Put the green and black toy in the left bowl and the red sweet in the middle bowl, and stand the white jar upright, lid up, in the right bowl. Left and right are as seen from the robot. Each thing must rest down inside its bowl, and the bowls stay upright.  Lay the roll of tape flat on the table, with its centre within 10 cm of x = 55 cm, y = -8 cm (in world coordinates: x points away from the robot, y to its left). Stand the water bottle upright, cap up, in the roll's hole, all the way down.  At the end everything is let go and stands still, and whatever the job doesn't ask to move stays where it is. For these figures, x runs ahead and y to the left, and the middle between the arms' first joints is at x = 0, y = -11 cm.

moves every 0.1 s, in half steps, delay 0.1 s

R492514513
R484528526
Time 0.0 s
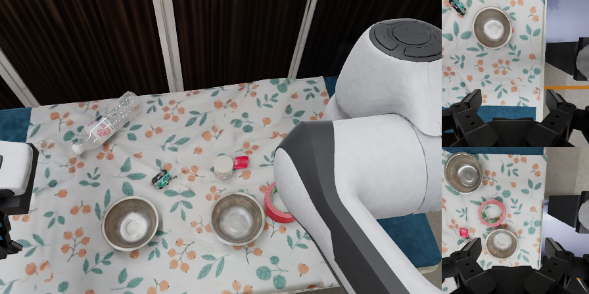C560 R544643312502600500513500401085e557559195 L419645298499600497510498400085e433559182

R466560556
R449590580
R434616598496504501493
R427630609494504501493
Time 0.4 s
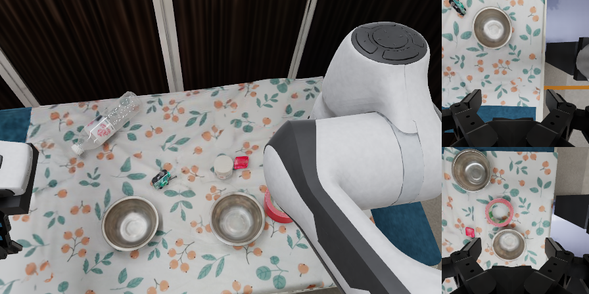C560 R541649319502600503514503401084e556556203 L419645298499600497510498400085e433559182

R424634615494506501493
R423632621494506503500
R421630622494506503500
R423630625494506503500
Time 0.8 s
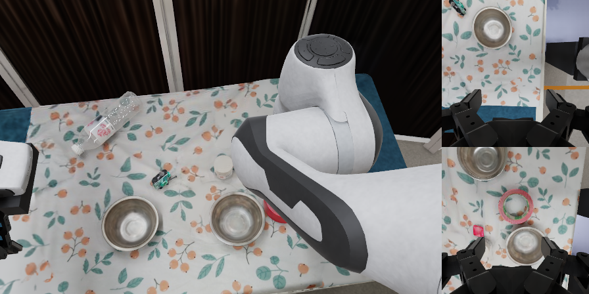C560 R531667334501600503513502401075e552551228 L419645298499600497510498400085e433559182

R425632621494504501495
R428634617496504501495
R437638607496504499495
R445640595
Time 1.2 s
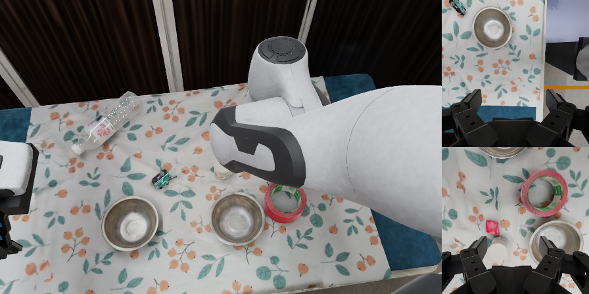C560 R521684350500600501511501401070e547555255 L419645298499600497510498400085e433559182

R458636575
R468632560
R479608539
R488586527
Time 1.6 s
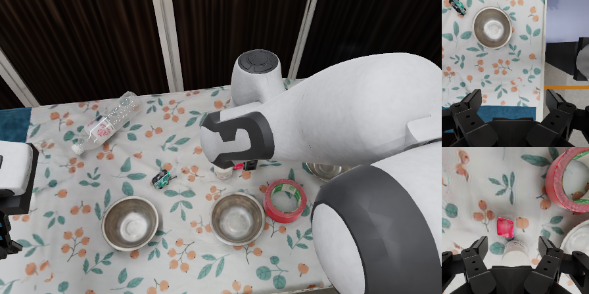C560 R516702359499600500511500401068e544564274 L419645298499600497510498400085e433559182

R495552520
R498526514
R500510512
R501504510
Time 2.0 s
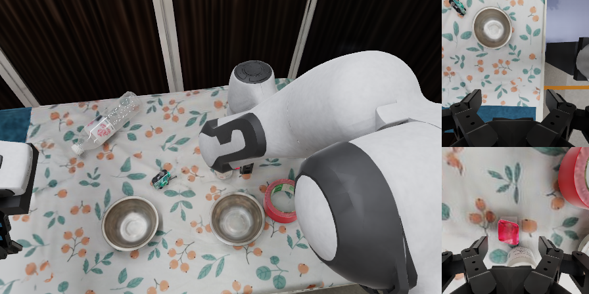C560 R514710361499600499511499401068e543569281 L419645298499600497510498400085e433559182

R501506508
R501508504
R502508502
R500508502
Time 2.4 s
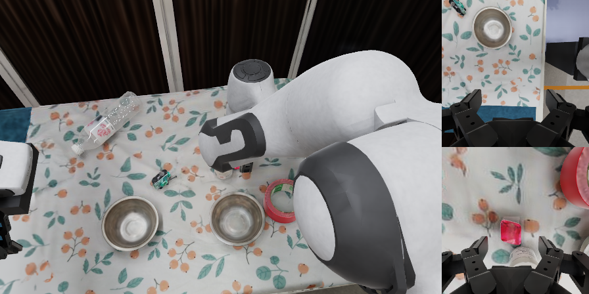C560 R514710361500600499510499401068e542569281 L419645298499600497510498400085e433559182

R500506502
R500504502
R502500502
hold
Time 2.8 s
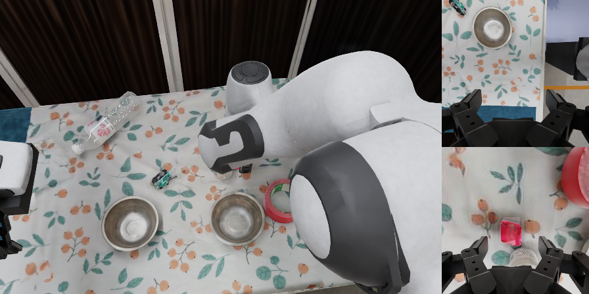C560 R514711362500600500510500400068e542569281 L419645298499600497510498400085e433559182

hold
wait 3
R502512502
R501526506
R501538508
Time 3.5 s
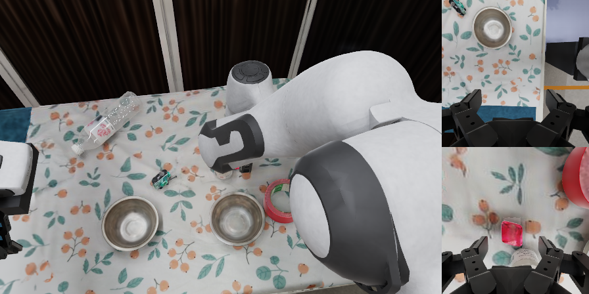C560 R515711362500600500510500400068e542570282 L419645298499600497510498400085e433559182

R501544508
R501542506
R499538506
R499524506
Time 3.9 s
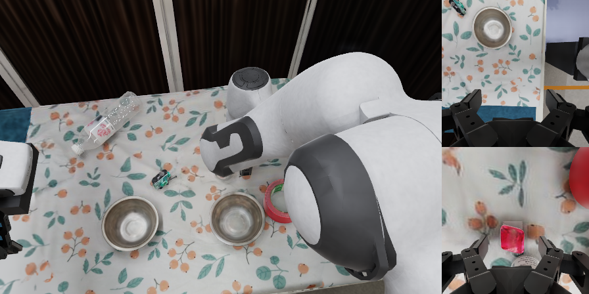C560 R515717362500600500510499400068e541572285 L419645298499600497510498400085e433559182

R499514506
R499506506502500500460
R499500504502500500460
R498500502500500500460
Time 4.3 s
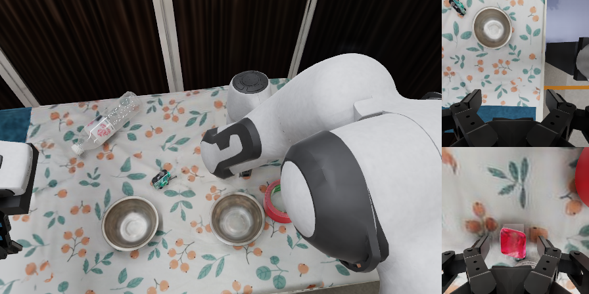C560 R515719363500600500510500400060e541574286 L419645298499600497510498400085e433559182

R500500502500500500460
R501502496498500500460
R501504494498500500462
R501506492498500500468
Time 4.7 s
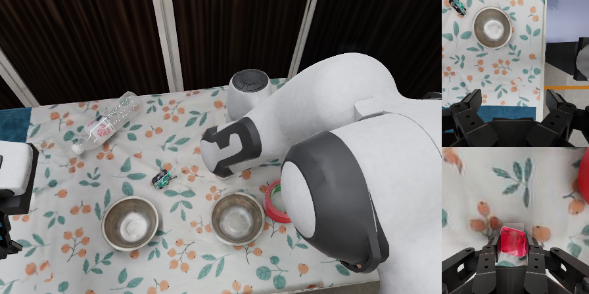C560 R515718364500600501510501400032e541574286 L419645298499600497510498400085e433559182

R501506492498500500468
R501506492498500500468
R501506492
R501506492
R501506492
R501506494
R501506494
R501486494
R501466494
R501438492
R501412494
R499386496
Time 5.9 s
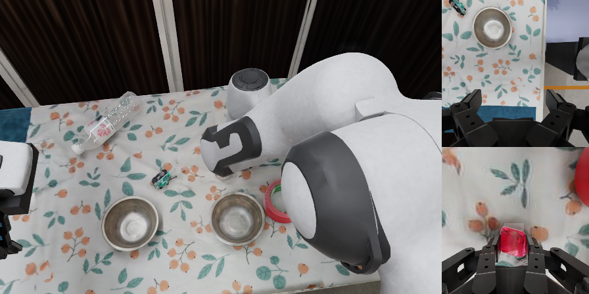C560 R515717363501600499510499400032e541573285 L419645298499600497510498400085e433559182

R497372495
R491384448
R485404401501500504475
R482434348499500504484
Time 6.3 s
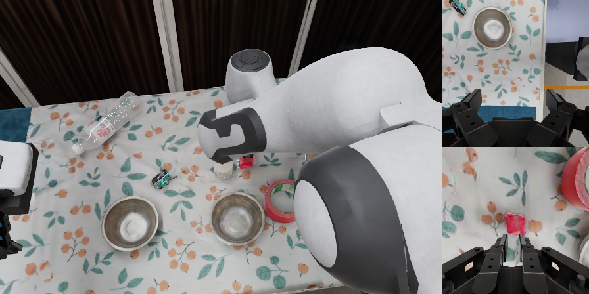C560 R515704363502600500510500400012e542567278 L419645298499600497510498400085e433559182

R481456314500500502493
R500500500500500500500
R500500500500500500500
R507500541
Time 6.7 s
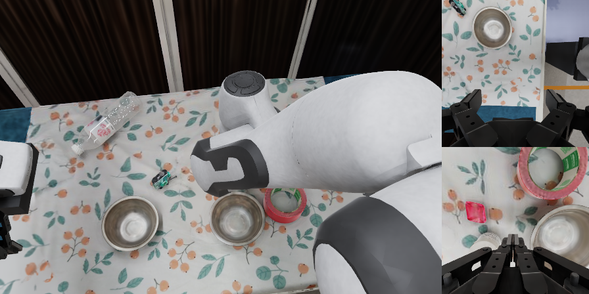C560 R512701345502600497511497401001e543560267 L419645298499600497510498400085e433559182

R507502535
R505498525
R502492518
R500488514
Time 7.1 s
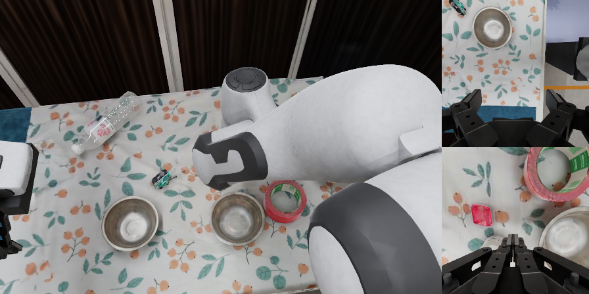C560 R513703349502600497509497400001e542561270 L419645298499600497510498400085e433559182

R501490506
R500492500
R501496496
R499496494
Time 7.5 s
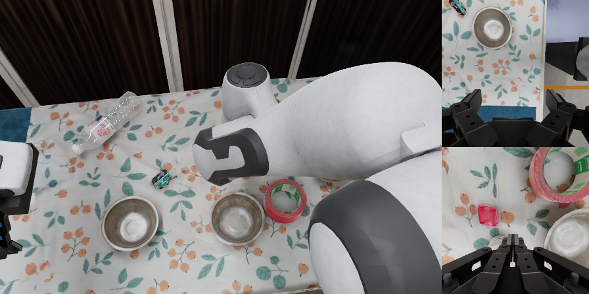C560 R513702351502600498510498401001e543562270 L419645298499600497510498400085e433559182

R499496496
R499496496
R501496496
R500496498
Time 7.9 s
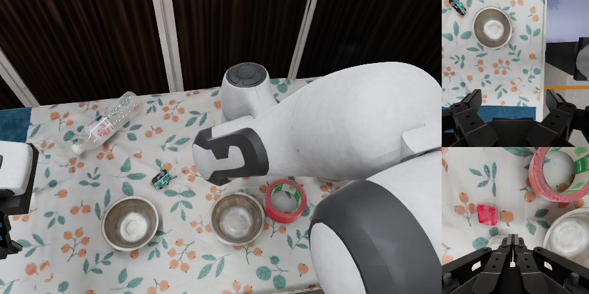C560 R513702350502600497511497401001e543562270 L419645298499600497510498400085e433559182

R502496498
R502496498
R505482509500500500514
R509468519502498500511
R522478562502494502540
R533492599501492504540
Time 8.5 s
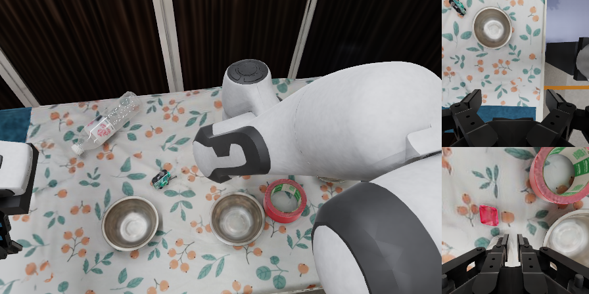C560 R514700352502600498511498401013e543561270 L419645298499600497510498400085e433559182

R533536597501494504540
R525582584499496504540
R509602552498498502538
R495602534500498502529
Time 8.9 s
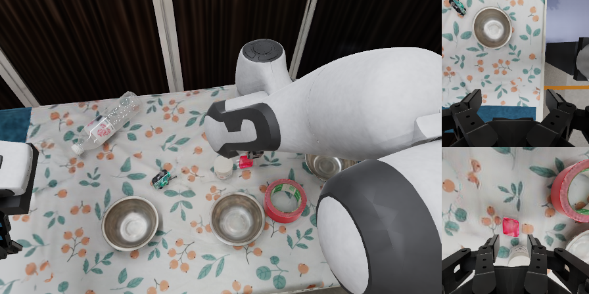C560 R519700363501600499515499401043e545564274 L419645298499600497510498400085e433559182

R491574525502498500521
R491544523504500501513
R493524521
R495514520
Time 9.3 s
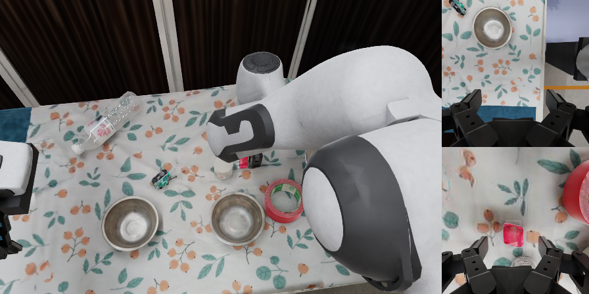C560 R519709364500600497515497401068e544569282 L419645298499600497510498400085e433559182

R496512518
R496514516
R496516512
R497514508
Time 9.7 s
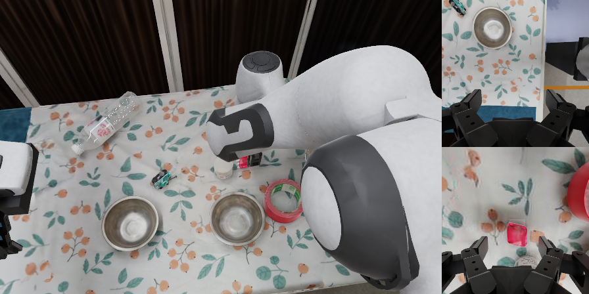C560 R519709365500600499515499401068e544570282 L419645298499600497510498400085e433559182

R497510506
R499504504
hold
hold
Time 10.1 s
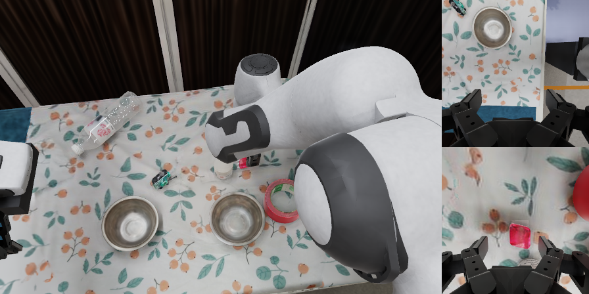C560 R518711366500600499516499401068e543571283 L419645298499600497510498400085e433559182

R500496498
R501498496
R501498496
R501498496
R501498496
R501498496
R501498496
R501498496
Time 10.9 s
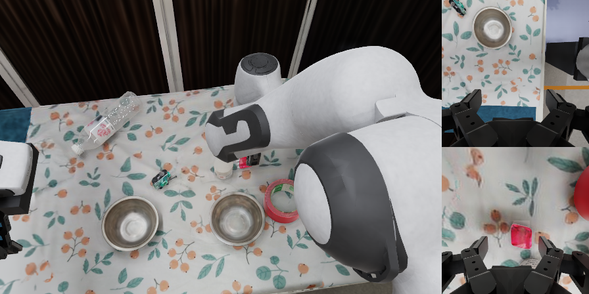C560 R519711367500600499515499401068e543571283 L419645298499600497510498400085e433559182

R501498496
R501498496
R501498496
R501498496
R501498496
R498508486500494500500
R496520473500488500500
R495532475500488500500
R494538481500488500500
R497540494502490500500
R498540502502492500500
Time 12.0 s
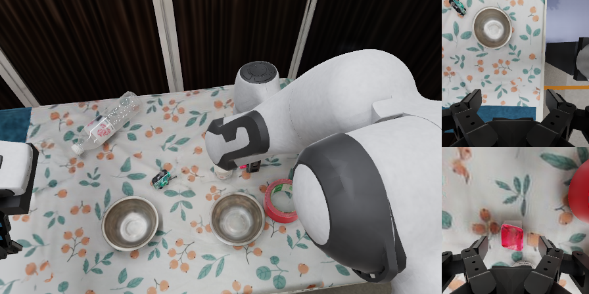C560 R518714363500600498517498401068e543571284 L419645298499600497510498400085e433559182

R497532506502492500500
R499524508502492500500
R499516510504492501460
R498512512504492501460
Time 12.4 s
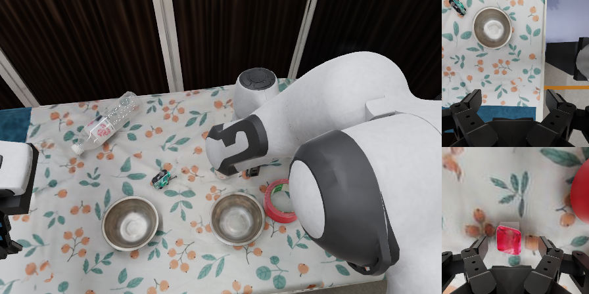C560 R518718362500600498517498402066e543573285 L419645298499600497510498400085e433559182

R499510510502492500460
R499510508502494500460
R499510508502494500460
R499508508502496500462
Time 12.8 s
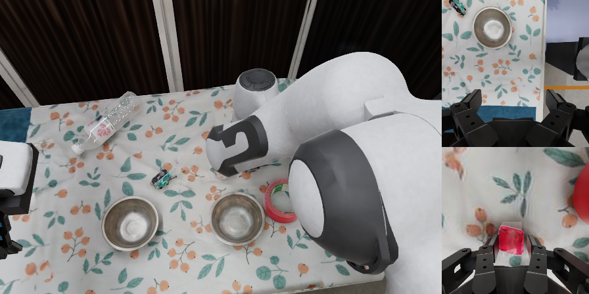C560 R518718362500600499519499402035e543573285 L419645298499600497510498400085e433559182

R499508506500498500469
R499508504500500500469
R501508504500500500469
R501508504
R501506504
R501506504
R501506504
R501506504
R501484504
R501460504
R500420502
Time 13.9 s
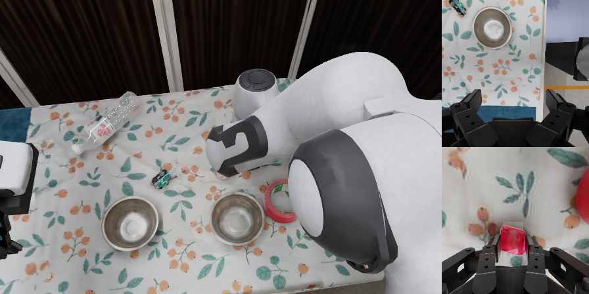C560 R518718363500600500520500402032e543573285 L419645298499600497510498400085e433559182

R500382498
R496366453498504500490
R488366410498506502490
R480400350496510501490
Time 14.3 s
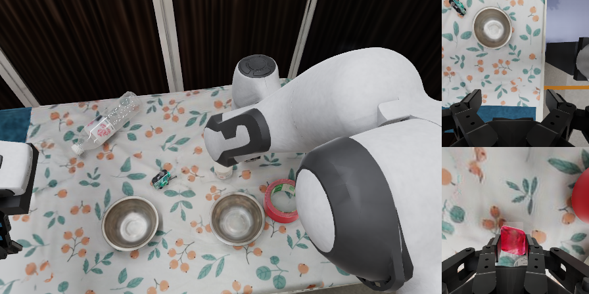C560 R517707365501600501521501402032e543568280 L419645298499600497510498400085e433559182

R476434305496514501490
R475462281496518499490
R475476279498520500490
R483506310500518500490
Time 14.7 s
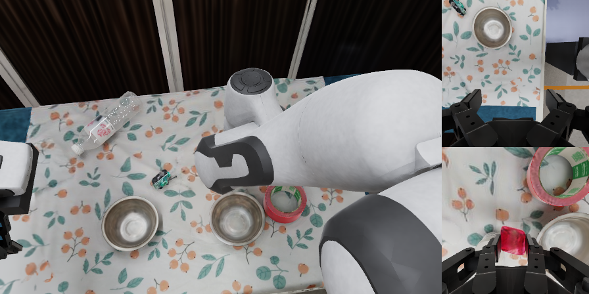C560 R512700344500600499518499402032e544559266 L419645298499600497510498400085e433559182

R491532343502516500490
R502552395502514500490
R507564436502512500490
R508556469502510500490
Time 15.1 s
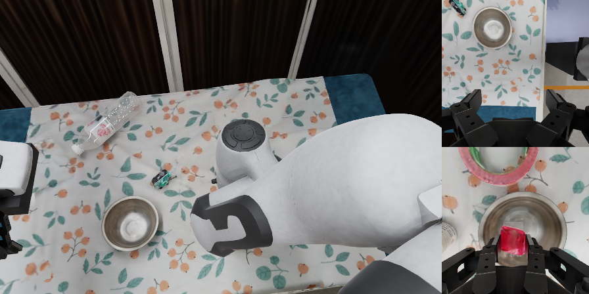C560 R510706323500600499514499401032e543556258 L419645298499600497510498400085e433559182

R504550484500508500490
R505538493500508500490
R505528495500506500490
R502518498500506498490
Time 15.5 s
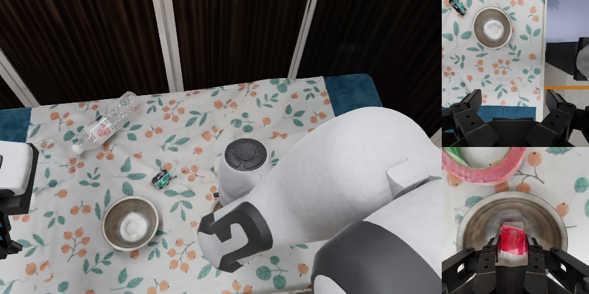C560 R510714320499600499513499401032e541559264 L419645298499600497510498400085e433559182

R500512498500506498490
R500504500500506498490
R498500500500506498490
R500496500500506498490
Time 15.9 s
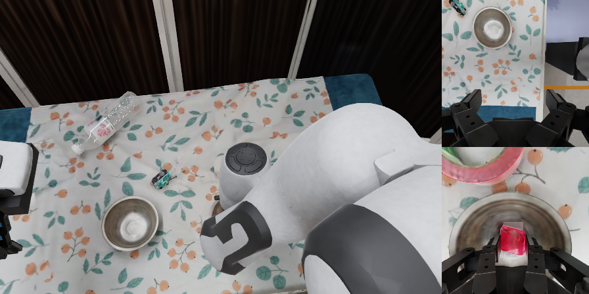C560 R510717320499600499513499401032e540560267 L419645298499600497510498400085e433559182

R500494500502506498490
R500494500502506498490
R502494500500506498490
R502494498
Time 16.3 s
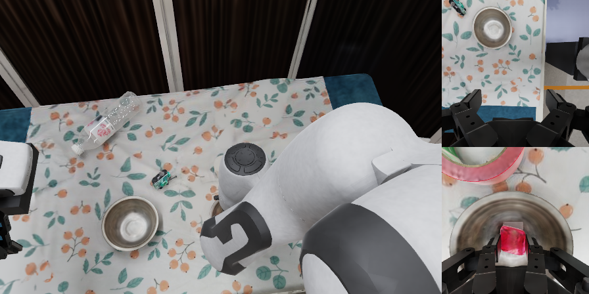C560 R510717320500600499512500401032e540560267 L419645298499600497510498400085e433559182

R502494498
R502494498
R502494498
R502494498
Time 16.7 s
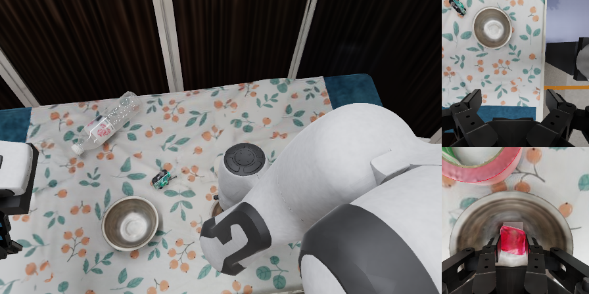C560 R510717320500600500510500401032e540560267 L419645298499600497510498400085e433559182

R502494498
R502496498
R502496498
hold
hold
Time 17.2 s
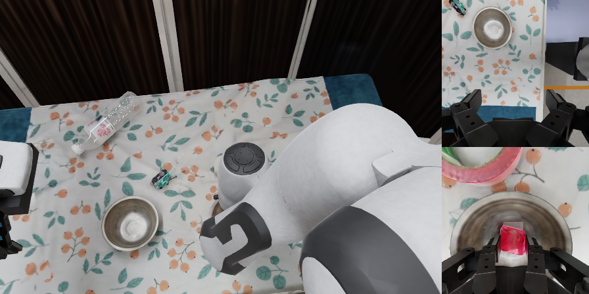C560 R510717320500600499510499401032e540560267 L419645298499600497510498400085e433559182

hold
hold
hold
R500500498500500500518
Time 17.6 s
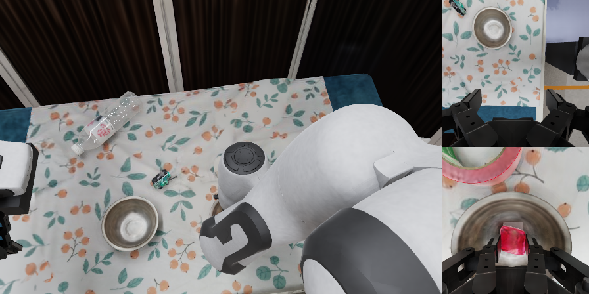C560 R510716320500600499510499401032e540560266 L419645298499600497510498400085e433559182

R500500498500500500518
R500500498500500500518
R500500498500500500511
R500480500500500500508
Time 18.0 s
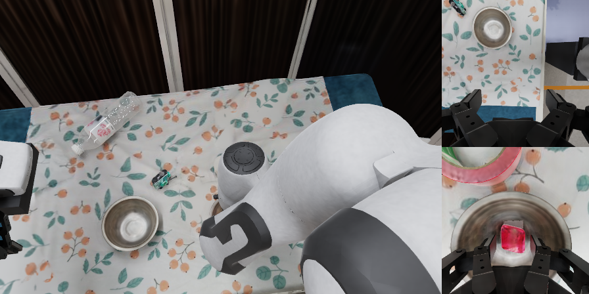C560 R510716320500600499510499401048e540560266 L419645298499600497510498400085e433559182

R500458500500500500506
R499420504502500502508
R497390506
R488386547502500502511
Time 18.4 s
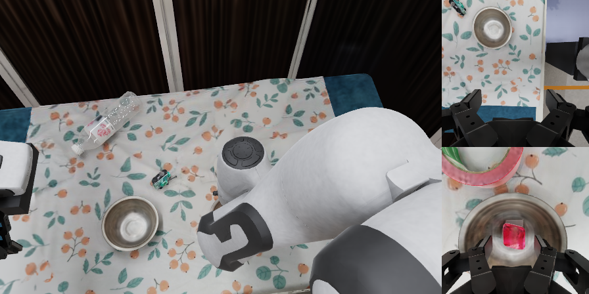C560 R510711321501600499509499400058e541558262 L419645298499600497510498400085e433559182

R482394588502498502509
R472432633500498502516
R462472662497498504510
R460518658495496503513
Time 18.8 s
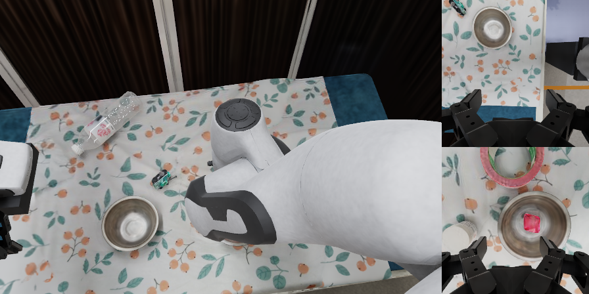C560 R508695332502600502508502400075e544555254 L419645298499600497510498400085e433559182

R463556650494496503506
R473580609494496503505
R482588574494496503500
R490570545496496501500
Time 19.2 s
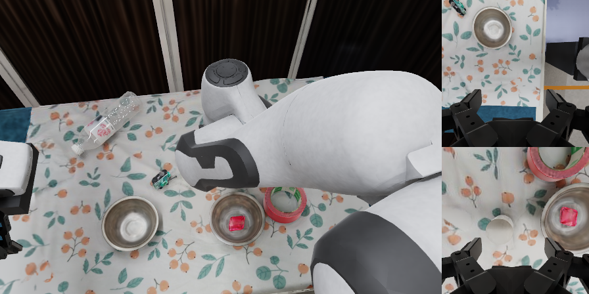C560 R503696350501600501508501400084e541560266 L419645298499600497510498400085e433559182

R492546529498494502500
R493526523
R493514521
R494512517
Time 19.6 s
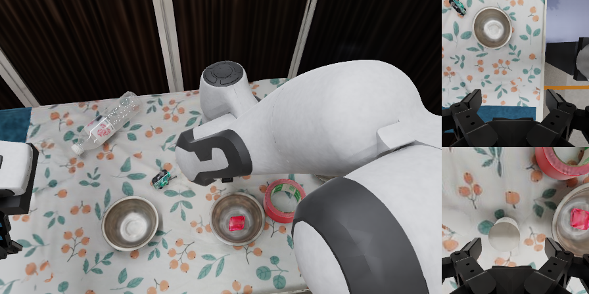C560 R503702353502600499508499400085e540564273 L419645298499600497510498400085e433559182

R494514515
R496516514
R497514510
R499510508
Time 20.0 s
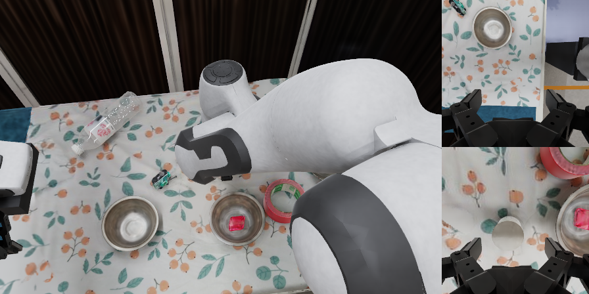C560 R503703354501600500510499400085e540564274 L419645298499600497510498400085e433559182

R497504504
hold
R496496497
R497496495
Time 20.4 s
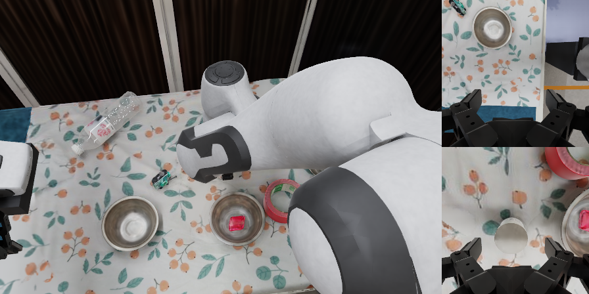C560 R503704355501600500510500401085e540565275 L419645298499600497510498400085e433559182

R499496496
R501496496
R501496496
R501498496
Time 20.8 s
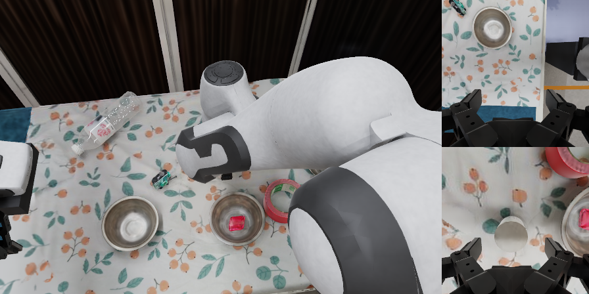C560 R502704355500600500511500401085e540565275 L419645298499600497510498400085e433559182

R501498496
R501498496
R501498496
R501498496
R501498496
R501498496
R501498496
R501498496
R502512500
R501528504
R501542504
R501554506
R503558508
R503558508
R505544511
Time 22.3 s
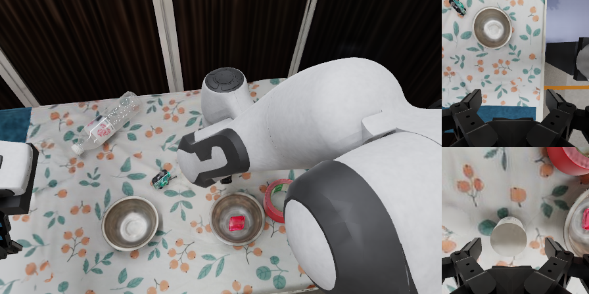C560 R502709354499600499510499401085e539567277 L419645298499600497510498400085e433559182

R504530513
R504520515502502498460
R504514517502500498460
R502512514500500498460
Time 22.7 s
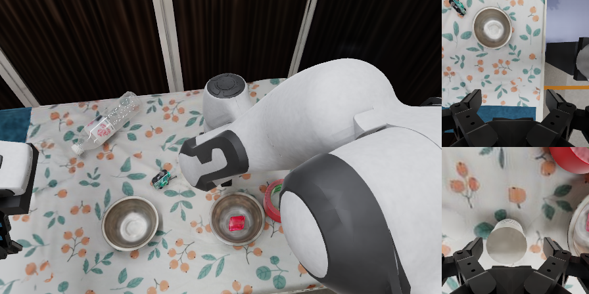C560 R502712354499600499510499401077e539569280 L419645298499600497510498400085e433559182

R500510512500500498460
R499508508500500498460
R497504504500500498460
R498502500500500498460
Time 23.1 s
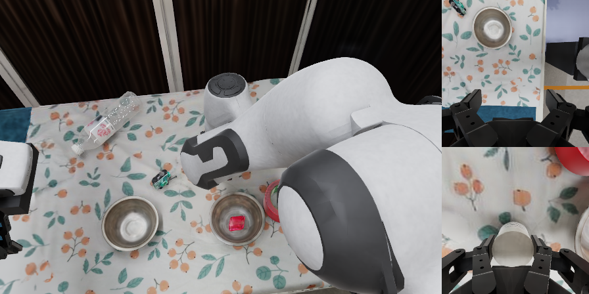C560 R503713356500600500510500401047e539570281 L419645298499600497510498400085e433559182

R498502498500500500460
R498502498498500500460
R499502496
R499502496
R499502496
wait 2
R501478496
R500454498
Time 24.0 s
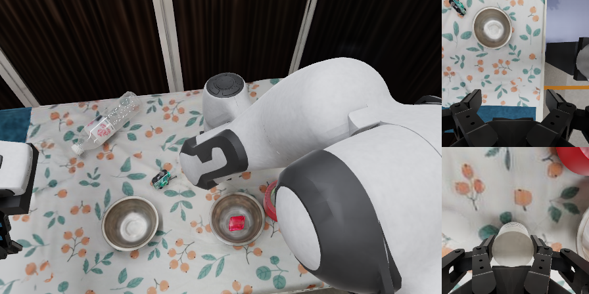C560 R503713356500600500510500401047e538570281 L419645298499600497510498400085e433559182

R520412499
R540370501
R593372502
R641390501
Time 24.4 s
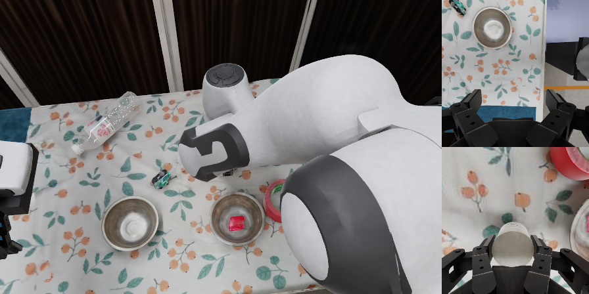C560 R505706357501600498509498400047e540567278 L419645298499600497510498400085e433559182

R678426494
R698460486
R698476480
R690482481
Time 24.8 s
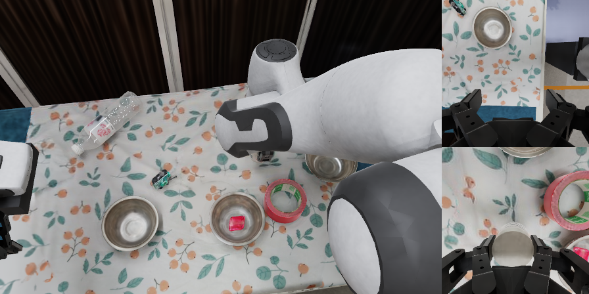C560 R529697361502600498508498400047e548562272 L419645298499600497510498400085e433559182

R681480486503496505490
R677476490505496505490
R655496491505496505490
R636518492506496503490
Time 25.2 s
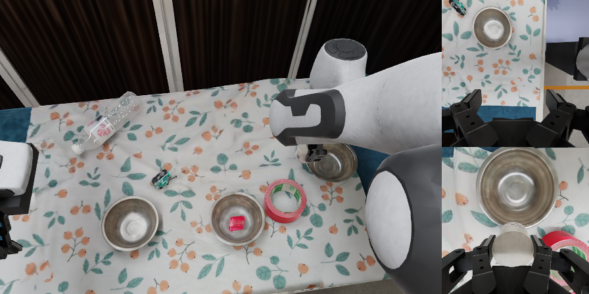C560 R558698360501600497508497400047e555562271 L419645298499600497510498400085e433559182

R587542496506496503490
R547564498506494503490
R514564500505494505490
R500554502505494505490
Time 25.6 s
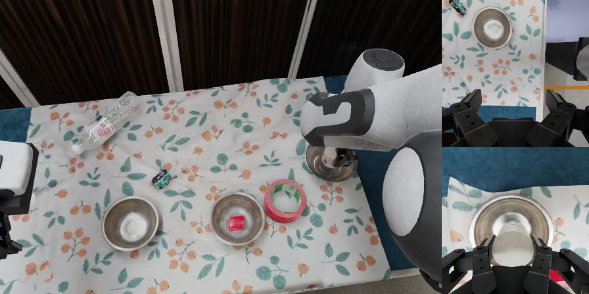C560 R573704359502600497508497400047e560564275 L419645298499600497510498400085e433559182

R499534504506496503490
R499516506506496503490
R501506510508496503490
R501500510508496503490
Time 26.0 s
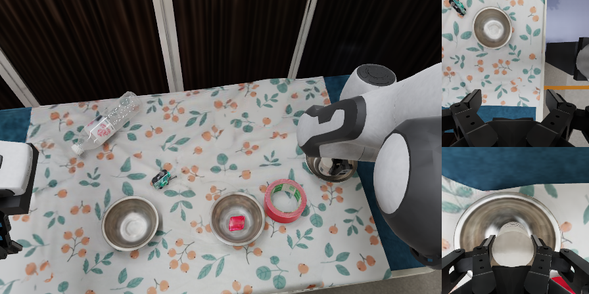C560 R573712358501600497508496400047e560567279 L419645298499600497510498400085e433559182

R501500510506496503490
R501498508506498503490
R501498508506498503490
R501498508506498503490
R501498508506498503490
R501498508506498503490
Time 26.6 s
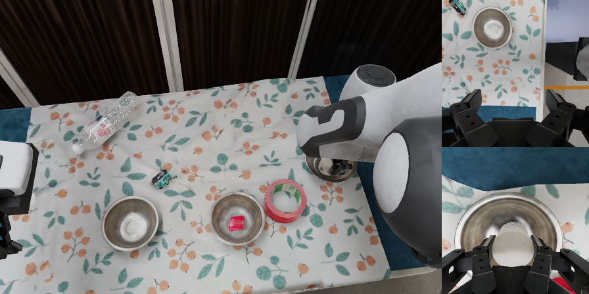C560 R573712359501600497509497400047e560567280 L419645298499600497510498400085e433559182

R501498506504496503490
hold
hold
hold
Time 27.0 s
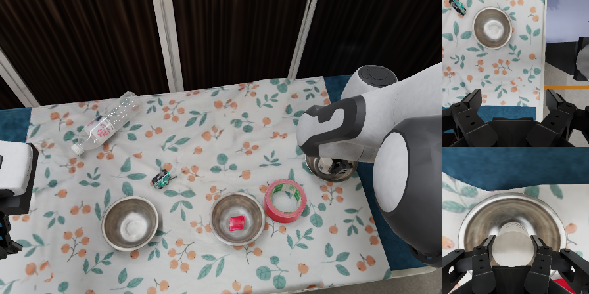C560 R573713360500600499510499400047e560568280 L419645298499600497510498400085e433559182

hold
hold
hold
hold
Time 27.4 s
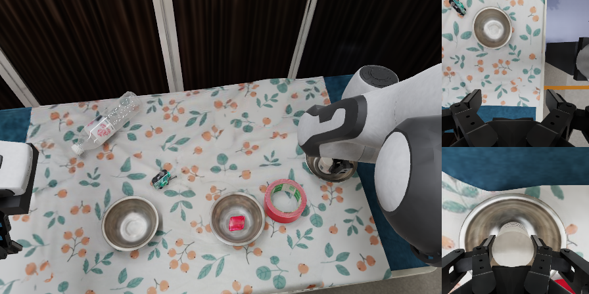C560 R573713360500600499510499401047e561568280 L419645298499600497510498400085e433559182

hold
R498498498500500500517 L512512514500496500500
R498498498500500500517 L523526527500490500500
R498498498500500500517 L549554557500480500500
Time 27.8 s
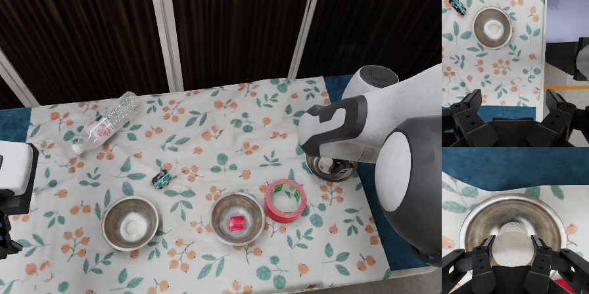C560 R573713360500600499510499401050e561568280 L419645298499600497510498401085e433559183

R498498498500500500510 L572580582502470500500
R500478498500500500507 L589602603500464498495
R500458498500502500505 L598616612498462498495
R503424492500502500508 L601618619496460497495
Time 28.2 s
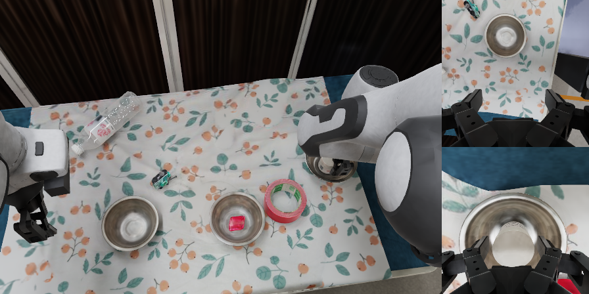C560 R573712360500600500510500401067e561567279 L428654307499600500524500403081e434555193

R504396484 L602614625496458497500
R517374446498500500506 L604612629499458496500
R530366409 L603612633499458496500
R544376369498500500506 L600616629499460496500
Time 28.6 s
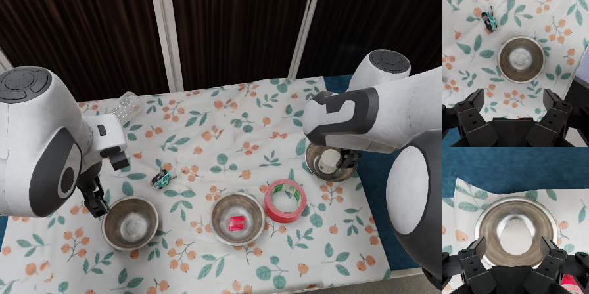C560 R574700360500600500510500401075e560562271 L442669322499600500543500410078e434551217

R552388340 L594618628498460498500
R554398328 L585624616498464498495
R552404323 L578630607500468498495
R544414340500500500505 L563630587500476498500
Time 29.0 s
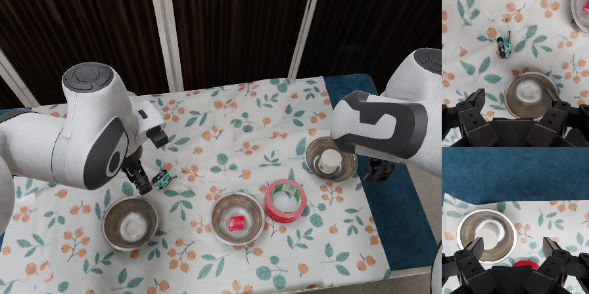C560 R583685343500600500510500400079e559554251 L455685337499600499559500419074e433555242

R538422356500500500505 L547630571500482498500
R525440386 L529608550502488498500
R516456409 L515586538502492500500
R506474438 L506552529504494501500
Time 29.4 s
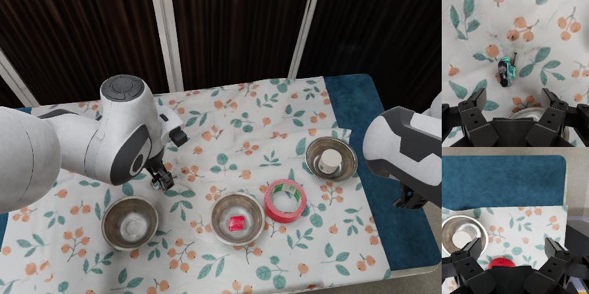C560 R590674326499600500509500400084e555551231 L461702344501600498565498424073e433562260

R501486460 L505526525
R500494472 L505510521
R501498478 L504504519
R501498480 L504504517
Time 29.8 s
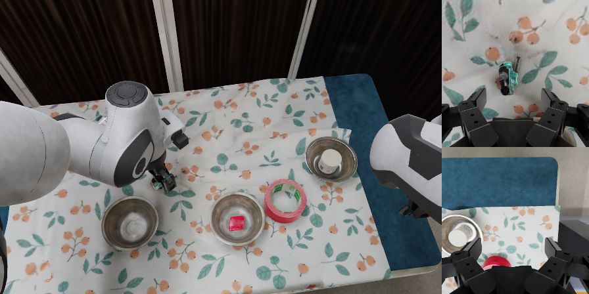C560 R590672322499600501509501400084e554551224 L462706345501600498566498425073e433565265

R503498480 L504506513
R500496484 L503508508
R499496490 L501508504
R497496495 L500506502
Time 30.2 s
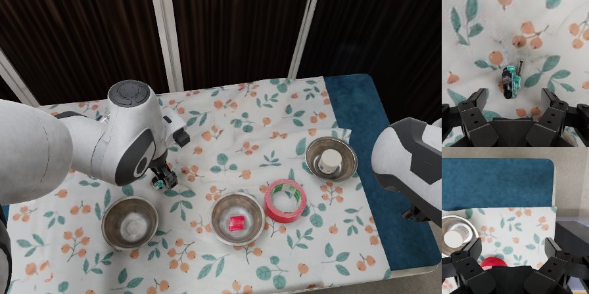C560 R591672320500600500510500400084e554551223 L462707347500600500567500426073e434566265

R494498499
R496500501
hold
L500496498
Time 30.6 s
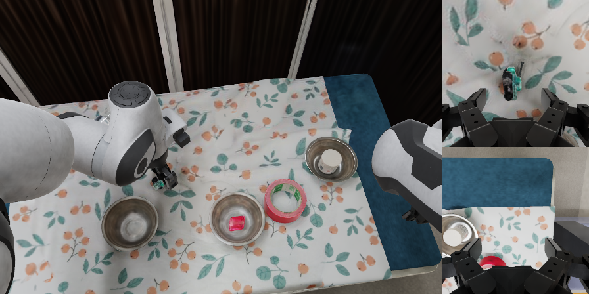C560 R590672319500600500510500401084e554551222 L462707347500600500567500426073e434566266

hold
hold
hold
hold
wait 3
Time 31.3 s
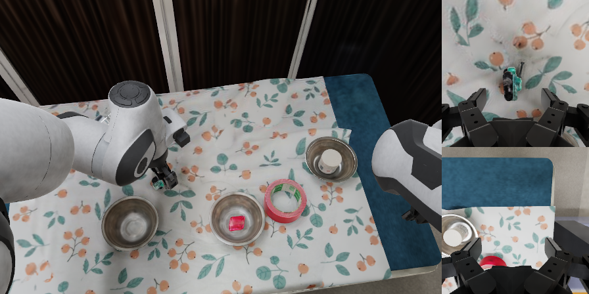C560 R590672319500600500510500400084e554551222 L462707347500600500567500426073e434566266

hold
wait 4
L502510502498492500500
L503522508498482500500
L503540508498482500500
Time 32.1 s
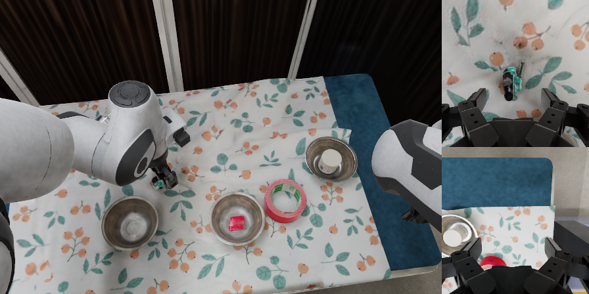C560 R590672319500600500509500400084e554551222 L462707347500600500568500427073e434566266

L503558508498488500500
L503564510500492500500
R499498504 L502566512
R499498504 L502550514
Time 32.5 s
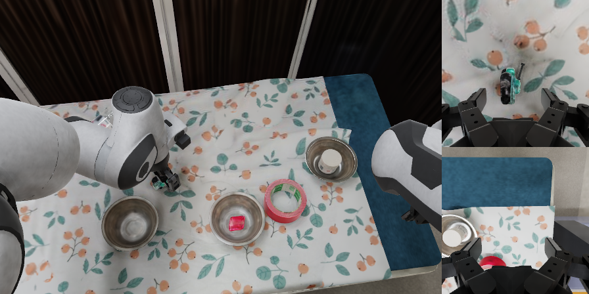C560 R590672319500600499509500400084e554551222 L462712346500600500572500431073e435568268

R501498504 L502534516
L500522518500498500460
L500516518500498500460
L498514516500498500460
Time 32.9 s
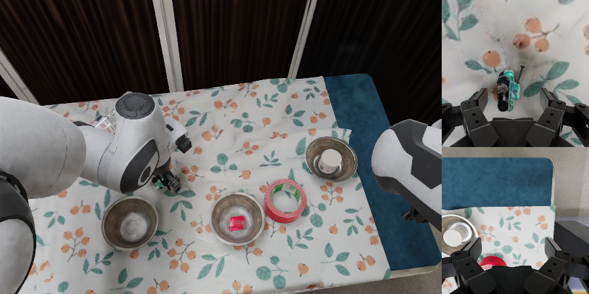C560 R590672319500600500510500400084e554551222 L463715346500600500573499431065e435570271

L498514512500500500460
L499512508500500500460
L501508504500500500460
L502504502500500500467
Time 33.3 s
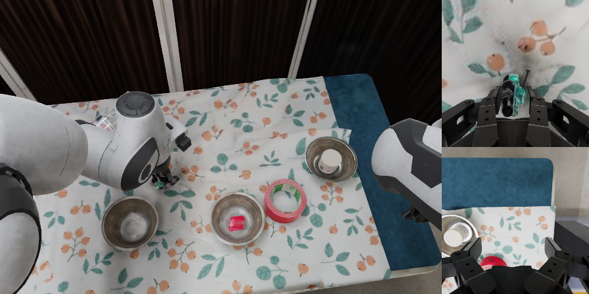C560 R590672319500600500510500400084e554551222 L462717348500600500573500432031e435571272

L500504498500500500471
L500502498500500500471
L500502498500500500471
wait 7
L500480498
L500458498
L492416485
L486372470
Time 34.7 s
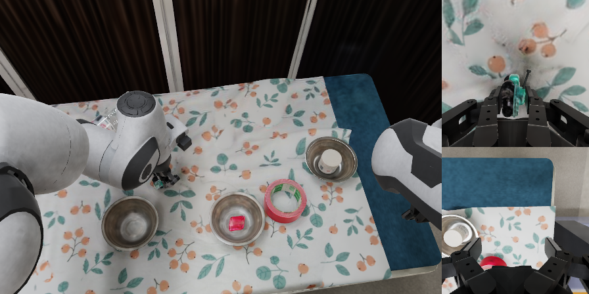C560 R590672319500600500510500400084e554551222 L463716349500600500573500432029e435571271

L464366424498496500490
L440376377498494500490
L419414336496494499490
L406450312496494501490
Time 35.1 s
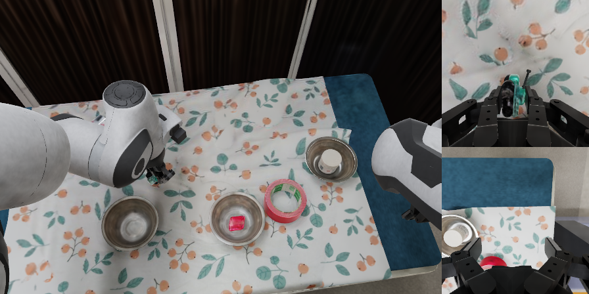C560 R590672319500600500510500400084e554551222 L460703344501600501575501434029e434563261

L418498331
L436532362500498500490
L460550408
L475558444
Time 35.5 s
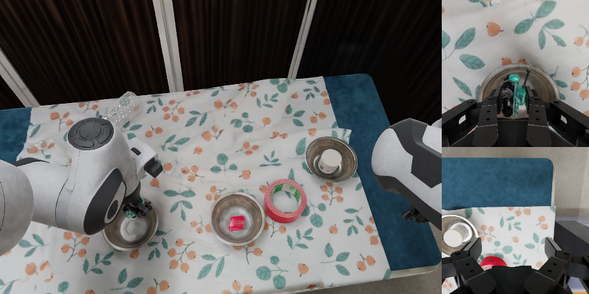C560 R590672319500600500510500400084e554551222 L449705323500600499578500437029e432557249

L485548474
L491542491
L494532499
L496524499
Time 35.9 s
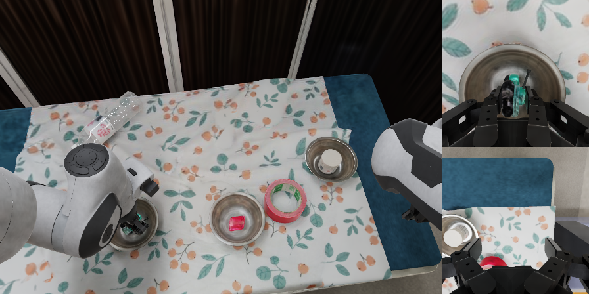C560 R590672319500600500510500400084e554551222 L447713317500600500577500436029e432558253

L498516502
L497510504
L497504506
L497498506
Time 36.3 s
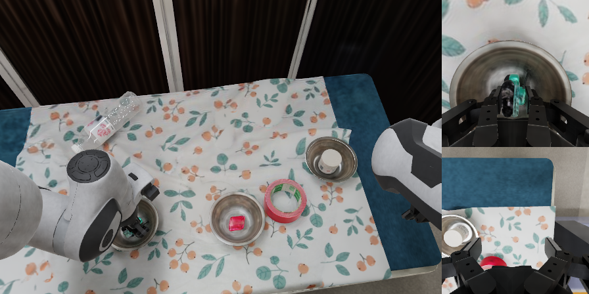C560 R590672319500600500509500400084e554551222 L447716317500600499577499436029e432560257

L497498506
L497498506
L497498506
L497498504
L498498502
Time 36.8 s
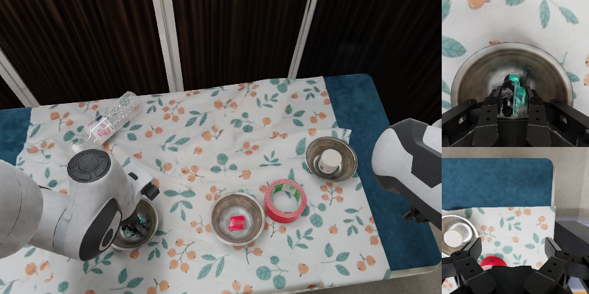C560 R590672319500600500509500400084e554551222 L447716317500600500577500436029e432560257

hold
hold
hold
L500496500500500500522
L500496500500500500522
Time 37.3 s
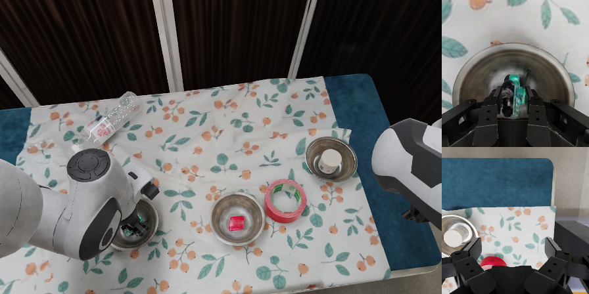C560 R590672319500600500509500400084e554551222 L447716318500600500577500436029e432561257

L500496498500500500522
L500496498500500500514
L500478498500500500512
L500458498500500500506
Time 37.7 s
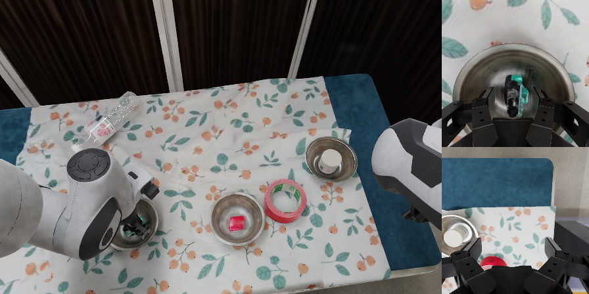C560 R590672319500600500509500400084e554551222 L447716318500600500577500436052e432560257

L504420499500500500507
L506388497
L546380506
L585384514
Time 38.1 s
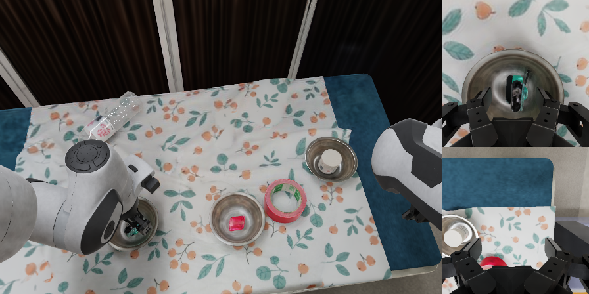C560 R590672319500600500509500400084e554551222 L448709319500600500578500437060e432557251

L628418521
L658454525
L672484529
L673502534494498499500
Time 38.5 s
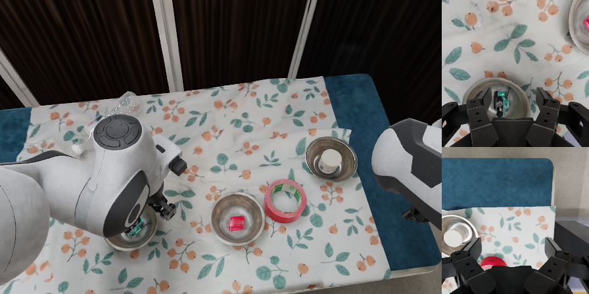C560 R590672319500600500509500400084e554551222 L466695324500600503577502436060e436555243

L670514541494498501494
L669518549492498501494
L671518551492498501495
L672518554494498499500
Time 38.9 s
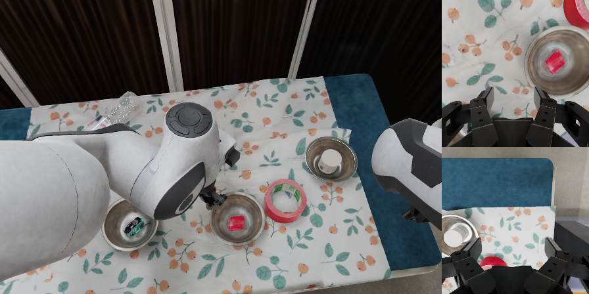C560 R590672319500600500509500400084e554551222 L492694328500600502577501436054e442559251

L672516554
L672516554
L655526549
L637536547
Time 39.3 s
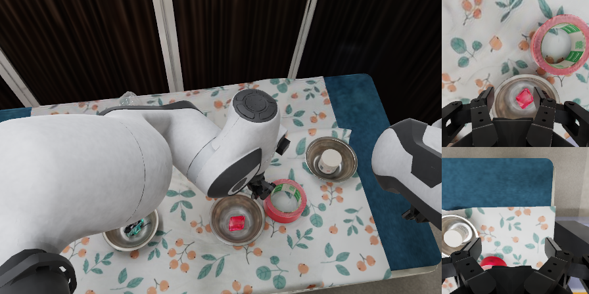C560 R590672319500600500509500400084e554551222 L517695334501600502577500436053e450566261

L592548537
L555554530
L523542521
L508524515
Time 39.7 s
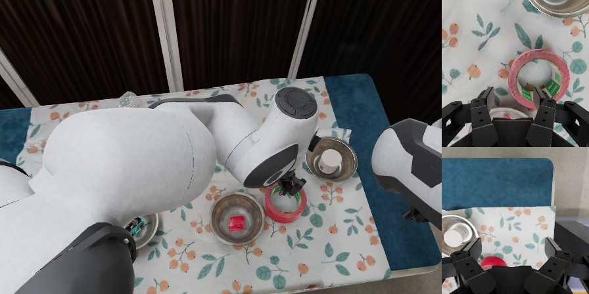C560 R590672319500600500509500400084e554551222 L532701338501600501577500436053e458575269

L505506511
L505496507
L504494503
L502496498
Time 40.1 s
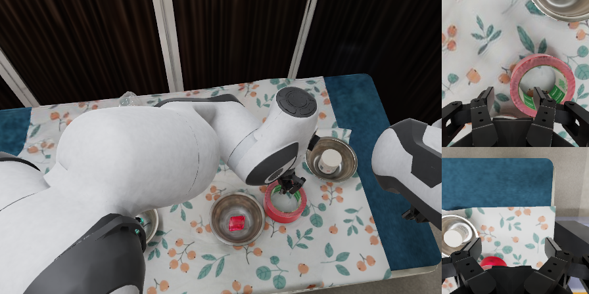C560 R590672319500600500509500400084e554551222 L532703340501600500578500437053e459578271

L501502496
L499504496
L499504496
hold
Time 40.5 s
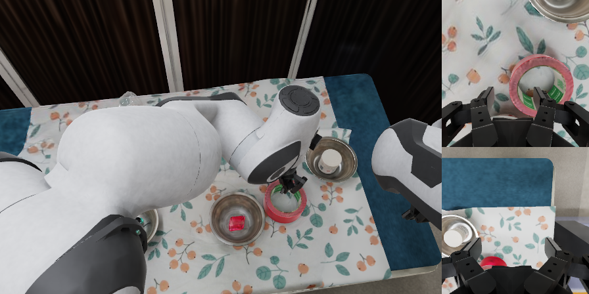C560 R590672319500600500509500400084e554551222 L533703340500600500577500437053e459578271

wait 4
L500518500
L502536500
L502552500
L504560503
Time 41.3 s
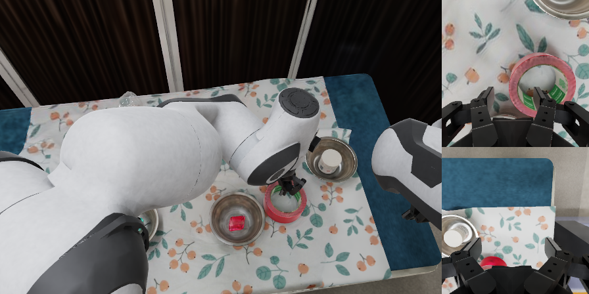C560 R590672319500600500509500400084e554551222 L532705339499600499577500437053e460579272

L507556507
L509548509
L511530512
L512514514
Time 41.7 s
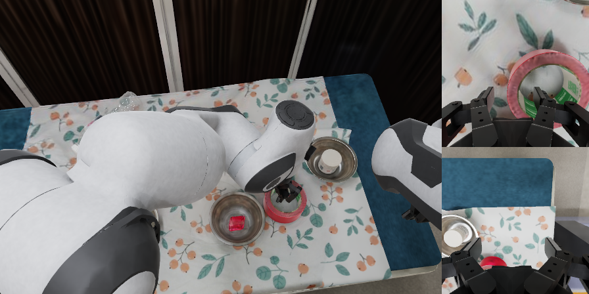C560 R590672319500600500509500400084e554551222 L531713338499600498577500437053e461582274

L512504514505500497460
L512498514505500497460
L510498514505500497460
L509500511503500496460
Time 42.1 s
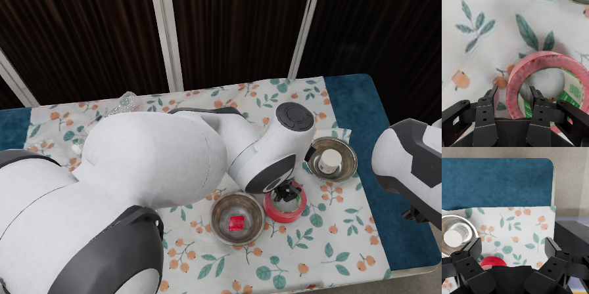C560 R590672319500600500509500400084e554551222 L532714339499600499577500437036e462583275

L507502509502500498469
L503502505502500498478
L504504503500500498485
L502504502500500498485
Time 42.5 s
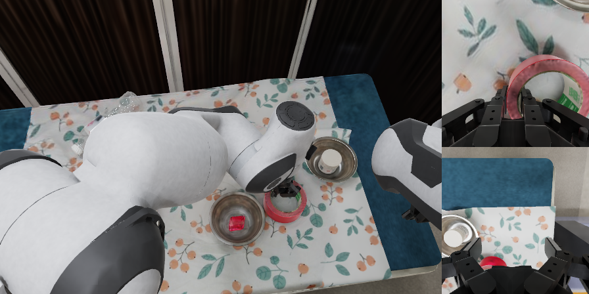C560 R590672319500600500509500400084e554551222 L532714340500600500577500437015e462583275

L502504500500500500485
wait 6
L500484500
L500464500
L500438500
L498412498
L486392496
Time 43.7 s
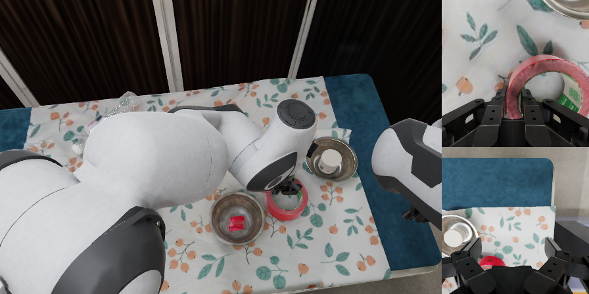C560 R590672319500600500509500400084e554551222 L533712341500600501578500437015e462583274

L471378492
L421398505494502501490
L374426519494502501490
L333456528492504501490
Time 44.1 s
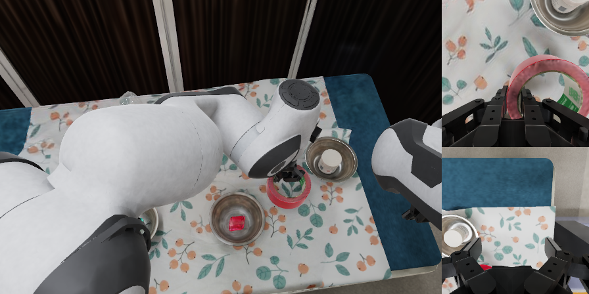C560 R590672319500600500509500400084e554551222 L531700346501600503578501438015e459578271

L310474531492504503490
L308480529492504501490
L319478528494504501490
L329476525
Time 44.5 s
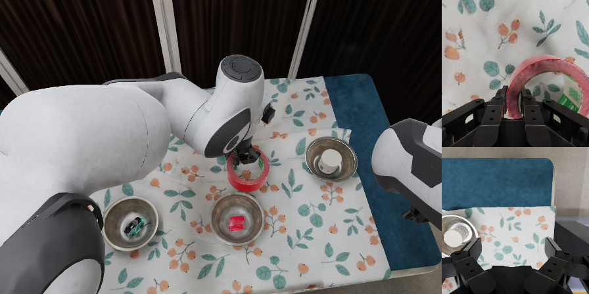C560 R590672319500600500509500400084e554551222 L505699356499600501578501438015e449574272

L335474526
L341476527
L343480527
L370508519
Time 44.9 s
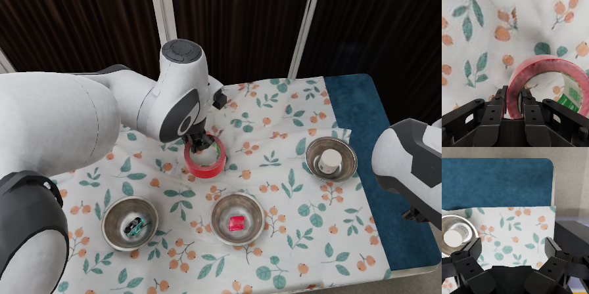C560 R590672319500600500509500400084e554551222 L479699365498600500578502438015e441573273

L398536510
L444556494499504496490
L480568487497504495490
L502560482497504495490
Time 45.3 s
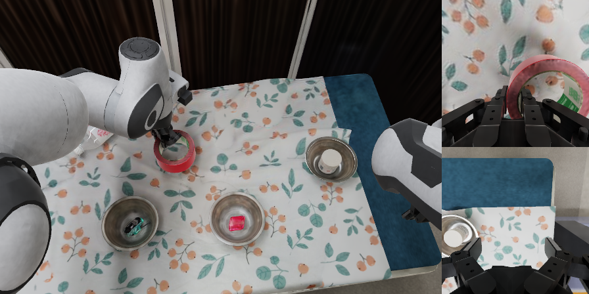C560 R590672319500600500509500400084e554551222 L463704369498600501579502438015e436574275

L508546483497504495490
L504526488
L501512492
L499504494
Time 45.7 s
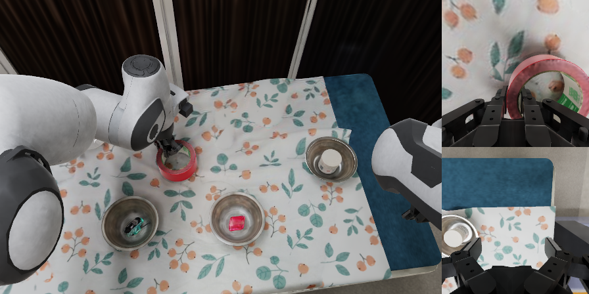C560 R590672319500600500509500400084e554551222 L463713368500600500578500438015e436578279

L499500496
L499498496
L499498496
L499498496
L499498496
L499498496
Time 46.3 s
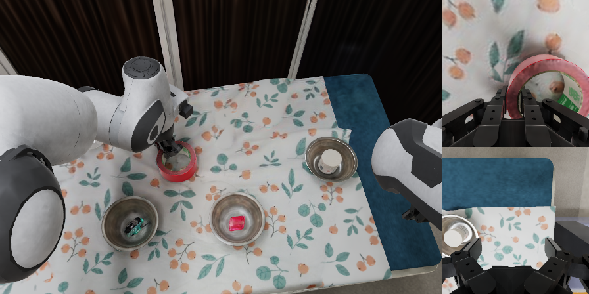C560 R590672319500600500509500400084e554551222 L463714368500600500578500438015e436579280

L499498496
L499498496
L499498494
L499498494
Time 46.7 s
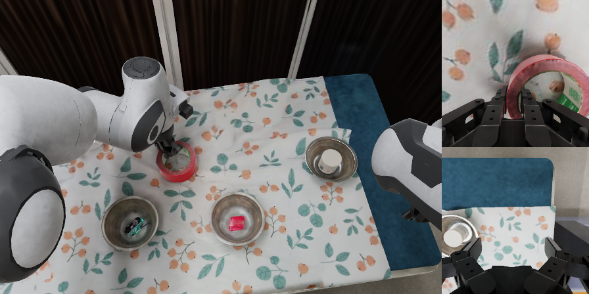C560 R590672319500600500509500400084e554551222 L463714368500600500577500437015e436579280

L499498494
L499498494
L499498494
L499498494
L499498494
L499498494
L499498494
L499498494
L499498494
L499498494
L499498496
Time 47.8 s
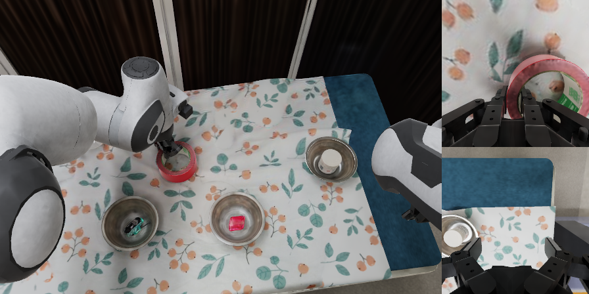C560 R590672319500600500509500400084e554551222 L463714367500600500577500437015e436579280

L498498498500500500520
L500498500500500500520
L500498500500500500520
L501496504500500500512
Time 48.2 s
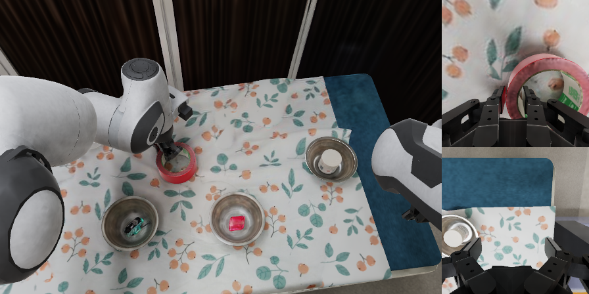C560 R590672319500600500509500400084e554551222 L463715366500600499577499437028e436578279

L501472506502500500509
L501452508502500500506
L497418508502500500507
L492390503
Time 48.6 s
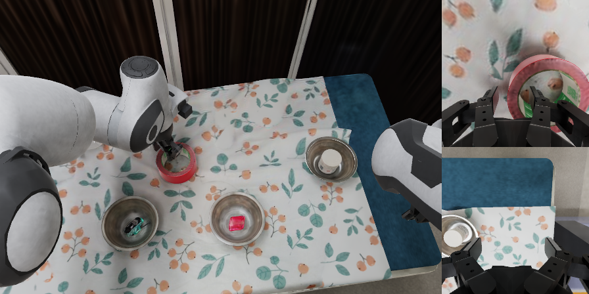C560 R590672319500600500509500400084e554551222 L463712367500600500578500437042e436577278

L447392515509502491513
L406402526516502484511
L362442536523502479518
L335476544530502476511
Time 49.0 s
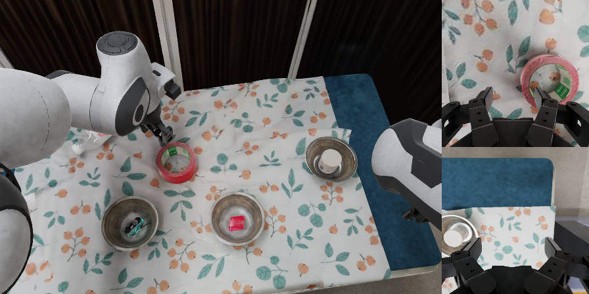C560 R590672319500600500509500400084e554551222 L456696371505600505577500437057e432571271

L332502548532502474520
L340514551532502474512
L374528554530502476517
L403542563527504479510
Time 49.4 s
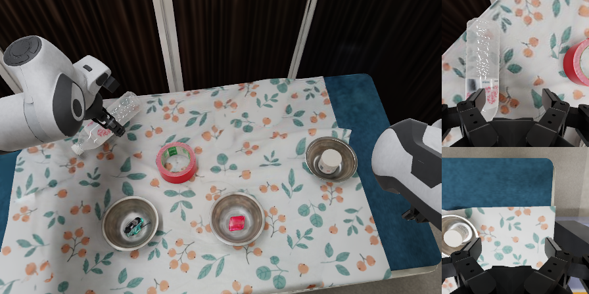C560 R590672319500600500509500400084e554551222 L428694377517597520578499437076e419569269

L454554558520504485507
L492560557514504490500
L517546553509502491500
L524528548507502493500
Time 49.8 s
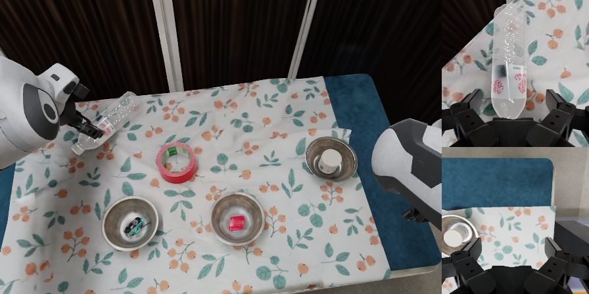C560 R590672319500600500509500400084e554551222 L417700380523594527577500436085e410573271

L519512541507500495500
L509504536506500497500
L504504531506500497500
L504506529
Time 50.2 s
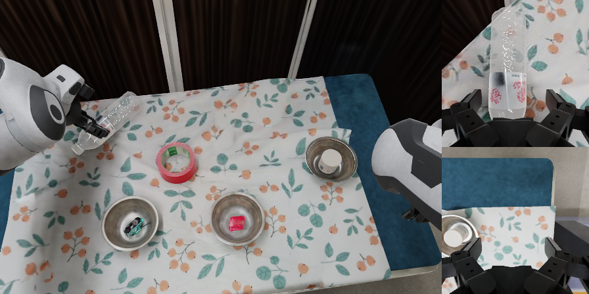C560 R590672319500600500509500400084e554551222 L419702382524593528577499436085e409575273

L505508525
L504508517
L501506510
L499502504
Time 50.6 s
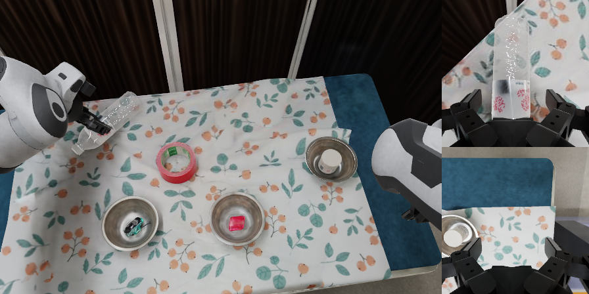C560 R590672319500600500509500400084e554551222 L419702385525592530577500436085e408577275

hold
L498496498
L501496496
L501498496
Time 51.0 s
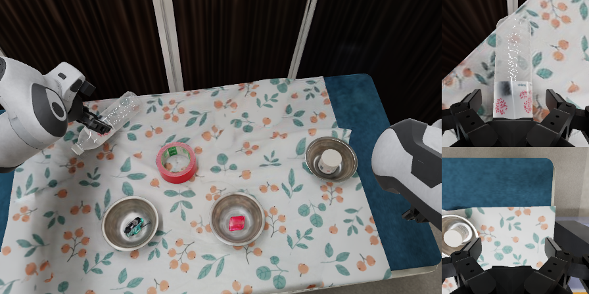C560 R590672319500600500509500400084e554551222 L419703386526592530577500436085e408578275

L501498496
L501498496
L501498496
L501498496
L501498496
L501498496
L501498496
L501498494
L501498496
L501498496
L501498496
L501512504
L504526513
L509546519
L513564526
L512572532
L509574538
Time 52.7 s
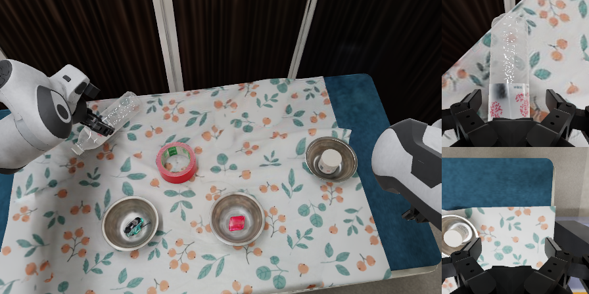C560 R590672319500600500509500400084e554551222 L421706386526592529576499435085e408580277

L505566539
L501556538
L497542534
L496530530
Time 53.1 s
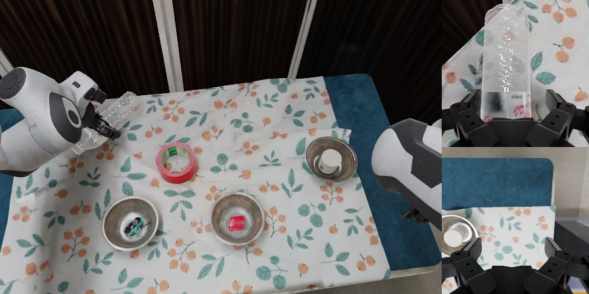C560 R590672319500600500509500400084e554551222 L423713388526592529576499435085e408584281

L495520525502498502460
L493516523502498502460
L493516521500498502460
L496516516500498502460
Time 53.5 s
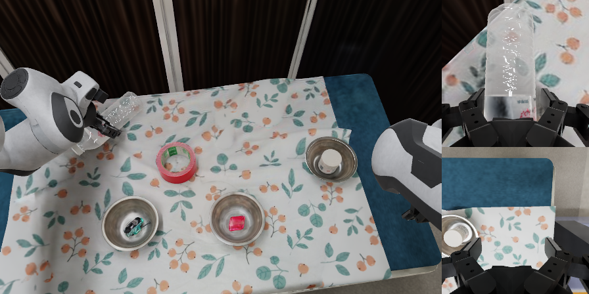C560 R590672319500600500509500400084e554551222 L423714390526592530576500435067e408586282

L501516510498498500460
L501518504498498500460
L500518502498498500460
L500518500498498500460
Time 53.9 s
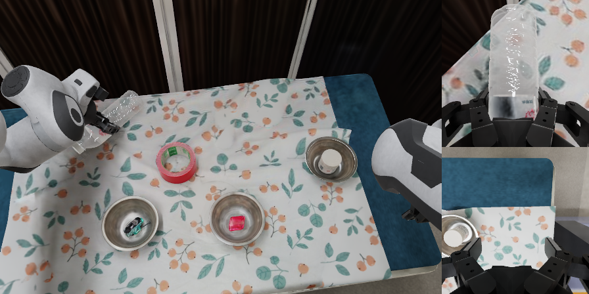C560 R590672319500600500509500400084e554551222 L423714391525592531576501435055e409587283

L500518500498498500460
L500518500
L500518500
L500518500
L500518500
L500518500
L500496500
L500474500
L502432498496500499490
L505390497494502501490
L518350484484516512490
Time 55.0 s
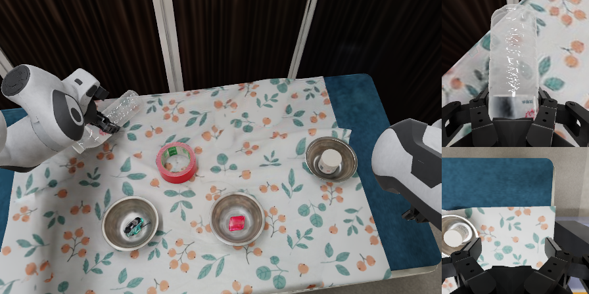C560 R590672319500600500509500400084e554551222 L423713391525592530576500435055e409586282

L532320474477530521490
L548318460469542534490
L559330451466550542490
L564356446467554550490
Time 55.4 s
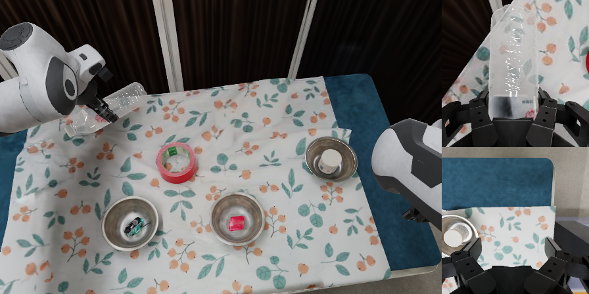C560 R590672319500600500509500400084e554551222 L428695389519597515564500423055e416578277

L562380444469556552490
L558404445472556555490
L552420446476556557490
L549432448482556560490
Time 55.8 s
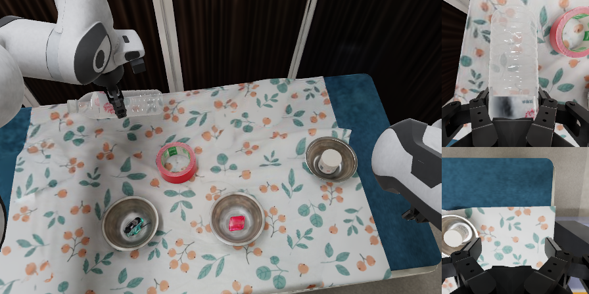C560 R590672319500600500509500400084e554551222 L439681382493600498537500407055e427572274

L547438450485556563490
L547444450489556563490
L545446448495556564490
L543452447502556563490
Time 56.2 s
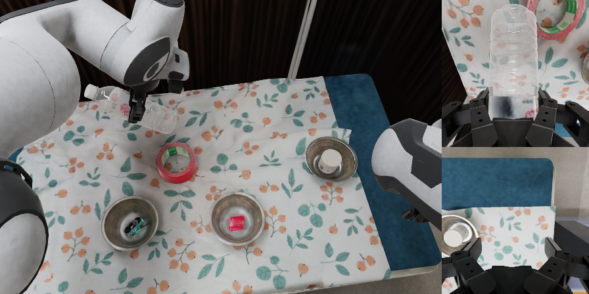C560 R590672319500600500509500400084e554551222 L449677377462592499505501400055e438572273

L540460443506556563490
L537464436511556564490
L533464436515556565490
L531462436522556563490
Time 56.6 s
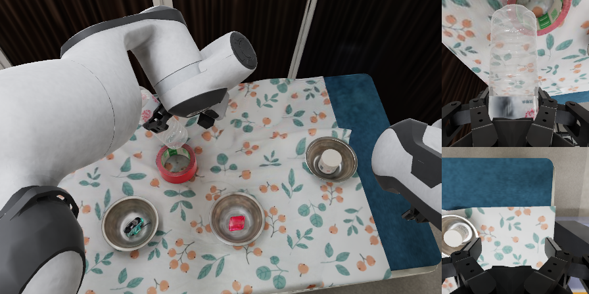C560 R590672319500600500509500400084e554551222 L461678372438576518473501404055e447572270

L531460436526556560490
L524460443529550552490
L517460448528544546490
L499468460524530533490
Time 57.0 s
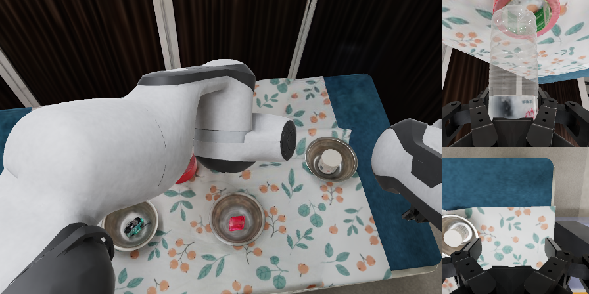C560 R590672319500600500509500400084e554551222 L471680366430554547445500417055e454571266

L484476472519518525490
L472470482512506516490
L467468489509500511490
L467466491505496509490
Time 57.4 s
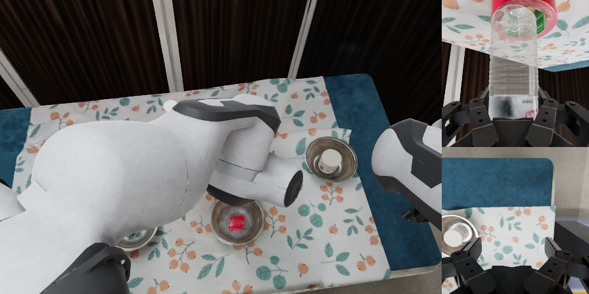C560 R590672319500600500509500400084e554551222 L474682362432543559435500424055e457571264

L467466491505496507490
L469466490505496507490
L471466490505496507490
L475468489505496507490
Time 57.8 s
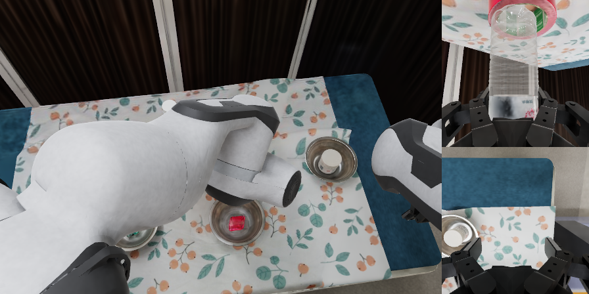C560 R590672319500600500509500400084e554551222 L473681362431542559435500424055e457570264

L483472492
L493476495
L500484498
L504490501
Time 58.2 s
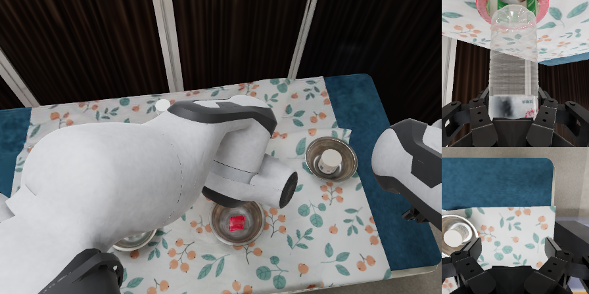C560 R590672319500600500509500400084e554551222 L470678361429539558436500423055e456569262

L504498501
L504504501
L504506501
L504506501
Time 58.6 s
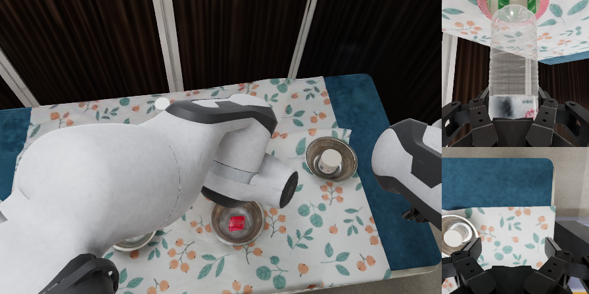C560 R590672319500600500509500400084e554551222 L470677361429539559436500423055e456568261

L504504503
L502504502
L502504502
L502504502
L503508506
L505514511
L506516515
L508516515
L508518515
L506520515
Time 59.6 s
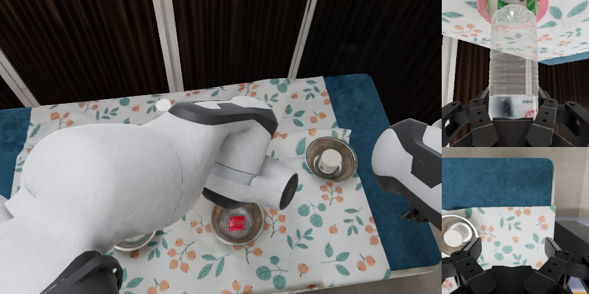C560 R590672319500600500509500400084e554551222 L470678361429539559436499423055e457569262

L506522513
L504524513
L505526511
L505526511
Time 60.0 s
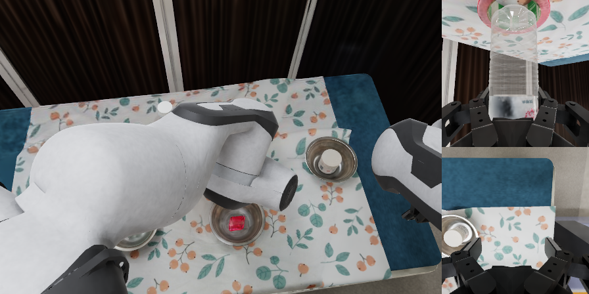C560 R590672319500600500509500400084e554551222 L470681361429539559436499423055e457570263

L505526511
L504524513
L504524513
L504524513
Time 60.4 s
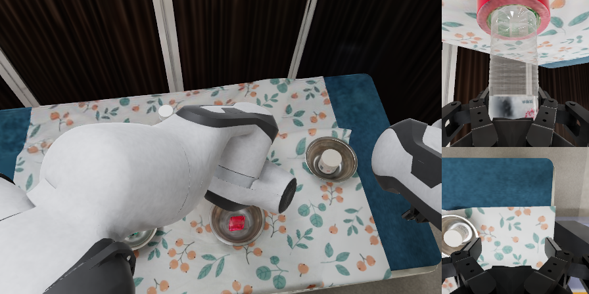C560 R590672319500600500509500400084e554551222 L470684361429539559436499423055e458572265

L504524513
L504526513
L503526510
L503526510
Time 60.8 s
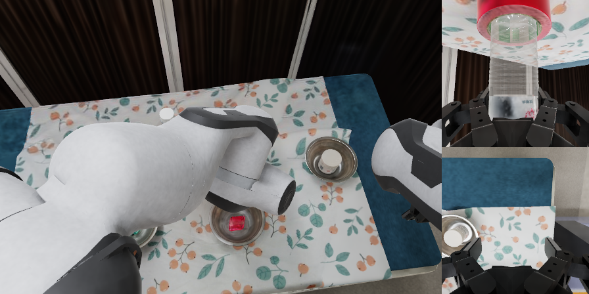C560 R590672319500600500509500400084e554551222 L470687361429539559436499423055e459573266

L503526510
L502526512
L502526512
L502526512
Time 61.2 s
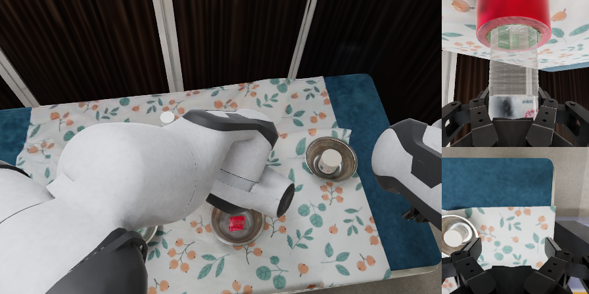C560 R590672319500600500509500400084e554551222 L470690361429539559436499423055e460575268

L502526512
L502526512
L502526512
L502526512
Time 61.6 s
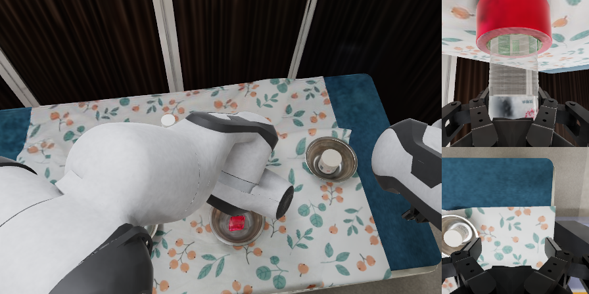C560 R590672319500600500509500400084e554551222 L470693361429539559436499423055e460577269

L503532510
L503536508
L501534508
L501534508
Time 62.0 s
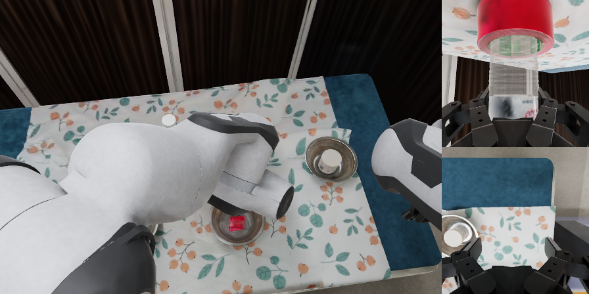C560 R590672319500600500509500400084e554551222 L471693362429538559436499423055e461577269

L500500500500500500490
hold
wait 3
L500502500500500500530
L498502500500500498530
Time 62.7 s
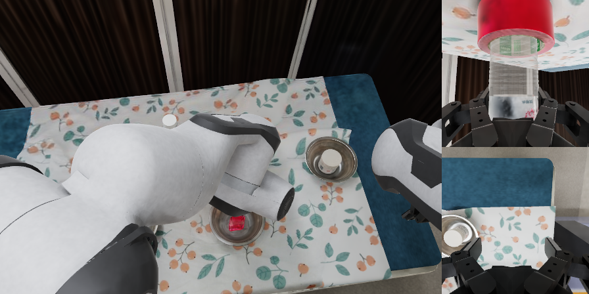C560 R590672319500600500509500400084e554551222 L471693362429537560436499424055e461577269

L498502500500500498530
L500504498498500498522
L514500486498500498514
L526496475498500498505
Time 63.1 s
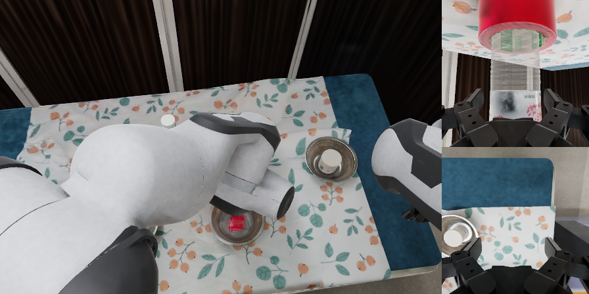C560 R590672319500600500509500400084e554551222 L471691362429536560436500424082e462577269

L542484459
L552472444
L557464437
L556462433
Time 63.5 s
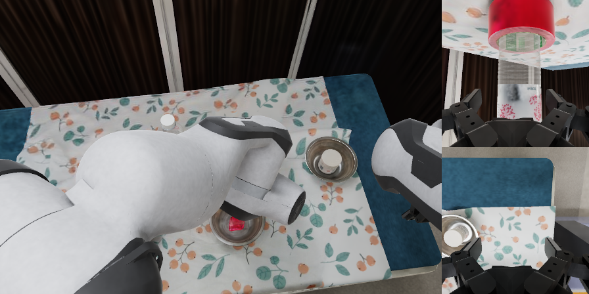C560 R590672319500600500509500400084e554551222 L477688359430536561435501424085e463576266

L542468441
L529476451494498501500
L509490465492498501500
L495500477492496501500
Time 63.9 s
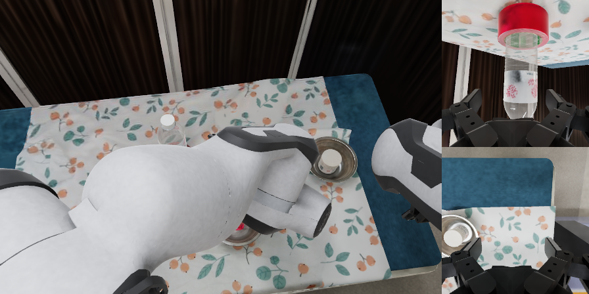C560 R590672319500600500509500400084e554551222 L486683352430536562435503424085e465573262

L488506482492496503500
L486508484492496503500
L488508484492498503500
L490510486492498501500
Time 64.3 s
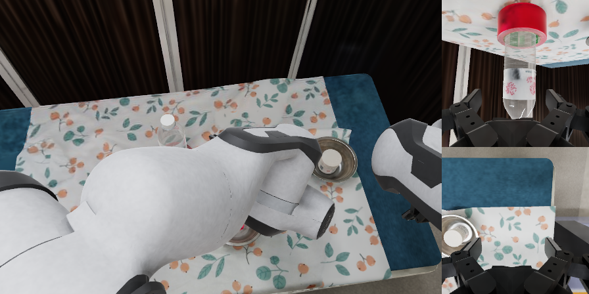C560 R590672319500600500509500400084e554551222 L486682351430536561435502424085e465573261

L491508489494498501500
L495504493
L499500496
hold
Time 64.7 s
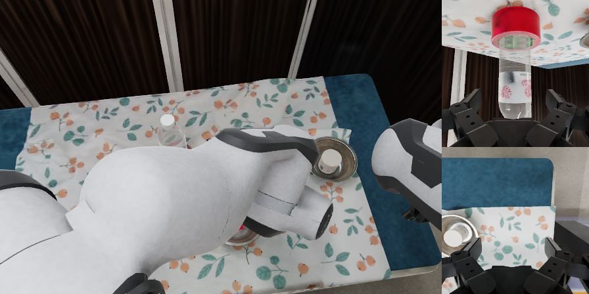C560 R590672319500600500509500400084e554551222 L485683350429537559436500423085e464573262

hold
hold
hold
hold
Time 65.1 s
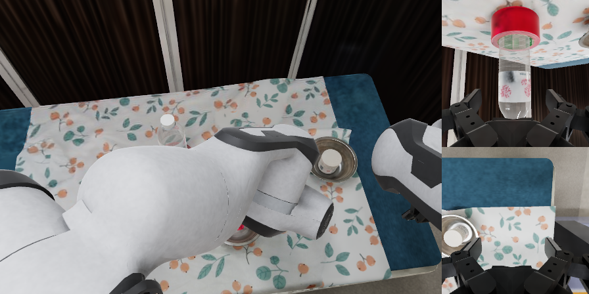C560 R590672319500600500509500400084e554551222 L485683350429538559436500423085e464572262

hold
hold
hold
hold
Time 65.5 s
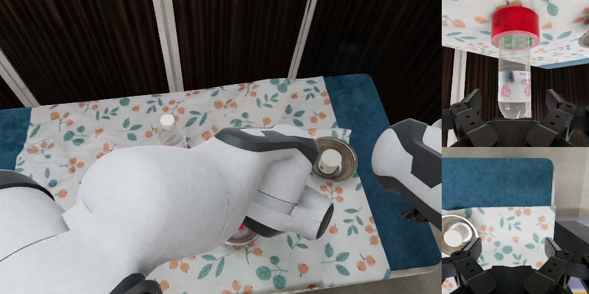C560 R590672319500600500509500400084e554551222 L485683350429538559436499423085e464572261

hold
hold
hold
hold
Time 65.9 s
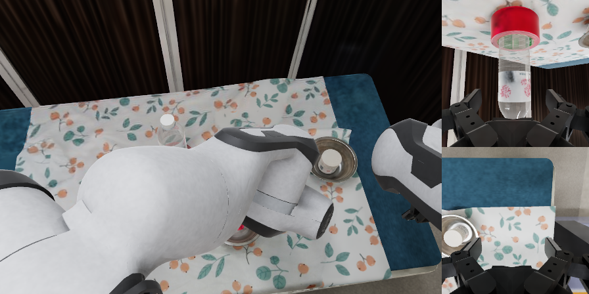C560 R590672319500600500509500400084e554551222 L485683350429538559436499423085e464572261

hold
hold
hold
hold
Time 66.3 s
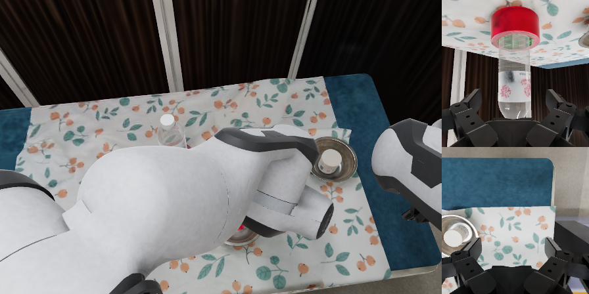C560 R590672319500600500509500400084e554551222 L485683350429538559436499423085e464572261

done
